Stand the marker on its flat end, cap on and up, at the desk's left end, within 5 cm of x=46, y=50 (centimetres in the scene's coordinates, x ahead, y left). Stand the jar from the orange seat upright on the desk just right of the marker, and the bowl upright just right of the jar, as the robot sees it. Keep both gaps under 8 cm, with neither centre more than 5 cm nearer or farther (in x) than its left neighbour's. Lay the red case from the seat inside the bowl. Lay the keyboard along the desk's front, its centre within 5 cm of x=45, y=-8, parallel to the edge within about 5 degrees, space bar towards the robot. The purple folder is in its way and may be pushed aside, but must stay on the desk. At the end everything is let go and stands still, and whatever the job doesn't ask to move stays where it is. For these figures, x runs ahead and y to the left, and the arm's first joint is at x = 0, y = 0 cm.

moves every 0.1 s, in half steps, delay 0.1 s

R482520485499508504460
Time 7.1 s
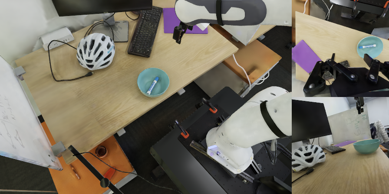C563 R540652404507599508437511423086e596556299

R466540470496516509460
R456554459496520511460
R444564451497524514470
R439568447496526516479
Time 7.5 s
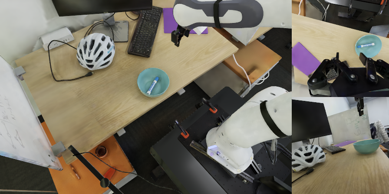C563 R536657400504600506432507427057e596556300

R443564448498526516488
R443564446498526516500
R445562447498526516500
R448558450498526516500
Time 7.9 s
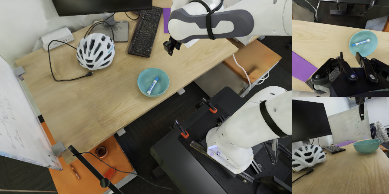C563 R528667393498600504423501436044e594556301

R461542462499520513500
R467536468500518511500
R470530471500516511500
R470528471500514511500
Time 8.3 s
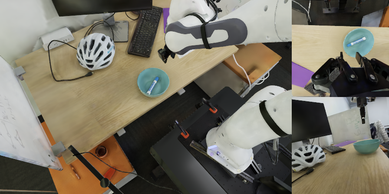C563 R523673389493600504418497443044e593556301

R472526472499514508500
R475522476499512508500
R478520479500510506500
R479518481500510506500
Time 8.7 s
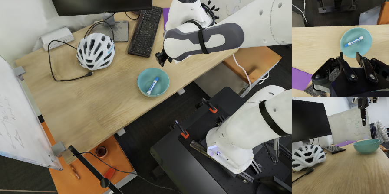C563 R520676386491599505416494446044e593556302

R481516482500510506500
R479516481500510506500
R483514483500508506500
R487510484500506504500
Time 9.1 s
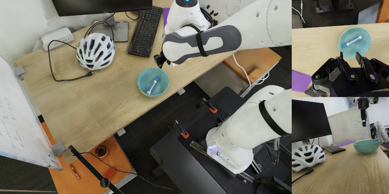C563 R519678385489599505414493449044e592556302

R490506488500504504500
R489504489
R491502490
R491502490
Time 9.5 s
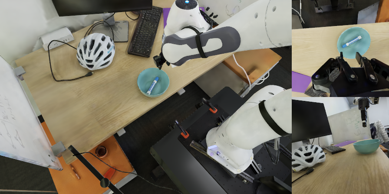C563 R518679385488599505414493449044e592556302

R493502491
R496502494
R500500496
hold
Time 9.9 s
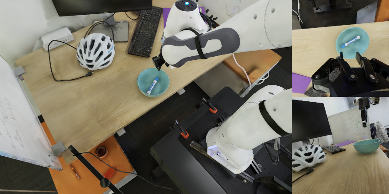C563 R517679384487599505414492450044e592556302

hold
hold
hold
hold
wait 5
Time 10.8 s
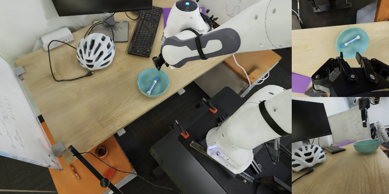C563 R517679384487599505414491450044e592556302

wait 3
R516516498493514502500
R531532497488528504500
R548546497485540505500
R558554501485546507500
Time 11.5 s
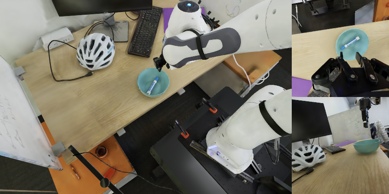C563 R520682382486599502409488460044e593556302

R559562503486548510500
R557566502486548510500
R539576504489536506500
R523582507492526503500
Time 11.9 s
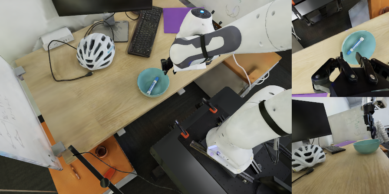C563 R528690381480598498403480483044e592556304

R508566507496514500500
R496564509
R491558512
R489556511
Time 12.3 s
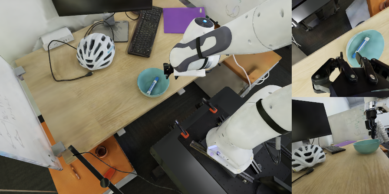C563 R529699380479598498403479492044e587556310

R493544512
R494538515
R494532517
R491530518
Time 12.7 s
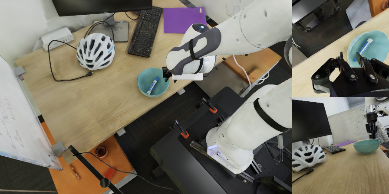C563 R529703379479598498403479492044e584556314

R490530520
R490530520
R491532518
R491530518
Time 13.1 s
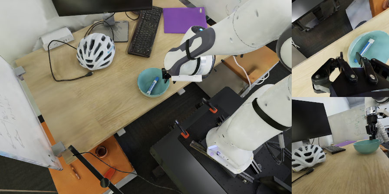C563 R528706379479598498403479492044e581557317

R493524519
R495518519
R495514519
R495510518
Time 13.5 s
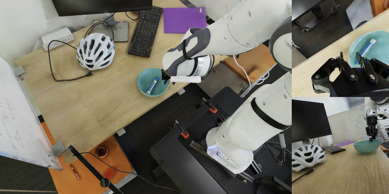C563 R528708379479598497403479492044e579557318

R495510518
R497510514
R498508510
R498506506
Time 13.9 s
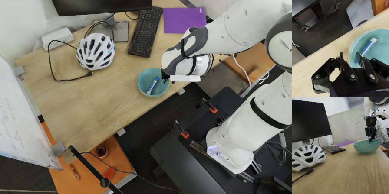C563 R527709381480598498403480490044e577558320

hold
hold
hold
R501496498
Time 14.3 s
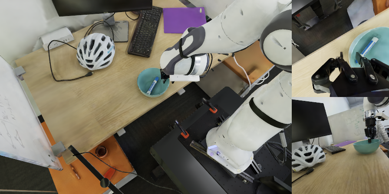C563 R527709382480598498403480490044e576558321

R501496498
R501496498
R501496498
R501496498
R501496498
R501496498
R501496498501500503460
R501496498501500503460
R501496496500500500460
R501498496500500500467
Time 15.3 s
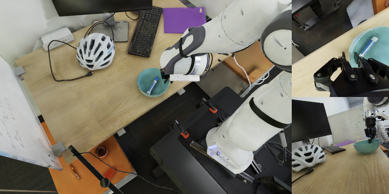C563 R527709382479598498403479490019e576558321

R502500494500500500477
R504500495500500500486
R504500495500500500495
R501500496500500500495
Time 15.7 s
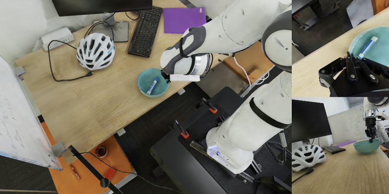C563 R527709382479598498403479490004e577558320

hold
hold
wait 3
R491470501500496500496
R483440500500492500496
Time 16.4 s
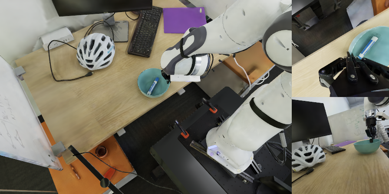C563 R527709381479598498403479489004e578558319

R455438496500482500496
R433446491497472501496
R435462492496474500496
R422482492494468498496
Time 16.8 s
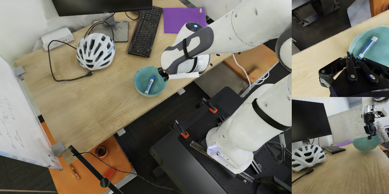C563 R520701381479598498405479478004e581557316

R414496495495462496496
R423504499495464496496
R418510503496460494496
R413516503494458493496
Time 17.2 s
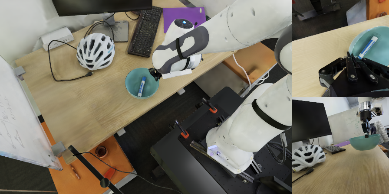C563 R507698378479598494411478459004e577557317

R421516506494462493496
R414518506494460493496
R410518506496458494496
R421518506496462494496
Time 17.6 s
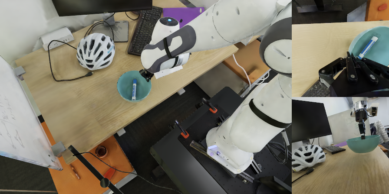C563 R495698377481598491421479443004e571559320

R415518504496460494496
R411518503494456493496
R421518504494462493496
R415518504494460493496
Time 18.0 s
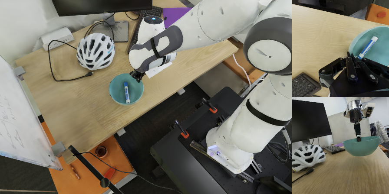C563 R485698376483598488432479430004e565561323

R414520506496460494496
R421520506496462494496
R430532505496466494496
R442542506494472493496
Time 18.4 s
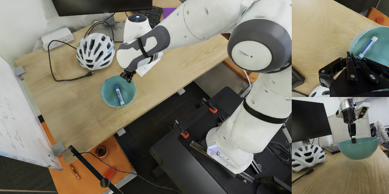C563 R474698376485598486445480419004e558564327

R452546507495476492496
R465542508495482492496
R477542509495488492496
R488542508496492494496
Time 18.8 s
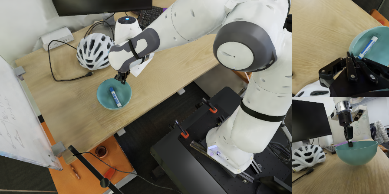C563 R468702375487598484452480414004e553568329

R495540507496494494496
R497540507496496494496
R496536509495498496496
R495536509
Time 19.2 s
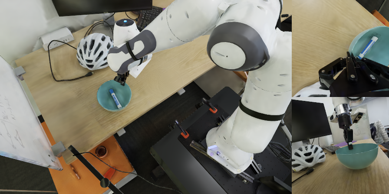C563 R468705375489598483453480414004e551569331

R494538510
R494534510
R494530510
R493526512
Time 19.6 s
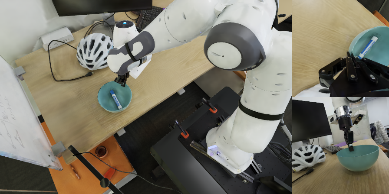C563 R468707375490598482453480414004e550570332

R491522512
R491520512
R492520510
R495520509
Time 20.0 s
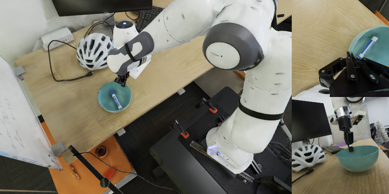C563 R468708376490598482453479414004e549571333

R495516507
R496508505
R500504500
R501504496
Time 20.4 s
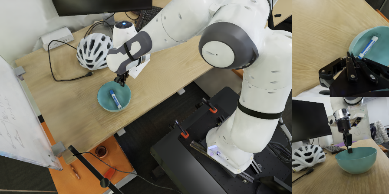C563 R467709377489598482453479414004e548572334

R504504495
R504504495
R504504495
R504504495
R504504495
R504504495
R504504495
R504504495
R504504495501498498536
R504504495501498498536
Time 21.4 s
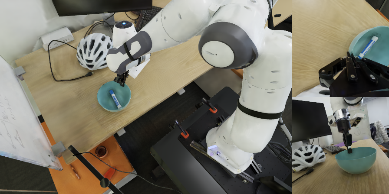C563 R467710376490598481454479414010e548572334

R503504497501498498534
R501494503503500499525
R499484508504500501516
R496480509504500501508
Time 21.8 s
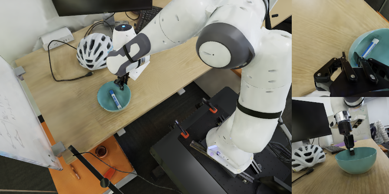C563 R468712375491598481454479414040e547573335

R496482509
R500484506
R502488505
R504494501
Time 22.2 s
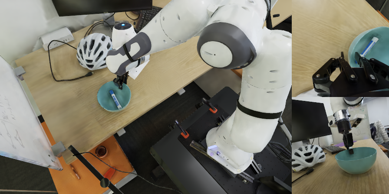C563 R467710377490598482454479413040e548573334

R505500498
R506502496
R506504496
R508468501
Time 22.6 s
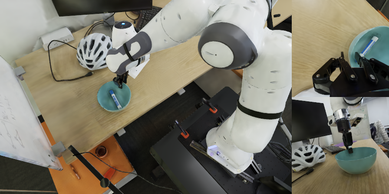C563 R467709377490598482454480413040e549572334

R508434507499504497500
R497420501498516489500
R483420494499528480500
R469440482499536474500
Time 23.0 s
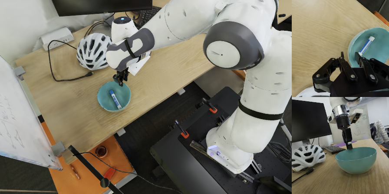C563 R468701377494598482448482416040e550570331

R456466475498540471500
R452484475494542470500
R452496480492542469500
R461506496493530478500
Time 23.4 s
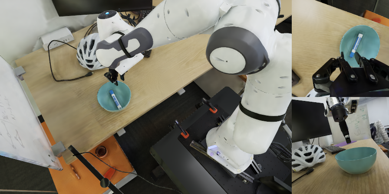C563 R464694371504598481430489429040e549570329

R461510502493528480500
R463512501493526480500
R464510499493526480500
R466510500495518485500
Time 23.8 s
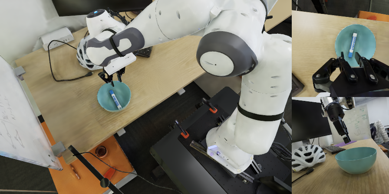C563 R461693370510597477420494440040e545573329

R466510500494516487500
R468510499494516489500
R469508497494518489500
R467508496492520488500
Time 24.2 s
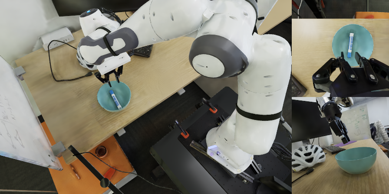C563 R458692369515596474415499447040e541575331

R468508494491520490500
R470510495492514493500
R474512496493508497500
R477514498494506500500
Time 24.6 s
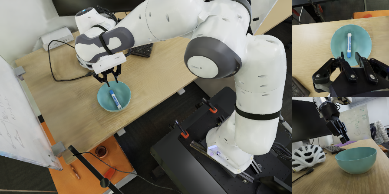C563 R457692368517595473412502452040e540577331

R480514497494504500500
R480512497494504500500
R480512497494504500500
R482512497
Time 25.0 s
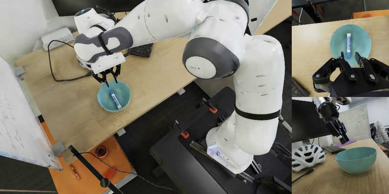C563 R455693368516594471412501453040e538578332

R487510499
R494506500
hold
R502496501
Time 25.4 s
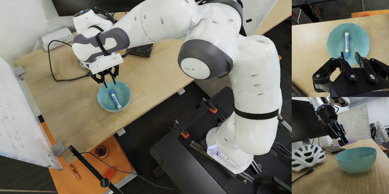C563 R454694368516594470411501454040e537580333

R502494501
R503496499
R503496499
R505498498
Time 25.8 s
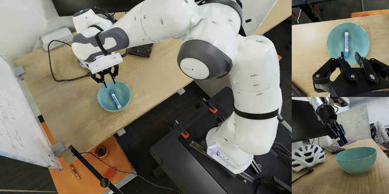C563 R454694368517594469411501454040e536581333

R505498498
R505498498
R505498498
R505498498
R510510485488498493500
R515524472475498488500
R515538465464498482500
R508552469460496482500
R503564471458496482500
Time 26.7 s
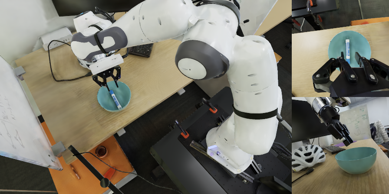C563 R459696361526586455411503454040e533586336

R499570470455494483500
R496574471464496488500
R495570474474496494500
R491554484483496500500
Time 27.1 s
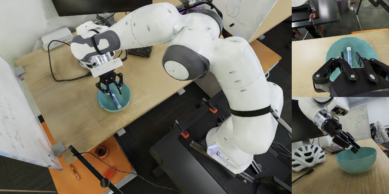C563 R462706355533575443412504453040e528594340

R492542486489496502500
R494532489492498503500
R495528490494498504500
R494524493495498507500
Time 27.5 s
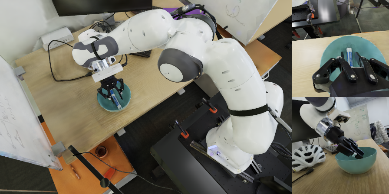C563 R462710353535573441412504452040e527598342

R496526494495498507500
R496530494497498507500
R497532492497500507500
R497536492497500507500
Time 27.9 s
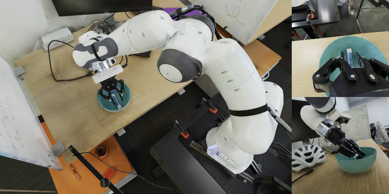C563 R463711352535572441412503452040e526598342

R497536492499500508500
R496536494499500508500
R493530495499498508500
R492524499499498508500
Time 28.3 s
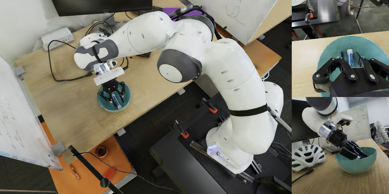C563 R463714351535572440412503452040e526598342

R491520501499498508500
R490520503499500508500
R490520503499500508500
R493518502
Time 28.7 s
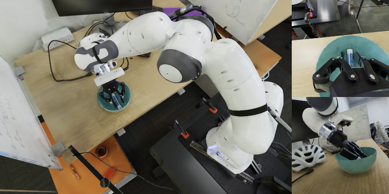C563 R463715351534573441412502452040e526599342

R496512500
R497506501
hold
hold
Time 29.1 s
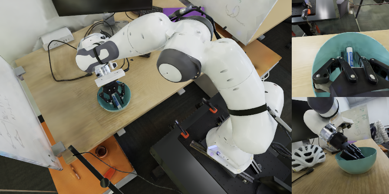C563 R462717351533573440412500452040e526599342

hold
hold
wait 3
R500498500501500498460
R500498500501500498460
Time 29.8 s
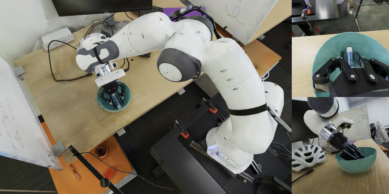C563 R462716351533573440412500452033e526599343

R500498500501500498463
R500498500501500498472
R500498500501500498481
R500498500501500498483
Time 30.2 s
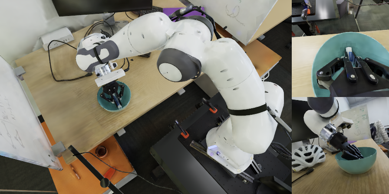C563 R462716351533573440412500452017e526599343

R500498500501500498483
R500498500501500498483
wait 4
R502464501
R504428501
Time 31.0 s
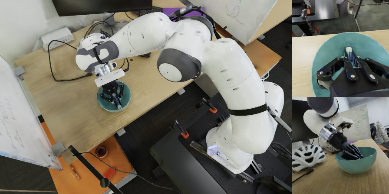C563 R462716351533573440412500452017e527598342

R496398505507494503490
R491376507514492509490
R481396510524484516490
R479426511533478521490
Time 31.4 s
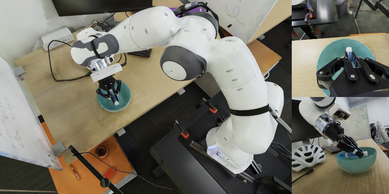C563 R457700352531578446414498449017e529592338

R479458509538474525490
R475484510539472528490
R476494512537470531490
R476494517537470533490
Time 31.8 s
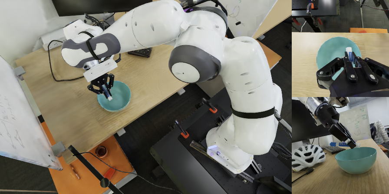C563 R450695353525590465421498439017e533584332

R477490521536468535490
R477486521535468537490
R476484517534468539490
R478484513532468540490
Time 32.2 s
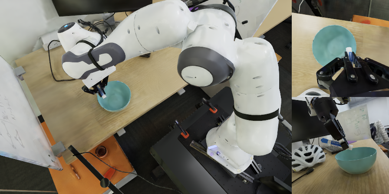C563 R443694356514597481428497430017e536579327

R478486507532468540490
R478488500532468540490
R477492493531468542490
R476494484529468541490
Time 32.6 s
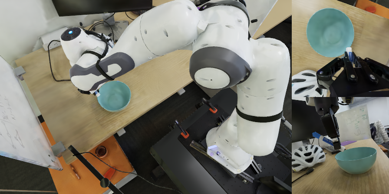C563 R434693356492600499439494421017e540574323

R476498474529468541490
R474500467529468541490
R472506451529468543490
R470512437529470543490
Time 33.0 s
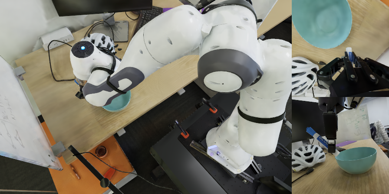C563 R427694351470595510452494413017e541572319

R475518426526472540490
R475524420522476536490
R477526427518480532490
R475530426516484530490
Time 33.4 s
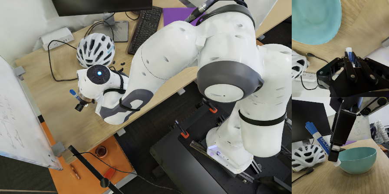C563 R422697340452586516462495408017e537574311

R472534427516484530490
R468536421518484531490
R477530442515486523490
R476532444513488522490
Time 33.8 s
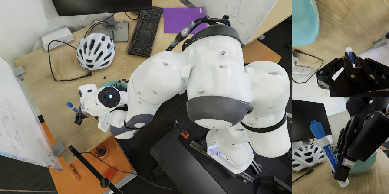C563 R418701328440578517468497405017e531580300

R476530450512488524490
R475528454512490524490
R479538464512490520490
R483540476511492515490
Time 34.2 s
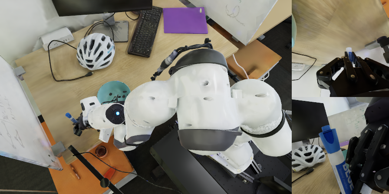C563 R415706320432572517472497404017e526587291

R485536490511492511490
R485528499510494508490
R488522504508496507490
R490518505506496507490
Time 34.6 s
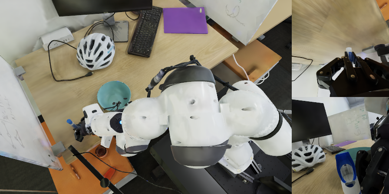C563 R414711319431570518473498404017e523592288

R492516503507496505490
R495518502505496504490
R497518503505496504490
R497518501505496504490
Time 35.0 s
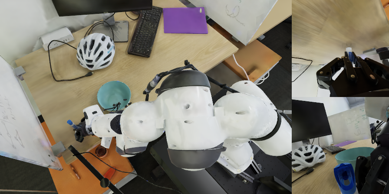C563 R414713319430569518474499403017e521595287

R497512501
R497508501
R496504500
hold
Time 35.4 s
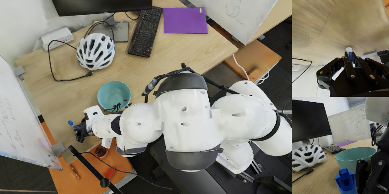C563 R414715319430569518474499403017e520596287

hold
hold
hold
hold
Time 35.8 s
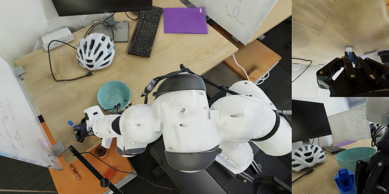C563 R413715319429568519474499403017e520597286

hold
hold
hold
hold
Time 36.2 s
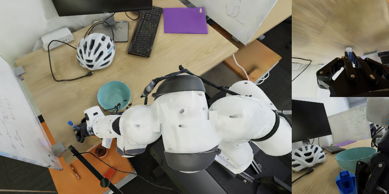C563 R413715319428567519475501403017e519597286

hold
hold
R502498501498502499528
R502498501498502499528
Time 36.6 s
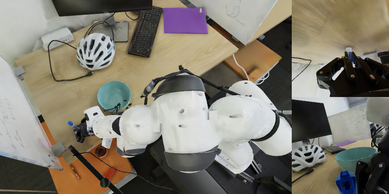C563 R413715319428567519475500403021e519597286

R502498501498500499527
R502498501498500499519
R502498501498500499511
hold
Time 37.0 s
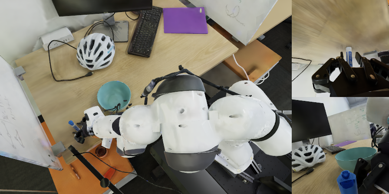C563 R413715319429567519475500403045e519597286

hold
hold
hold
hold
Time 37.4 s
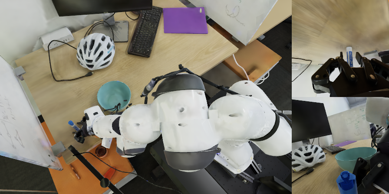C563 R413715319428567519475500403045e519597287

hold
R504502500
R504502500
R526484495
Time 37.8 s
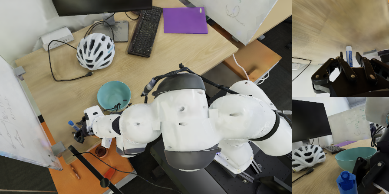C563 R413715319428567518475500403045e520596287

R545466489
R571454482498500495500
R590448477495500492500
R581456479497500490500
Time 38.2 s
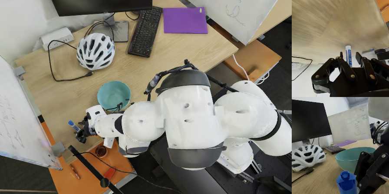C563 R418711318429568517475499403045e523591288

R590470483493498485500
R600486485489498479500
R603496488487500473500
R608500488483500472500
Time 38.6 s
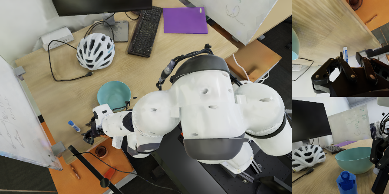C563 R432708314435575512478496403045e531580292

R609502488481500471500
R609504488479502471500
R611508489480504469500
R609512488481504467500
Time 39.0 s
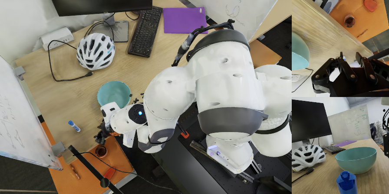C563 R445709312445583504480491402045e538573301

R605514489480506469500
R597530488484512468500
R589546491486516469500
R569548488491518473500
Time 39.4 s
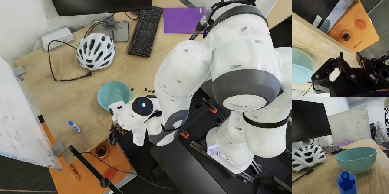C563 R460714309460591497478487403045e544569310

R545566483496524477500
R525580484500530478500
R512580485502528484500
R492590486506530485500
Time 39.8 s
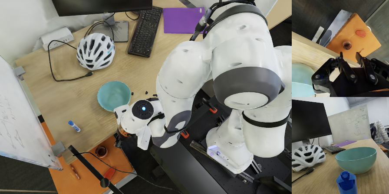C563 R465720306467594498470488405045e542570308

R475590497511532489500
R464588504512532492500
R467572507511526494500
R468564511510524495500
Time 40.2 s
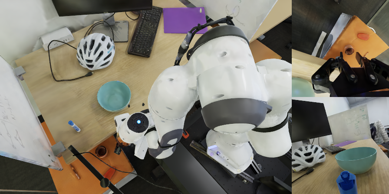C563 R464730303471596504461492408045e536575299

R468554516510522497500
R469548518511522498500
R472544517510520497500
R475540514510520497500
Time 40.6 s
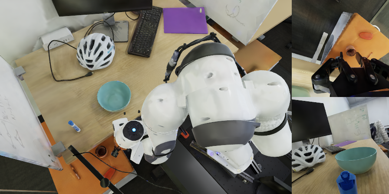C563 R462735303472596508456495410045e531580293

R477538515510518497500
R477536515510518497500
R477534515509516499500
R479532516509516499500
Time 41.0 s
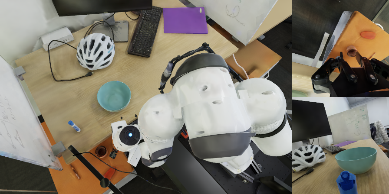C563 R460738302473596511453497412045e529583289

R483526517507514498500
R487522517507512498500
R487518517506512500500
R489514517506512500500
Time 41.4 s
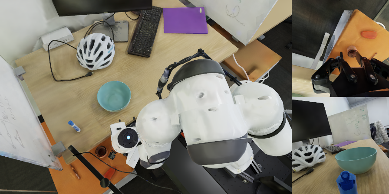C563 R459739302474596513451498413045e528585287

R490514515504512500500
R490514515504512500500
R491514512504508500500
R493510508504506500500
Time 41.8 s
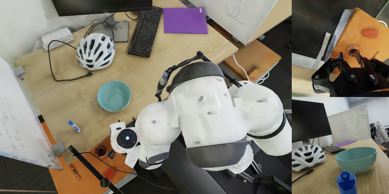C563 R458740304474596515448499414045e528586286

R496508505
hold
hold
R502496501
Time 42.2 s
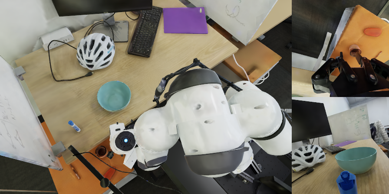C563 R457742304475595517447501415045e527588284

R504496501
R503496499
R503496499
R503496499
R503496499
R503496499
R503496499
R510518512507502498540
R518540526514504497540
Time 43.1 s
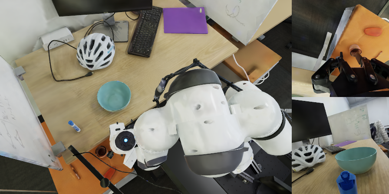C563 R458742305475595517447501415047e527589282

R514568531524504499540
R505592532532502501531
R495582519526500504522
R458574499522492515514
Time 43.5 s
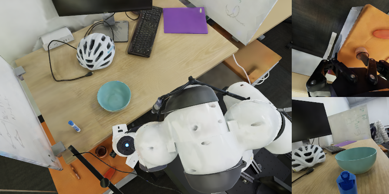C563 R462749309479594528445512418082e526596273

R427560485518486526505
R428542487512486524500
R424534482509484527500
R418528473505482527500
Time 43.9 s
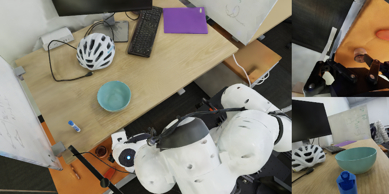C563 R453756305468589532449512415087e525609262

R414530473502482529500
R415534476503482527500
R437532487503486520500
R446538495502490516500
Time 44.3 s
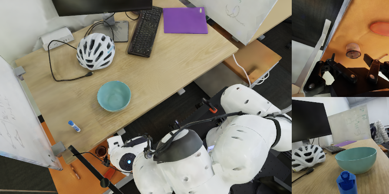C563 R443758302458586530453508412087e524617259

R454540497501492513500
R458540499501492513500
R464536499500492511500
R471534504500494511500
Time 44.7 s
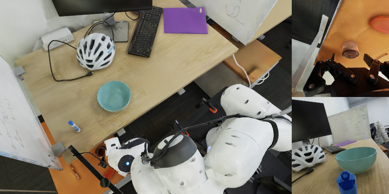C563 R439762301455584530454508411087e523622258

R474532505499496508500
R477530509499496508500
R478530507497496507500
R480530507498496506500
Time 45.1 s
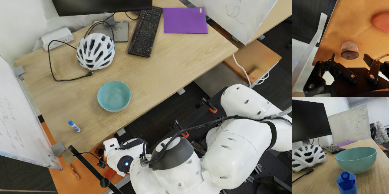C563 R437764302454583530455507411087e522626259

R480532507498496506500
R486528503498496506500
R489526500498496506500
R494522500498496506500
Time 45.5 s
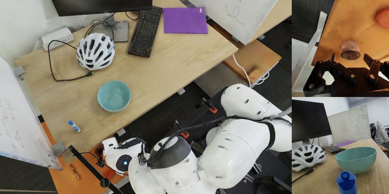C563 R435766303453583531455507411087e521628259

R496520499498496506500
R496518499498496506500
R496516499498496506500
R498516499
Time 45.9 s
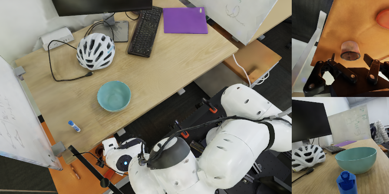C563 R435767302452583530455507411087e521630259

R498512499
R498508499
hold
hold
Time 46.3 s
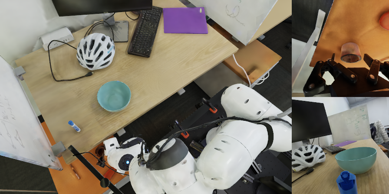C563 R435769303451582529456506410087e520632259

R501496498
R503496499
R503496499
R503496499
R503496499
R503496499
R503496499
R503496499
R503496499499500497460
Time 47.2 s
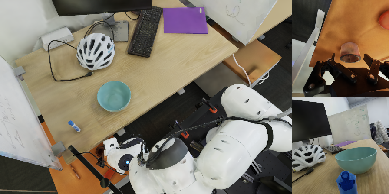C563 R434769302450582529456505410087e520632260

R504496501499500497460
R504498501501500498460
R506498502501500498460
R506500502501498498460
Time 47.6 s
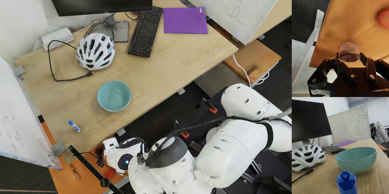C563 R434768302451582528456504411062e520632260

R506500502501498496460
R506500502501498498460
R504500501501500498460
hold
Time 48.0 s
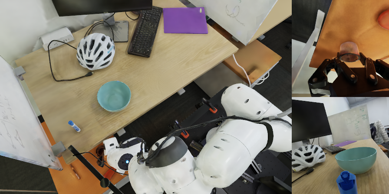C563 R435768303451582529456505410062e520631260

hold
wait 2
R510484497497496497490
R520468497494492493490
R535448498490490492490
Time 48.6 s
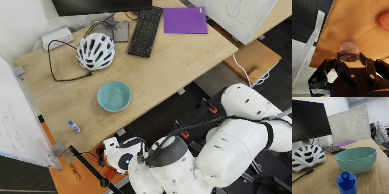C563 R436767302453584527458505409062e519627263

R545430500486490492490
R558418501481496495490
R571412499477502498490
R582408499474510501490
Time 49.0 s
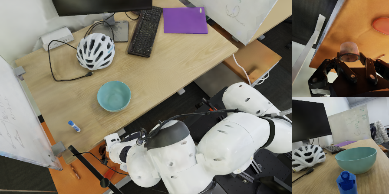C563 R442759303455587520460500408062e518616269

R591408498473512503490
R591398498475514503490
R588386499474516505490
R572368497478516507490
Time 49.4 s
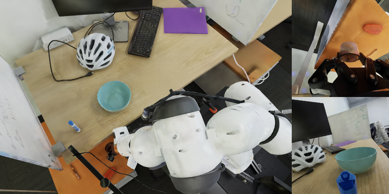C563 R454746302455589512456489411062e522599278

R557354496480514507490
R536350496486512508490
R518350498493510508490
R499366515500510504490
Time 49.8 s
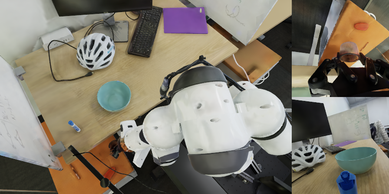C563 R459727301452587507453481414062e532582284

R481380527507512503490
R466408538510514502490
R453430544513514501490
R441452553517514500490
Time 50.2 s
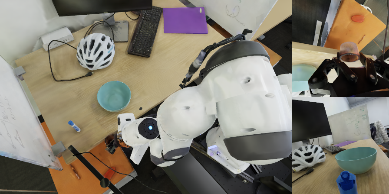C563 R457711304452587511450483415062e544571287

R427466562519516501490
R412476567523514500490
R402482572525514501490
R413490559523512502490
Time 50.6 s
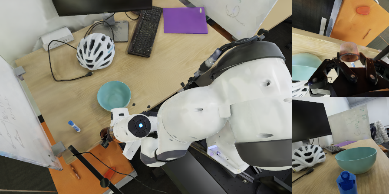C563 R449707313456587521445492417062e545571283

R408492561525512503490
R406494561525510503490
R410492556522510504490
R414496553521508506490
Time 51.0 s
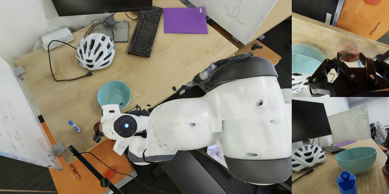C563 R443708319458586528443499418062e542575279

R420502547519508505490
R427506541517508506490
R431506536513506505490
R440508528510506506490
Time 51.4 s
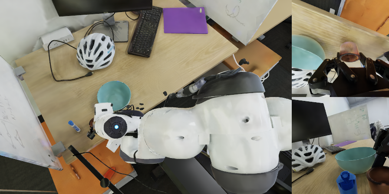C563 R437709324459585534442505419062e538580275

R446508524508506507490
R453512516505506508490
R455514511503506508490
R457510507503504510490
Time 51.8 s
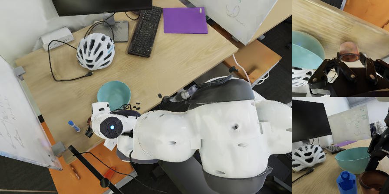C563 R435712326460584536442507419062e535583275

R459510506503504510490
R459510506503504510490
R462506505503504510490
R462506505503504510490
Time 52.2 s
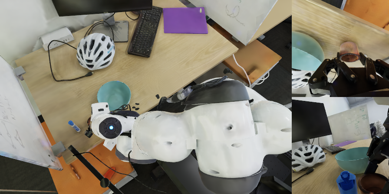C563 R434713327460585536442507419062e534584275

R464506504503504510490
R466506504503504510490
R466506504503504510490
R466506504503504510490
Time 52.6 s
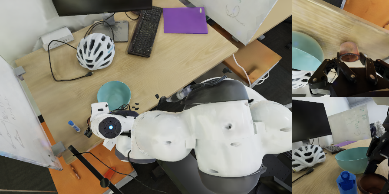C563 R434713327460584536441506419062e533585275

R471506504503504508490
R479504505504504506490
R488504504
R497504503
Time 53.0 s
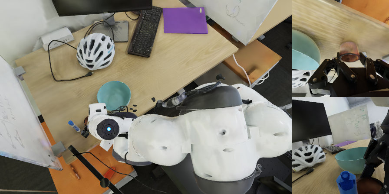C563 R429713327457583537440505420062e532587273

R504502501
R508502501
R510502502
R510502502
R510502502
R510502502
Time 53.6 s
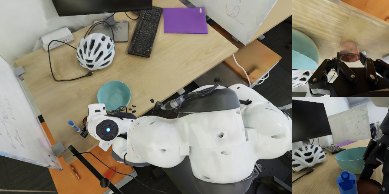C563 R429713327457582537440505420062e531588273

R510502502
R510502502
R510504502
R510504502
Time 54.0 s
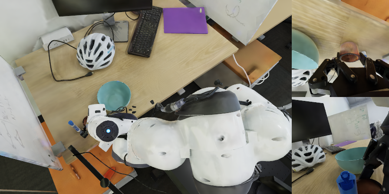C563 R429713327457582538440505420062e532588272

R510504502
R510504502499500497515
R508504501499500497515
R508504501499500497515
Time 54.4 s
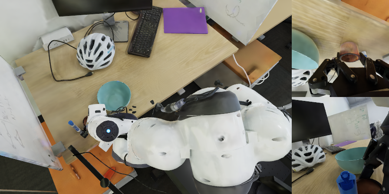C563 R431714328458582539439506421072e532589272

R501498498498498499510
R488490491
R485486490
R484484492
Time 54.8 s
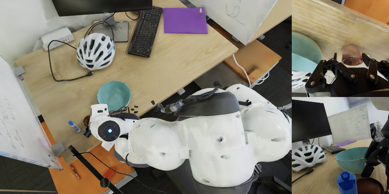C563 R432715328459583539439507421078e532589272

R486486492
R490488494
R494492498
R497496501
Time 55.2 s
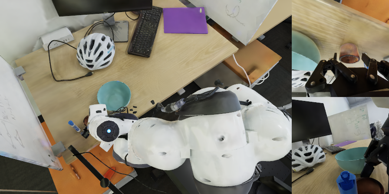C563 R430713327458582538439505421078e532587273

R520482482494488493500
R541466460488478487500
R566470444485472484500
R588480437484470481500
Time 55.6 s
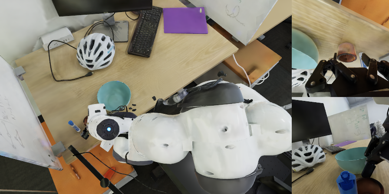C563 R431711323457584532446505416078e534583277

R604494435483470478500
R586502454487478482500
R587512456489480483500
R589518457492478482500
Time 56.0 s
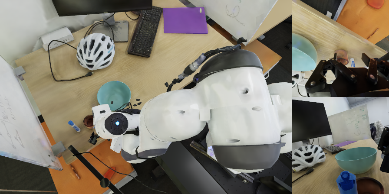C563 R441709315459589520459502409078e540574286

R598526452493474480500
R583524463494480483500
R583530467496480483500
R586538466496476483500
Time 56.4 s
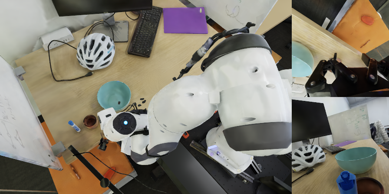C563 R452712306464593512473501404078e544570292

R591546464496474481500
R589560468496470483500
R584570472495468485500
R574574479496470488500
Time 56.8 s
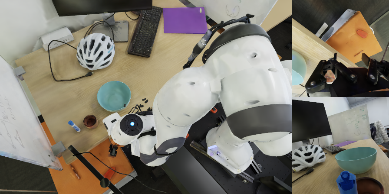C563 R461718300469595505487501401078e544569297

R560590489497470492500
R548606493496470494500
R541618492496472494500
R530628490495470496500
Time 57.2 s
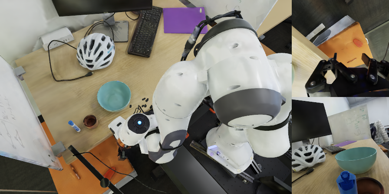C563 R468728298471596497507499400078e537574304

R516632485495468496500
R505624482496472499500
R488622474496470500500
R478620464495468502500
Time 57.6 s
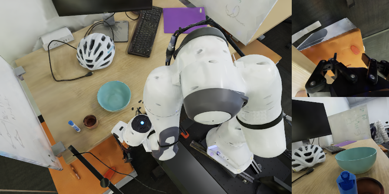C563 R468739296471595491522498402078e528583308

R476610461495470502500
R470606456496472505500
R464600450496470505500
R472588455497476503500
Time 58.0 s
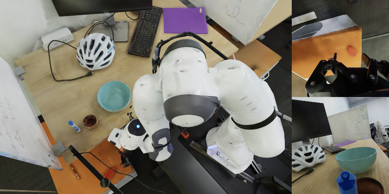C563 R462748290469594485539498408078e520593310

R467586451494476504500
R464584450494476504500
R478574464495482502500
R474578460495480502500
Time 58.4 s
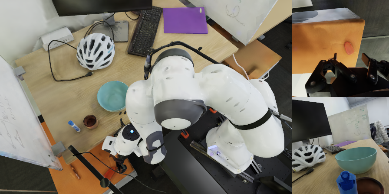C563 R454753282467592478551498414078e515602311

R474582456495478502500
R478580457496480500500
R486588463496484499500
R494592470498488495500
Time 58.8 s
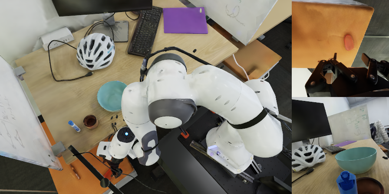C563 R446757275465589472561499421078e512610314

R503590475498492493500
R512590481499494491500
R518586486499498491500
R525582490501498492500
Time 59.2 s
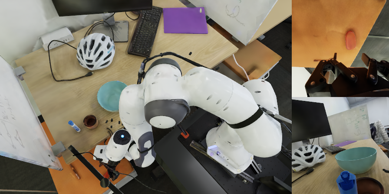C563 R443762273465589470564499423078e510615315

R529576492502500490500
R531572492502500490500
R533572493502500490500
R533572491502500490500
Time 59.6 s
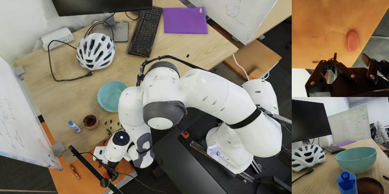C563 R441765273465589469564499423078e509619316

R535574492502502490500
R535570492502502490500
R537564493502502490500
R537558493502500490500
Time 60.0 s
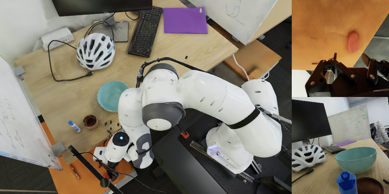C563 R441767273465589469564499423078e509621316

R537556493502500490500
R537554493502500490500
R539554493502502490500
R534548494501502492500
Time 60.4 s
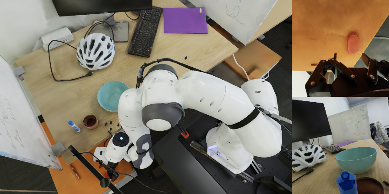C563 R444771272467589469564497424078e508624315

R523536496502502494500
R508518501
R496502505e499500497
R492494505e502494501
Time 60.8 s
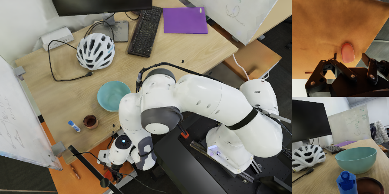C563 R446775271469590470564496423078e508626314

R495490502
R503490499
R504492500
R506492500
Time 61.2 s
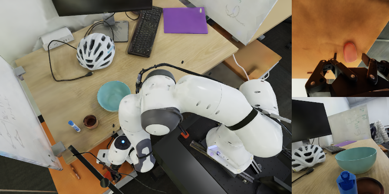C563 R445775272468590471563497423078e508626314

R506492500
R508492501
R507494503
R507494505
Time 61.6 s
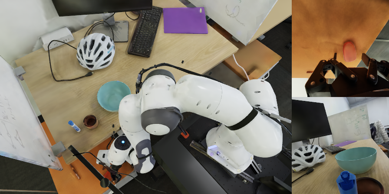C563 R446774271468590470564497423078e508626314

R505496504
hold
hold
hold
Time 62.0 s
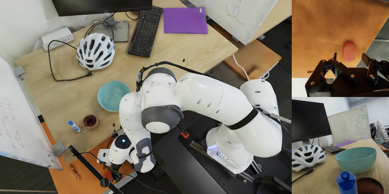C563 R446774272469590470564497423078e508625315

hold
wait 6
R498502499500500500460
R498502499500500500460
R498502499500500500460
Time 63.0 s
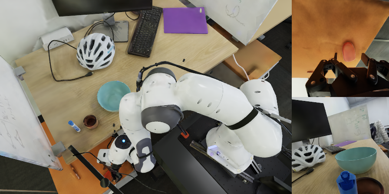C563 R446774272469590470564497423066e508625315

R498502499500500500460
R498502499500500500460
R498502499500500500460
R498502499500500500461
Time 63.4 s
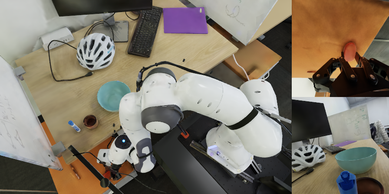C563 R446774272469590470564497423038e508625315

R498502499500500500462
R498502499500500500462
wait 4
R513484518505504498490
R527464536508510497490
R542444552513516494490
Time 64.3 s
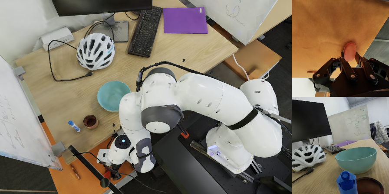C563 R447773274469591472562497422038e509622313

R553424563515520493490
R559408565515522495490
R561400564515522495490
R569392567512526496490
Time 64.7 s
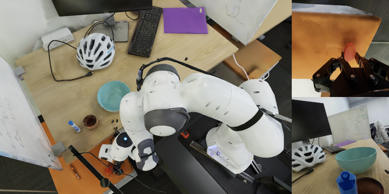C563 R453765283471594482556501417038e511611309

R574388569508530497490
R579380567503536497490
R582372566498540499490
R581366567495542502490
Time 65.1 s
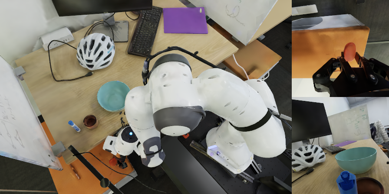C563 R460754291471595488544502410038e517597308

R579362569494544504490
R568354575493546506490
R555346579493550506490
R538340579493550508490
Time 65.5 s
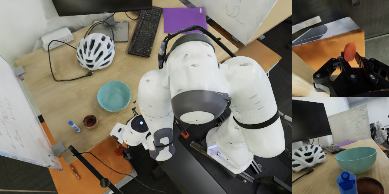C563 R467737301468594492524500403038e529582310

R528338579495552509490
R516340577495550509490
R507344571496550509490
R498348578497550507490
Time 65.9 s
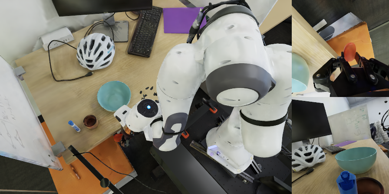C563 R467717313463593498500498400038e546568312

R491352584497552507490
R490378588498546506490
R489406590498540506490
R486430587499536504490
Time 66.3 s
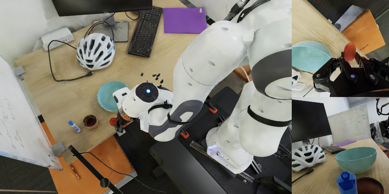C563 R464698327461592507475498403038e562560311

R487454563497526501490
R482480568498522499490
R479496578496518499490
R476508591497518497490
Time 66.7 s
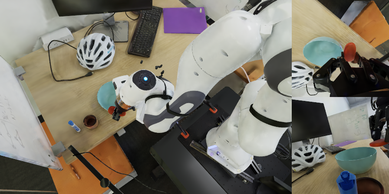C563 R463694336463592510466497406038e565559312

R477512577499514497490
R473528575500510496490
R471540577498508495490
R470548583498506495490
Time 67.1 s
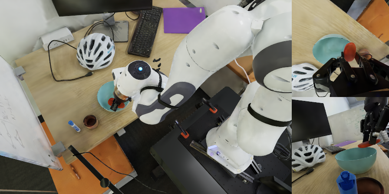C563 R461697346466593512459497409038e561561316

R469558580498506495490
R470564568497504497490
R471556547
R474552535
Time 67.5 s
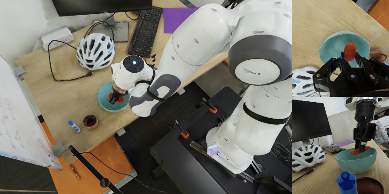C563 R460705356470595512456497410038e554565321

R476544525499500502490
R475538520
R478530519
R480524518502500505490
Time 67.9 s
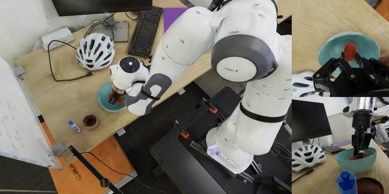C563 R458711357472595511456497410038e548569324

R482522519502500505490
R482520519504500506490
R483520517503500508490
R483520517503500508490
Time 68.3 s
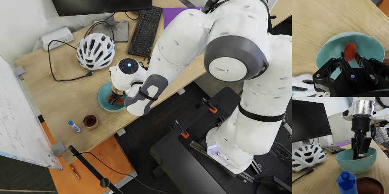C563 R457714358472595510456497410038e546571326

R485518516504500506490
R485512516504500506490
R486506514504500506490
R487502512504500506490
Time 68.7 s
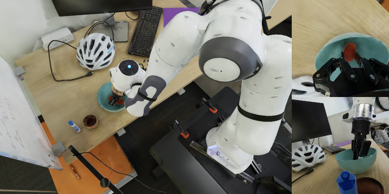C563 R457716358472595510456497410038e544572326

R487500512504500506490
R487500512504500506490
R489500513504500506490
R490502509
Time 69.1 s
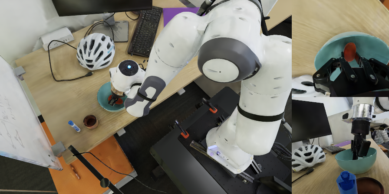C563 R456716359471595511456497410038e543572326

R493502506
R497502503
hold
hold
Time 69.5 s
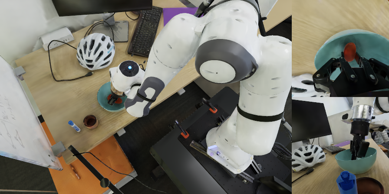C563 R456716360469594512456497410038e543573326

hold
hold
R500498500498500499518
R500498500498500499518
R501498498498500499518
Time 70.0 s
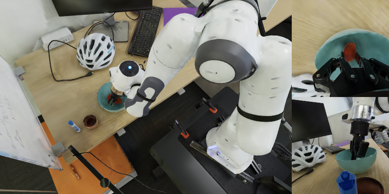C563 R455716360469594512456497410044e543573326

R503500499498500499512
R503500497
R503500497
hold
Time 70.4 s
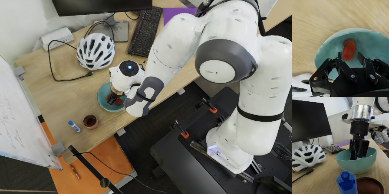C563 R455716360469594512456497410056e543573326

R504500500
R504500500
R504500500
R503500497
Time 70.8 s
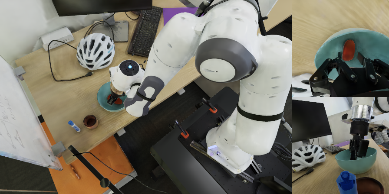C563 R455716360469594512455497411056e543573327

hold
R508472497
R510446495
R515420495
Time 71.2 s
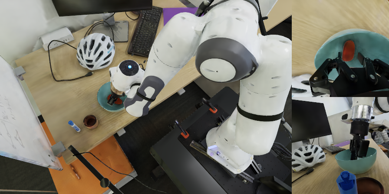C563 R455715360469595511456496410056e545572326

R522400493
R532396510502504501500
R541396526504508500500
R545424556504516500500
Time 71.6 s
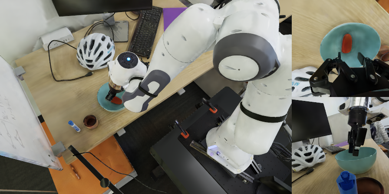C563 R457700362469594513454497411056e553566323

R544452575505520498500
R541476588505524498500
R529492569505522498500
R522494572505522498500
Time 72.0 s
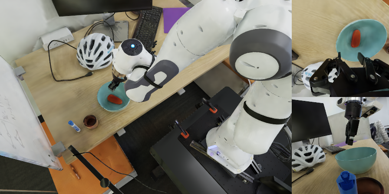C563 R462696373472594517447499415056e558563322

R515492579505524498500
R511492590507526498500
R506494575507520498500
R505500577507522498500
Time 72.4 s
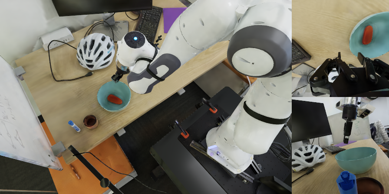C563 R466694384474594522438501421056e558564324

R503502581505524498500
R506502592508526497500
R501502575507520498500
R502504580507520498500
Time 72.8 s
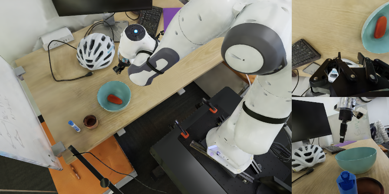C563 R469694395477594526431503428056e557565326

R503506582508522497500
R507506595510526497500
R502504578510522497500
R502506580511522498500
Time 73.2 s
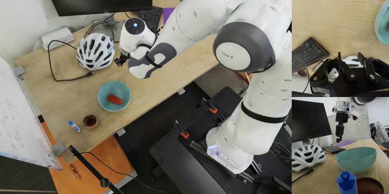C563 R471694407481593530424505436056e554567328

R502508584511522498500
R506508596513524499500
R502508578511520498500
R503510581513520499500
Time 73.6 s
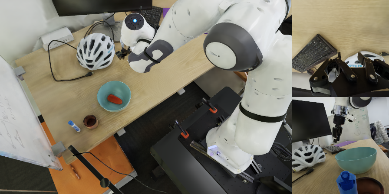C563 R474694419485592536417508445056e551570331

R502512584514522497500
R506512596516524498500
R500510577513518499500
R501512582516520498500
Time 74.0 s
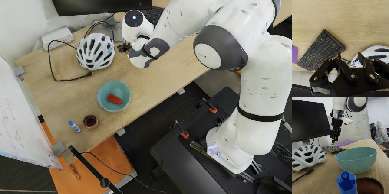C563 R476696430489590541412510454056e546573333

R501512586518522498500
R505512598520524497500
R507512605522524498500
R507514610523524496500
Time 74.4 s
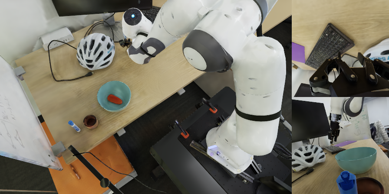C563 R480697442495588548407513465056e541579336

R505514609525524497500
R503516610526524495500
R501516610526524495500
R500516607526522495500
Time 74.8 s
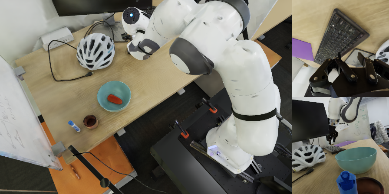C563 R483699457502584555404517478056e534587339

R502516608526522493500
R502516608526522493500
R501514605526522493500
R498514602526520493500
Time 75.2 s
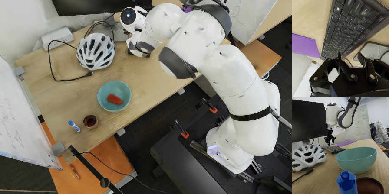C563 R487702469510579561403521490056e529595342

R493514596526518493500
R491514586524516492500
R489512575522514493500
R487508563519510496500
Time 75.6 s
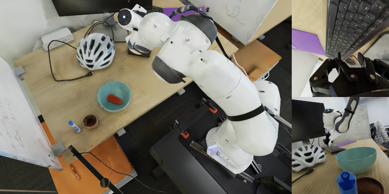C563 R489704480519573566403525501056e525606346

R486506554516508498500
R486502548514506497500
R486500542512504496500
R485500535511504498500
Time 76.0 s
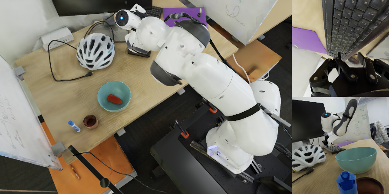C563 R490705487524570568404526506056e523613348

R485500533511504498500
R486500531511504498500
R485500528511502498500
R483500521509502499500
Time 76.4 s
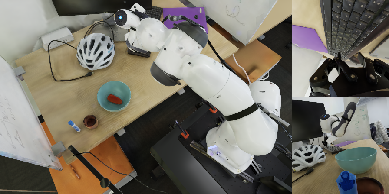C563 R491706490526568569404527509056e523616350

R484500515509500499500
R480498512509500499500
R482496508506498500500
R482496508506498500500
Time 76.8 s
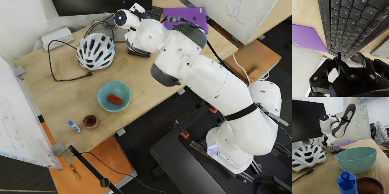C563 R491706491526567569404527510056e523618351

R483496506506498500500
R485498505506500500500
R490500505
R495500502
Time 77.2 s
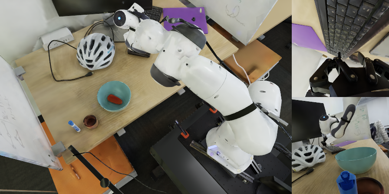C563 R489706492526566571404526510056e523619351

hold
hold
R501496498
R501496496
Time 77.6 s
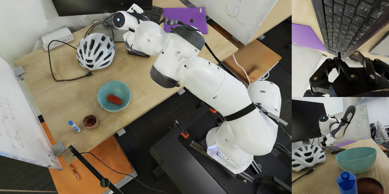C563 R488706492526565571404527510056e523620351

R503498497
R503500497
R503500497
R503500497
R503500497
R503500497498500499531
R503500497498500499531
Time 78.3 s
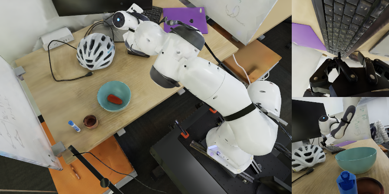C563 R488706492526565571404527510058e523620350

R503500497498500499529
R501500496498500499520
R501500496500500500511
hold
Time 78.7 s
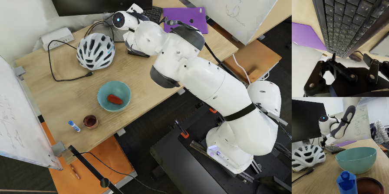C563 R489706492526565571404527510087e522620350

hold
hold
R499498497
R499498497
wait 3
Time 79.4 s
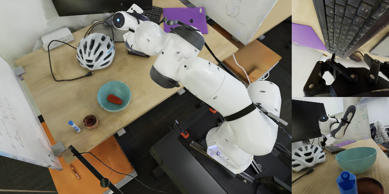C563 R489706491526565571404527511087e522620350

R503510510
R506522517
R508532524500498500500
R508540531
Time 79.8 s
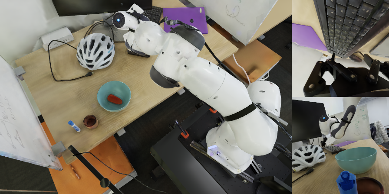C563 R490707492527565571405528511087e523620351

R503540531
R496540533
R489536534501494503500
R487534534501494503500
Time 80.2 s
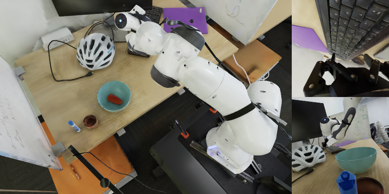C563 R493710493528565570405528512087e523622352

R487534534501492503500
R486536531501494503500
R487540527501494503500
R487542523501494503500
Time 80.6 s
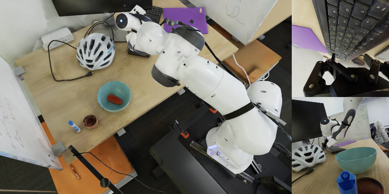C563 R493711495528565570405528512087e524624354

R488540521501494503500
R488534521
R488526519
R488522519
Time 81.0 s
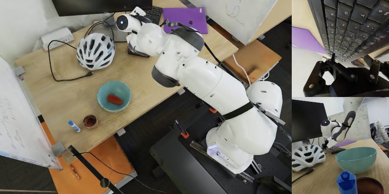C563 R493713495527565571405528511087e524625354

R488520519
R488520519
R487518517
R486512514
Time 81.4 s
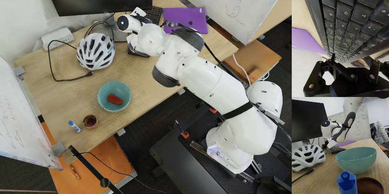C563 R493715496526565571404528510087e525627355

R486504508
R487498501
R490494498
R497494497
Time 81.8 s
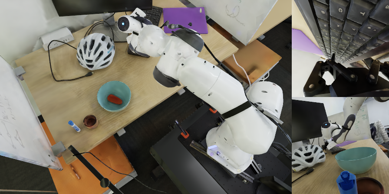C563 R491716498524565572404526509087e526629357

R501496496
R506498496
R506498496
R506498496
R506498496
R506498496
R506500496
R506498496
R504498495
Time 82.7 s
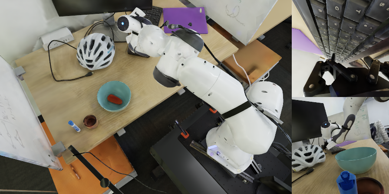C563 R491716498525565572404526509087e525629357

R503498497
R501496496
R501496496
R506494496
R511494494
R515494493
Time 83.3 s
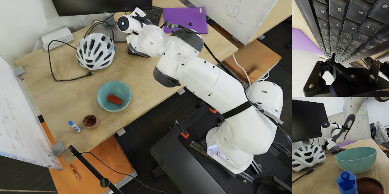C563 R492716497525566571404527509087e525628356

R517494494
R517492489
R514492486
R518490481500496500500
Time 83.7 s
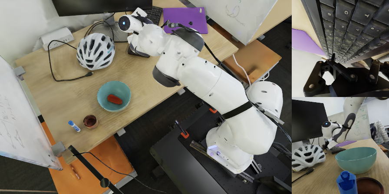C563 R493716496525566571404527509087e525627355

R519490477
R523492473501494498500
R527492468501492498500
R531494463501492498500
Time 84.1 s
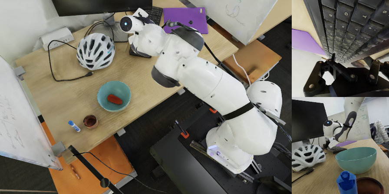C563 R495714494523566572404526507087e523623353

R535496460501492498500
R540498457499492497500
R541498454499490497500
R543500454499490497500
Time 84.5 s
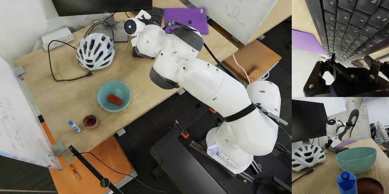C563 R498714488519565573403526502087e521619348

R544498453499490497500
R543498454499490497500
R541496454499492497500
R541496454499490497500
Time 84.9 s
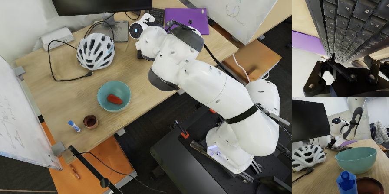C563 R502714483516565574403526498087e520615344

R543498454499490497500
R543498454499490497500
R542496456499490497500
R542496458499490497500
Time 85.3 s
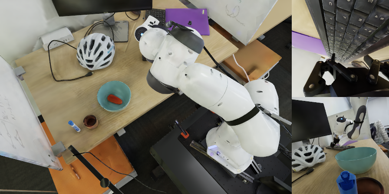C563 R506713477512565575404526493087e519613340

R544496459499490497500
R545496460499490497500
R547496460499490497500
R548494463499490497500
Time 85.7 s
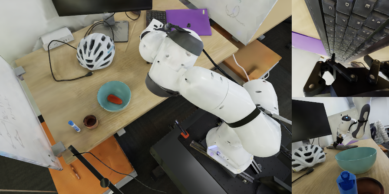C563 R510713471508565576404526488088e517611336

R548494465499490497500
R546492468499492497500
R547492471500492496500
R546488475500492496500
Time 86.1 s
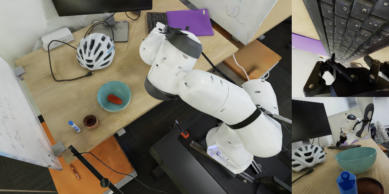C563 R514714466504565576405525484088e516611334

R546488475500490496500
R545488477500490496500
R545488477500490496500
R539474481500492496500
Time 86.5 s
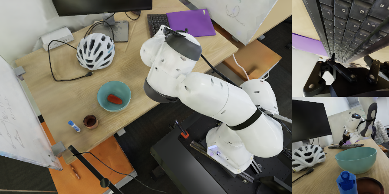C563 R517714461501565576405525480088e516610332

R534460483500492496500
R521418491496496499500
R507378498493500502500
R505378504479510509500
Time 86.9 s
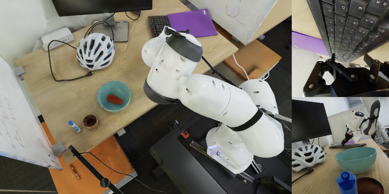C563 R521707458502566575406527478087e521601331

R510396502466518517500
R510420497457518524500
R507426503456518532500
R511422517459516536500
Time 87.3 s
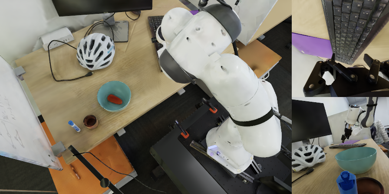C563 R524704454505580560403517485087e538583337

R522424526463516535500
R541448528464514533500
R546480524467514530500
R543502523474512524500
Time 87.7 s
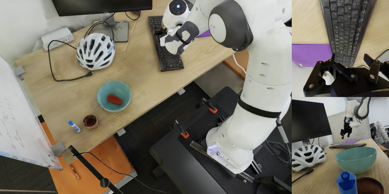C563 R527697454494590542401498489087e565571346

R538514523480510520500
R531516525483510517500
R526516527486510514500
R525514531489510513500
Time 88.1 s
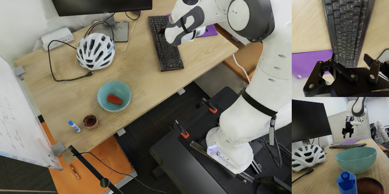C563 R531699452486594533401488492087e574570349

R526514533489510511500
R527514536491510512500
R527514540491510512500
R525512542492510510500
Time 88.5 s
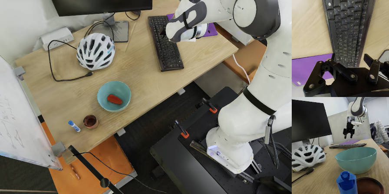C563 R533701451482594528402484493087e578570351

R520508542495510509500
R515504544498510506500
R511500543498508506500
R512500541499508504500
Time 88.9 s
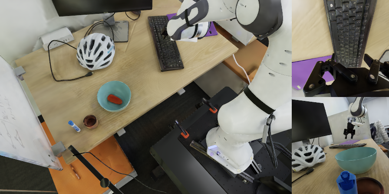C563 R534702451481595526402482494087e580571352

R514498542499508504500
R513500539500508504500
R508500531501506503500
R502500518
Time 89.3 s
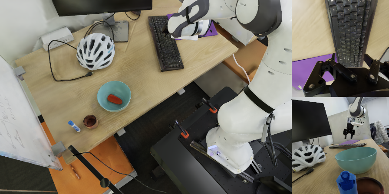C563 R536702456481594526402481497087e580572354

R496500505
R496498499
R498496495
R500496496
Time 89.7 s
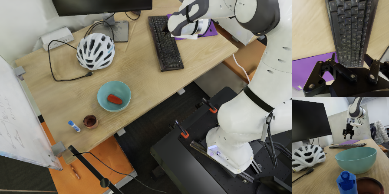C563 R535703457480594526402480497087e580573355

R501496496
R501496496
R501496496
R501496496
R501496496
R503496497
R503496497
R505496498
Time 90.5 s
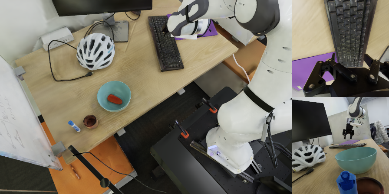C563 R535702457480594527402480497087e580573355

R506498496
R506500496
R504502495
R504502495
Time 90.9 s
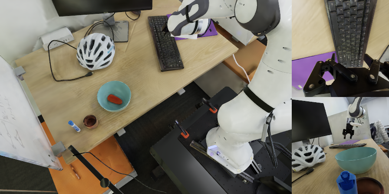C563 R535702457480594527402480498087e580573354

R501500496
hold
hold
hold
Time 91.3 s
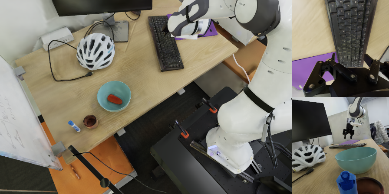C563 R536702457481594527402481497087e581573354

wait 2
R510514506493498508500
R521528512486494514500
R524540522484492520500
R521548534483490521500
R501556537490492520500
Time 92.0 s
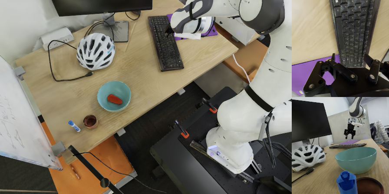C563 R541705455477595519403477498087e584574356

R482558536494494517500
R469556531499496515500
R463550529500496511500
R470538529503498510500
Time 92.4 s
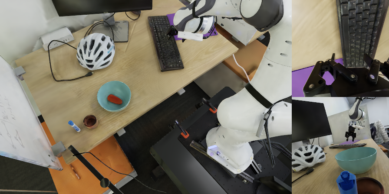C563 R541713456474595514404474497087e587578362

R476530529505498508500
R479526528505498508500
R481520527506498507500
R480516524506498507500
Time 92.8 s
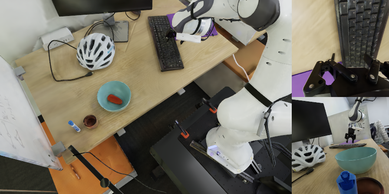C563 R540715456473595513404473497087e587581364

R477512521508498507500
R476510517508500507500
R476510512508500507500
R479510511506500507500
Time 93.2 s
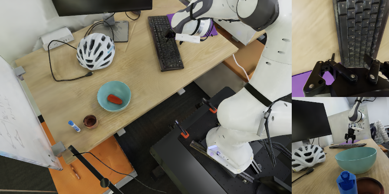C563 R538716456473595513404473496087e587581364

R482510513506500507500
R486510514506500507500
R488510515506502507500
R488510515506502507500
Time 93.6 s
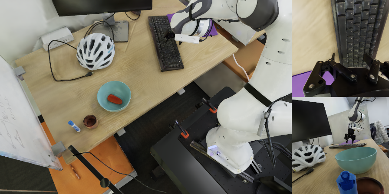C563 R537716456472595513404473496087e587581364

R487510517506502507500
R489510513504500506500
R492508510
R496502509
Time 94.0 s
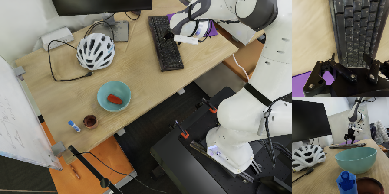C563 R536717456471594515404471496087e587582365

R499498508
R501496509
R502496507
hold
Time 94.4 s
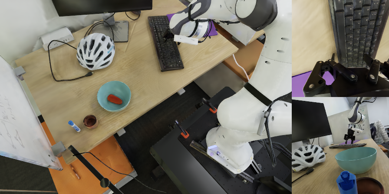C563 R536717458470594516405470496087e587583366

hold
R500502496
R500502496
R500500496
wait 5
R498498495
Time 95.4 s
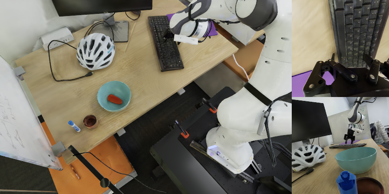C563 R536717458470594516405470496087e587583366

R497498492
R495498492
R494498489
R494498487
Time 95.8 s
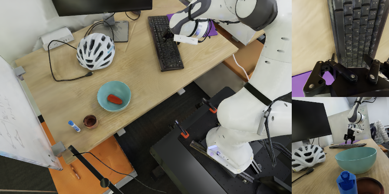C563 R535717457469594516405470496087e587583366

R493498485
R494498483501504498500
R494498481
R494496481
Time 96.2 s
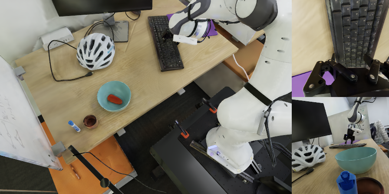C563 R534717457469594515405469495087e587583366

R493496478501506498500
R490496475501508498500
R487496472501508498500
R484496468501510498500
R483494466501510498500
R482494463501510498500
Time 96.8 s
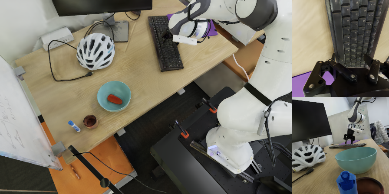C563 R534717456469594516405469496088e587582365

R480494462501510498500
R479496460501510498500
R479496460501512498500
R477496459501512498500
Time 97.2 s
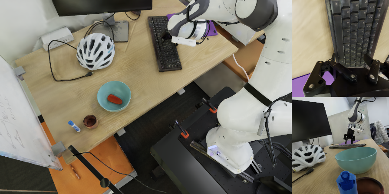C563 R532717454469594517405469498088e586581364

R476496457501512498500
R474496456501512498500
R475496454501512498500
R473498453501514498500
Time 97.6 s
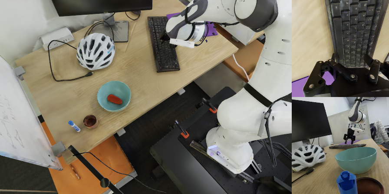C563 R530716452470594518405469501088e584580363

R471498453499514497500
R469500452499514497500
R469500452501514498500
R469498452501514498500
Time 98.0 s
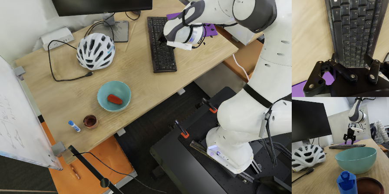C563 R527716448471594519405469505088e581579361

R471498453501514498500
R469498452501514498500
R467498451501514498500
R465500450501514498500
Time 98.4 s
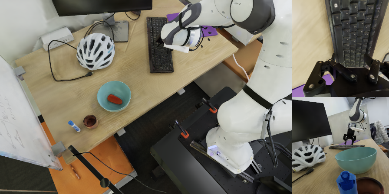C563 R524716445471594520405469508088e579578360

R465500450501514498500
R465500450501514498500
R467500453501514498500
R467498453500514500500
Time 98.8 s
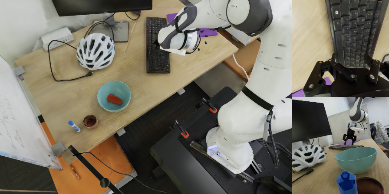C563 R521716442473594520405470512087e576577358

R500500500500500500500
R500500500
R505500504
R503500503
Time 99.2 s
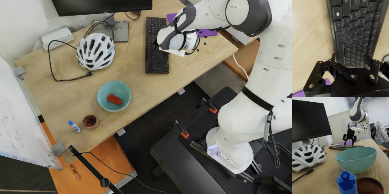C563 R521716441473594520405470512087e576577358

hold
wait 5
R504506501500502500500
R507512503
R504512500
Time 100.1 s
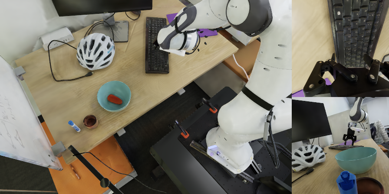C563 R521717441473594520405470512087e576577359

R499510497
R493504495
R490500494
R490498494503504499500
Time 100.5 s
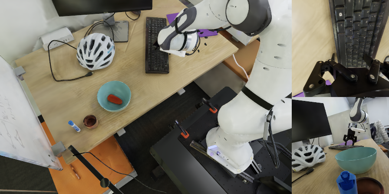C563 R521718441472594519405470512087e576577359

R490498494
R490498492503506499500
R492498493503508499500
R491498490503508499500
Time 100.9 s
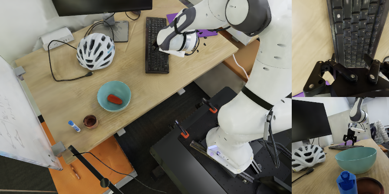C563 R520718440472594519405470512087e576577359

R488498487503508499500
R484496485503510499500
R483496483503510499500
R480496480503510499500
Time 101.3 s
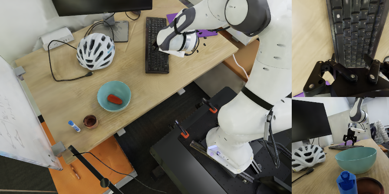C563 R520718440473594519405470513088e575577359

R475494476502510501500
R474494473502510501500
R473494470502510501500
R472494468503510499500
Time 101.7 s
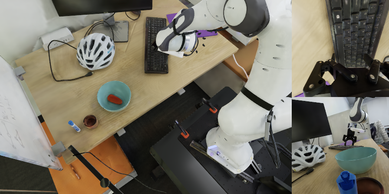C563 R519718439473594520406470514088e574577358

R470494465503512499500
R470494465503512499500
R471492463502512501500
R471492463502512501500
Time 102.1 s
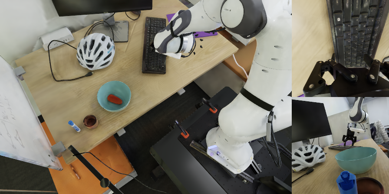C563 R516718438474594520406471516088e572577357

R473492464502514501500
R474492462502514501500
R472492461502514501500
R468492460504514501500
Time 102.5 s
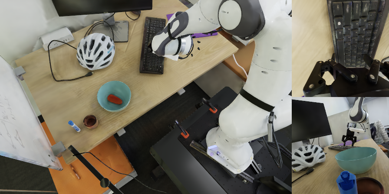C563 R513718435474594521406471519088e569576356

R468492460504516501500
R466492459502516501500
R465492457502516501500
R464492459502516501500
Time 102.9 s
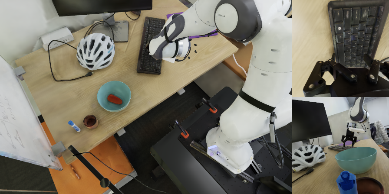C563 R510718432476595522407471522088e566576354

R463492458504516501500
R464492459504516501500
R463492458504516501500
R466492461503514503500
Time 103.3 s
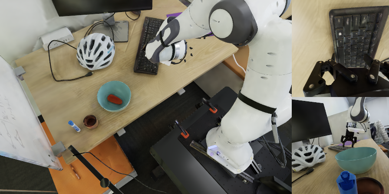C563 R505718428477595523408472526088e562576351

R466490466503514503500
R500500500500500500500
R500500500
hold
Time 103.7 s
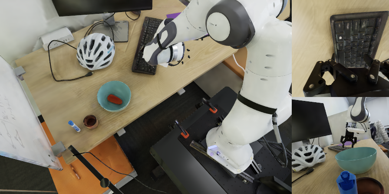C563 R505718428477595523408472526087e560576350

hold
hold
hold
R504498500501502503500
R509498499501504503500
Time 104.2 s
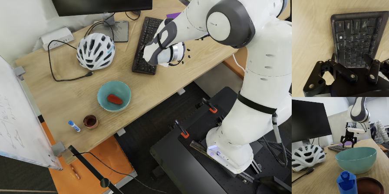C563 R505718428477595523408471526087e561576351

R505498498
R502498494
R495498490
R494498489
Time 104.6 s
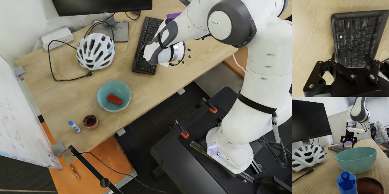C563 R505718428477595522408471527087e561576351

R492498488
R492498488502504501500
R490498486502506501500
R487498484502506501500
R486496482502506501500
R482496480502508501500
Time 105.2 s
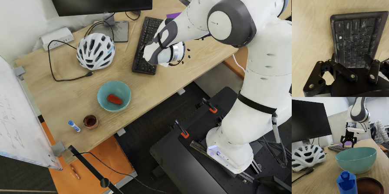C563 R504718428477595523408471526088e561576351

R480496480501510503500
R479496477501510503500
R477496476501510503500
R477494476501510503500
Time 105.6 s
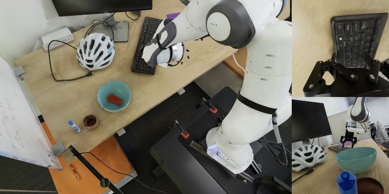C563 R503718427477595522408471527088e559576350

R475494476502510501500
R475494476504512501500
R475494476503512503500
R473492475503512503500
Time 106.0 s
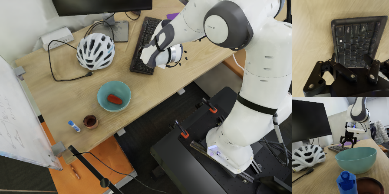C563 R501718425478595523409472529088e558575349

R475492476503512503500
R474492477503512503500
R474492477503512503500
R473492477503514503500
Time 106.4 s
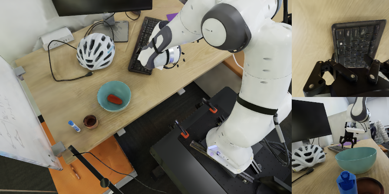C563 R499718423478595523409472530088e556575347

R471492476503514503500
R469492475503514503500
R469492475503512503500
R469492475503512503500
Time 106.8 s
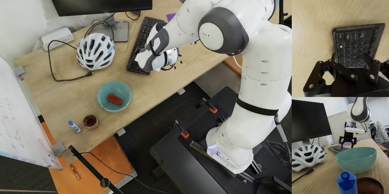C563 R495718421479595524410472533088e553575345

R470492478503514503500
R469492480503514503500
R467492479503514503500
R467492479503512503500
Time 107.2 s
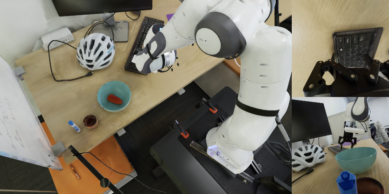C563 R493717419480595525411472535088e551575343

R465494478503512503500
R467494481503514503500
R466494483501514503500
R466496483501514503500
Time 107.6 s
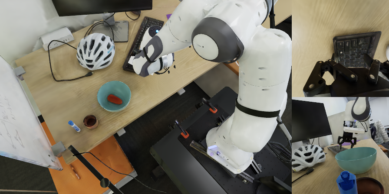C563 R490717417480595526412471537088e548575340

R471498487501512503500
R473498487501510503500
R472500489501510503500
R474500490501510503500
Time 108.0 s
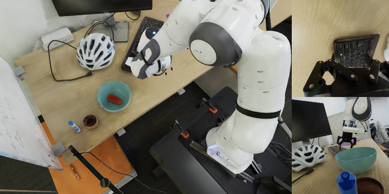C563 R487716415481594526412471538088e546575337

R472498489501512503500
R470498489501512503500
R471498491501512503500
R475498493499510504500
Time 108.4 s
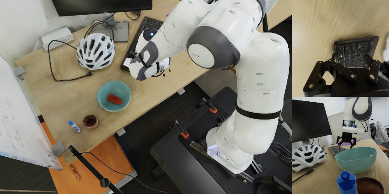C563 R485716414481594527413471540088e544576336

R478498496499508504500
R482498497500508504500
R484498498500508504500
R484498498501508503500
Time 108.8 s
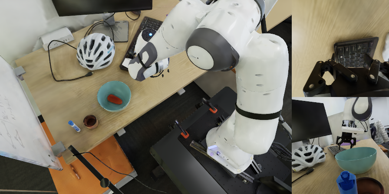C563 R485716413481595527413471541088e544576335

R484498498501508503500
R484500498501506503500
R488500498
R494502500
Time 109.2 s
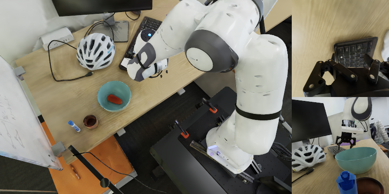C563 R483716413481594527415470543088e543576334

hold
R504500506
R506498507
R506498507
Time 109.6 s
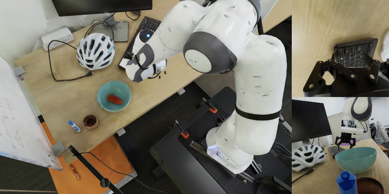C563 R482716413481594527415470544087e542576334

R505498504
R505498504
R506498502
R504498501
R504498500
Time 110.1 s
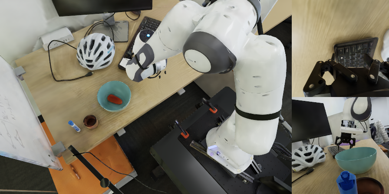C563 R482716413481594528415470544087e542576334

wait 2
R498474499
R495448502
R492422510501498498500
R490404515500498496500
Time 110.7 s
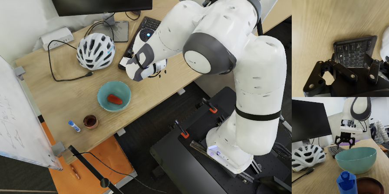C563 R482711416481593531415469542087e543575332

R500418534499498487500
R512438552500496478500
R522460566502496473500
R526478578503496469500
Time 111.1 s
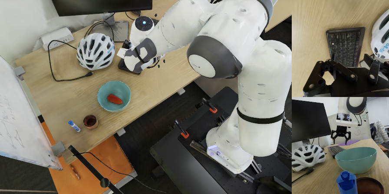C563 R482701423486594532412474540087e543574329

R524492588507496466500
R520500593509496465500
R516508598512496464500
R515512602514496465500
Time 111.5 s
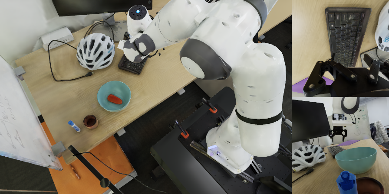C563 R486699436498593536408485536087e539577330

R512512599514496465500
R513514601514496465500
R513514601516494463500
R512514597515494465500
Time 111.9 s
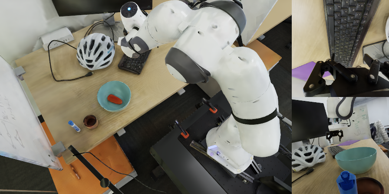C563 R487700450510590543405496531087e532586333

R513516599515494465500
R512518603515494465500
R512518597514496469500
R515520602517494468500
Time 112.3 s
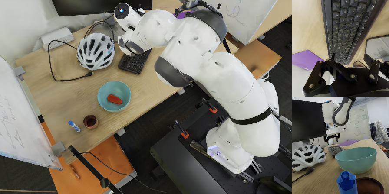C563 R488701463520583551404507527087e525596337

R516520598516494470500
R514518593516494470500
R512516569511496476500
R509514559508498479500
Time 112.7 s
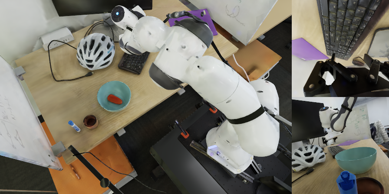C563 R489703475527576559404515523087e522606341

R510510551507498481500
R512508547506498483500
R513506544506498485500
R515508538503500486500
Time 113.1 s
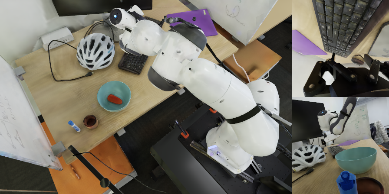C563 R489704481529572563404520521087e521613344

R516508532503500486500
R516508530503500486500
R515508527503500486500
R515508527502502488500
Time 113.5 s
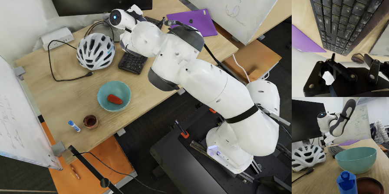C563 R489705484530569565405523520087e520616346

R515506523502502490500
R517506517499502491500
R517504513499504491500
R518504509498504493500
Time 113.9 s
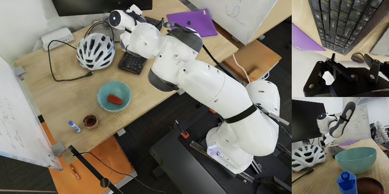C563 R489705486531568566405524520087e520619347

R517504506498504493500
R518504505498504493500
R515504506
R507504503
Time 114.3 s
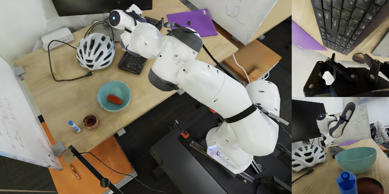C563 R491705487534567566406527521087e521619347

R502504501
R499504497
R497504497
R497502497
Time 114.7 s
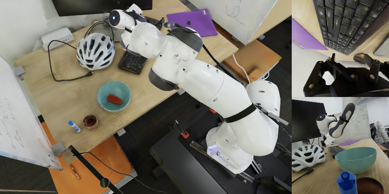C563 R491706487535567566406528521087e521620348

hold
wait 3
R506512502
R510524508
R514536514
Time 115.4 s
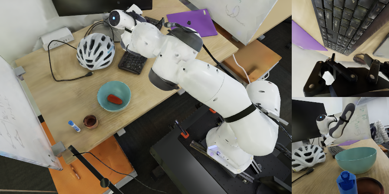C563 R491707487535568565406527522087e521620349

R514542518499502502500
R511544521
R509544521
R505536515
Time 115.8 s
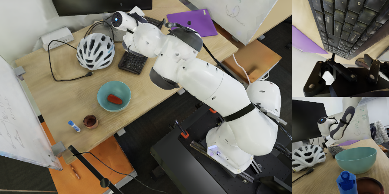C563 R495712489536569564407527523087e522623351

R500530511
R500518504
R501510503
R505504498
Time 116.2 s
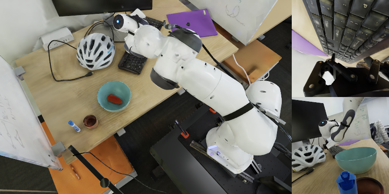C563 R496716490537568563407528524087e523625352

R508500495
R513500488501500503500
R516496480
R519492473499504502500
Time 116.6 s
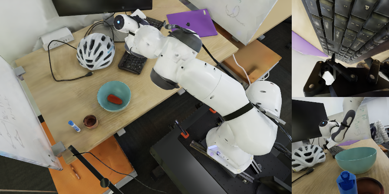C563 R496716489536568563407527524087e522625352

R524490466
R529490458497506501500
R533488453497508501500
R536490445496510500500
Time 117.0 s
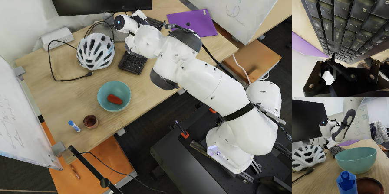C563 R497716488537569563407526526087e522623351

R540490440494512500500
R541492437494512500500
R545494434494512500500
R546496430491512501500
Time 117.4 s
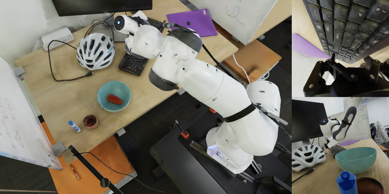C563 R500715483539570560408526529087e521619347

R547496428491512501500
R547494426491514501500
R548496424491514501500
R546496423491514501500
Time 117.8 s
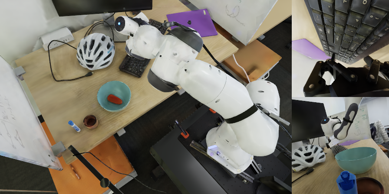C563 R502715478540571558409526532087e520616344

R547496422489512500500
R547498422489512502500
R547496422489512502500
R547496422489514502500
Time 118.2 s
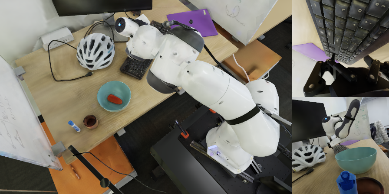C563 R504715472542572555410526535088e519612341

R547496422490514503500
R547498422490514503500
R547496422490512503500
R549496422489512502500
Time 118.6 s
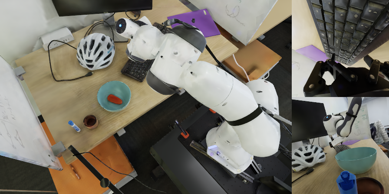C563 R507714465544574552411526538088e519608337

R550498420488512504500
R549496422488512504500
R549494422490512505500
R548492424490514505500
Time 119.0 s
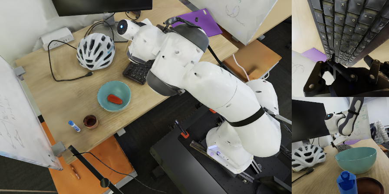C563 R510715460544575548412527539088e520604335

R550492425490514505500
R543492437492512503500
R543494439492512503500
R544494442492512503500
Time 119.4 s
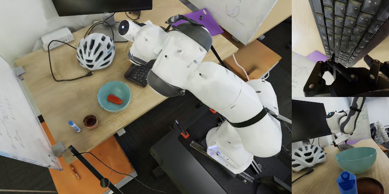C563 R512714454545577545413526542088e520601332

R544496442492512503500
R542496447492510503500
R538496450492510503500
R538494450492510503500
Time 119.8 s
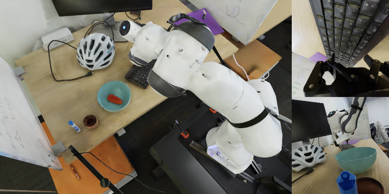C563 R514714451546578543414526544088e521599331

R538494450492510503500
R539494449492512503500
R538494452493510502500
R533494457495510502500
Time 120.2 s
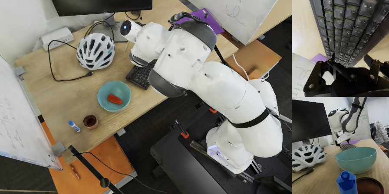C563 R515714449546579541415526545088e521598331

R532494461495508502500
R531496465495508502500
R530496466495508502500
R530496466495506502500
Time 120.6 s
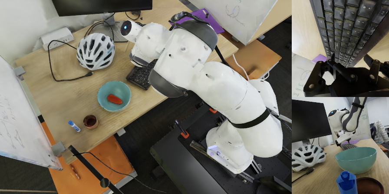C563 R516714448546579541415526546088e522597330

R527496469496504500500
R521496478
R513498488
R505500498
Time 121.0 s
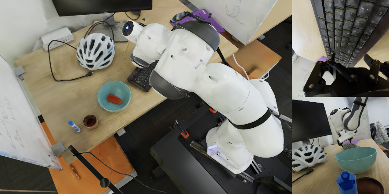C563 R519713444547580538416527548088e522595328

hold
R500502506
R497502507
R497502507
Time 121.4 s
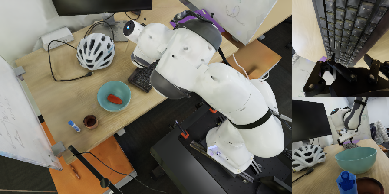C563 R520713443547580538416527547088e523594327

R497502507
R497502507
R497502507
R497502507
R497502507
R495512519502494501500
R494522532502488501500
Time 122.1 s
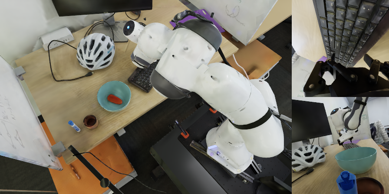C563 R520713444547580538416527546087e523594328

R506524552502488501500
R517524567502492501500
R525516569
R527512564
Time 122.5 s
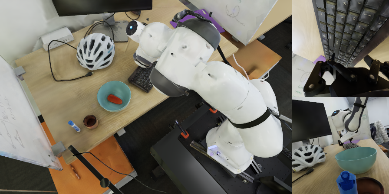C563 R523715449546580539414528543087e523596331

R520508544
R510508525
R503506508
R503504499503500503500
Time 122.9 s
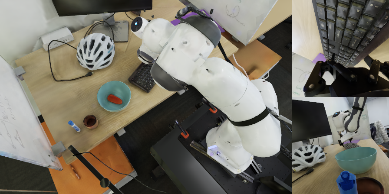C563 R527716453546580539414528543087e524597334

R505502491501502503500
R510500485
R514500475499506502500
R519498467499508504500
R525496458499512504500
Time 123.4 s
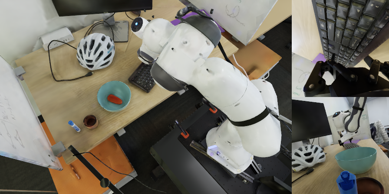C563 R527716452545580539414527543088e524596334

R528494449497514503500
R528494442497514503500
R528494438495516502500
R529494436494518504500
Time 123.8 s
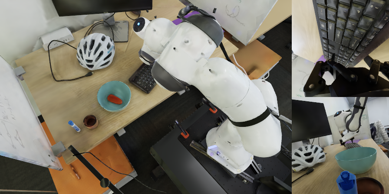C563 R531716448546581536416527546088e524594333

R527492435496518505500
R529490436496518505500
R529490434494520504500
R529490436494520504500
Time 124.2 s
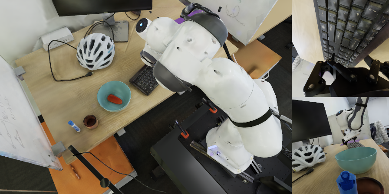C563 R534716443547582532418527550088e526591331

R529490436494520504500
R529490436496520505500
R529490434496522505500
R529488436496522505500
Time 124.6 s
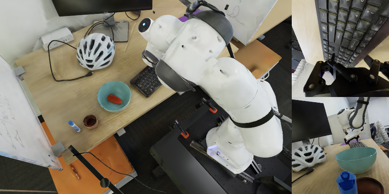C563 R538716437547584527421527555088e527588329

R528488438496522505500
R522490448497516503500
R519490451497516503500
R517490455497516503500
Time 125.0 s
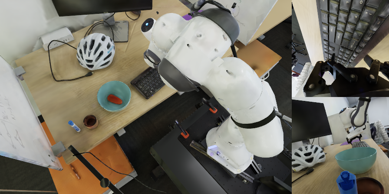C563 R542715432548585522425527560088e529585328

R517492455497516503500
R513492460497514501500
R512490462499514502500
R512492462499514502500
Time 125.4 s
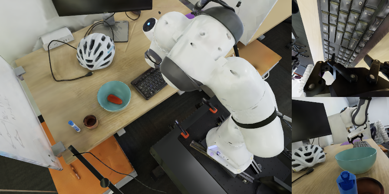C563 R543715429548585520427527562088e530584327

R512492462499514502500
R515492461497514501500
R512492462497512501500
R510492468499512502500
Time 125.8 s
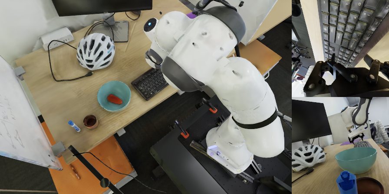C563 R544715427548586518428527564088e531583326

R507492471499510502500
R506494474499510502500
R504494478499508502500
R504494478499508502500
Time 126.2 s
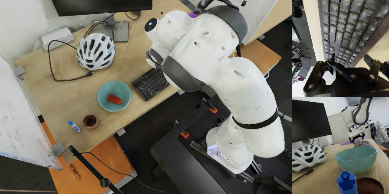C563 R545714426548586517429527565088e531582326

R503494480499508502500
R503494482500506500500
R501494485
R498496493
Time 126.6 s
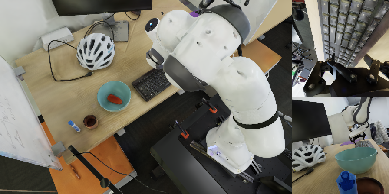C563 R546714424548586515431527567088e532582325

R496496499
R497496501
R497496503
R497496503
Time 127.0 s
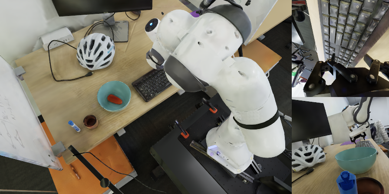C563 R546714423549586515431527567087e532581325

R497498503
R499498504
R499498504
R498498506
R498498506
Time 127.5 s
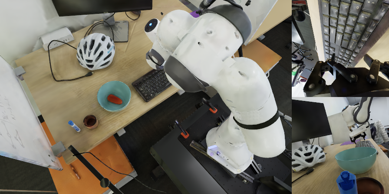C563 R545714423549586515431527567087e532581325

R498498506
R492490514
R487484523
R484458526
R484436530
R503416527500496504500
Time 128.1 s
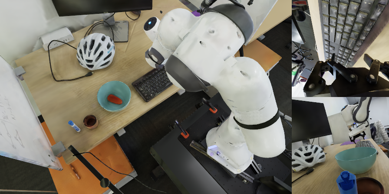C563 R544710424549586515431528567087e534579324

R518408520498494510500
R548424510495488518500
R569444499493482523500
R578464491492478527500
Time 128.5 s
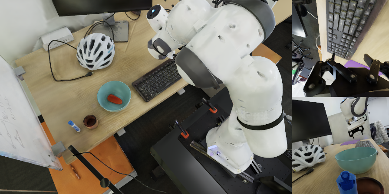C563 R550698427546587516429526565087e543572323

R578474491493476529500
R571478493492474531500
R562478496494474532500
R536480501496478528500
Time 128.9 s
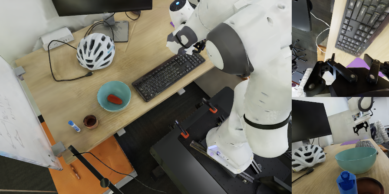C563 R567695424535593514420521557087e562563323

R526482506498480527500
R517480511500482523500
R519478518501482520500
R516478521502484518500
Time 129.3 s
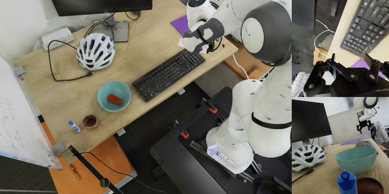C563 R572694422528595513416517551087e575559324

R510480523502488518500e645500517
R510476530506490513500e634504515
R509470538509490510500e632506514
R510466542512490509500e637508512
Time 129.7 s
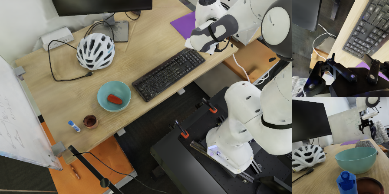C563 R575695419522597509413515547087e583558324

R516462547512490509500e643510512
R521458553512490509500e646512509
R517452558514492508500e641510507
R510446564517494506500e637510505
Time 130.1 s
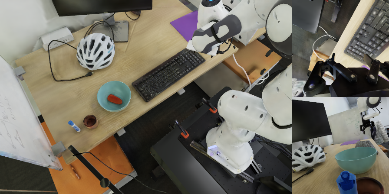C563 R577698416520598506412515545087e585558325

R500440568519494507500e632510501
R492434572521496506500e629508498
R489430573523496507500e628508495
R489428575523498507500e629508494
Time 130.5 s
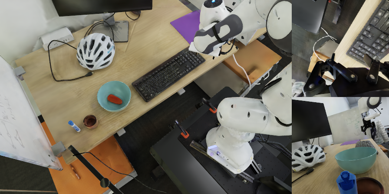C563 R578699415520598504411516544087e586558326

R490428576523498507500e629508494
R493434564521498506500e629508494
R497450542515500506500e629508498
R501470520507502503500e629510504
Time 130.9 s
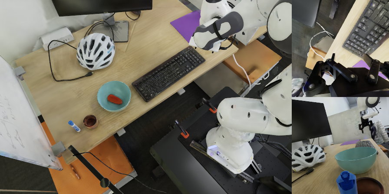C563 R576691425517597514410509543087e586558324

R505490504e630512513
R507502498e631514520
R510508495e632516525
R510510495e633516527
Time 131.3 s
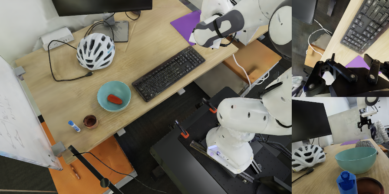C563 R576689425517597515410509543087e585557322

R510510495e633516527
R510508497e633516527
R509506499e633516527
R508506501e632516525
R506504500e632516525
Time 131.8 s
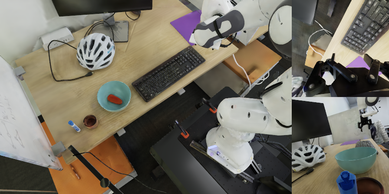C563 R576690424517597515410509544087e585558322

R506502502e632514525
R506500502e631514522
R505498504e631514522
R505498504e631514520
R505498504e631514520
R503498503e631514520
R503498503e631514520
R503498503e631514520
Re631514520
Re631514520
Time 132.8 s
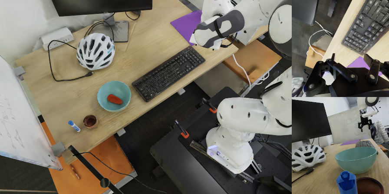C563 R577690425517598514411509544087e586558323

Re631514522
Re631514522
Re631514522
Re629514521
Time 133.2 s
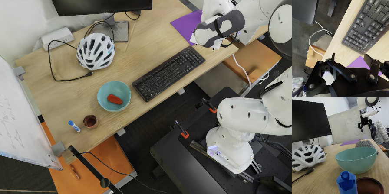C563 R577690425517598514411509544087e586558323

Re629514521
Re629514521
Re629514521
R496500499e629514521
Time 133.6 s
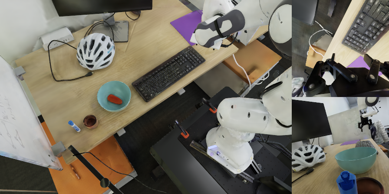C563 R578690425517598514411509545087e586558323

R494500500e629514521
R494500500e629514521
R494500500e629514521
R494500500e629514521
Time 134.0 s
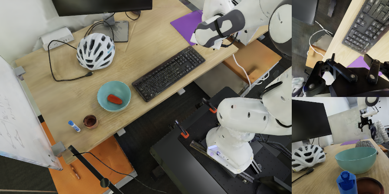C563 R578690425517598514411509545087e586558323

R494500500e629514521
R494500500e629514521
R494500500e629514521
R494500500e629514521
R494500500e629514521
R494500498e629514521
R494500498e629514521
R494500498e630514520
done
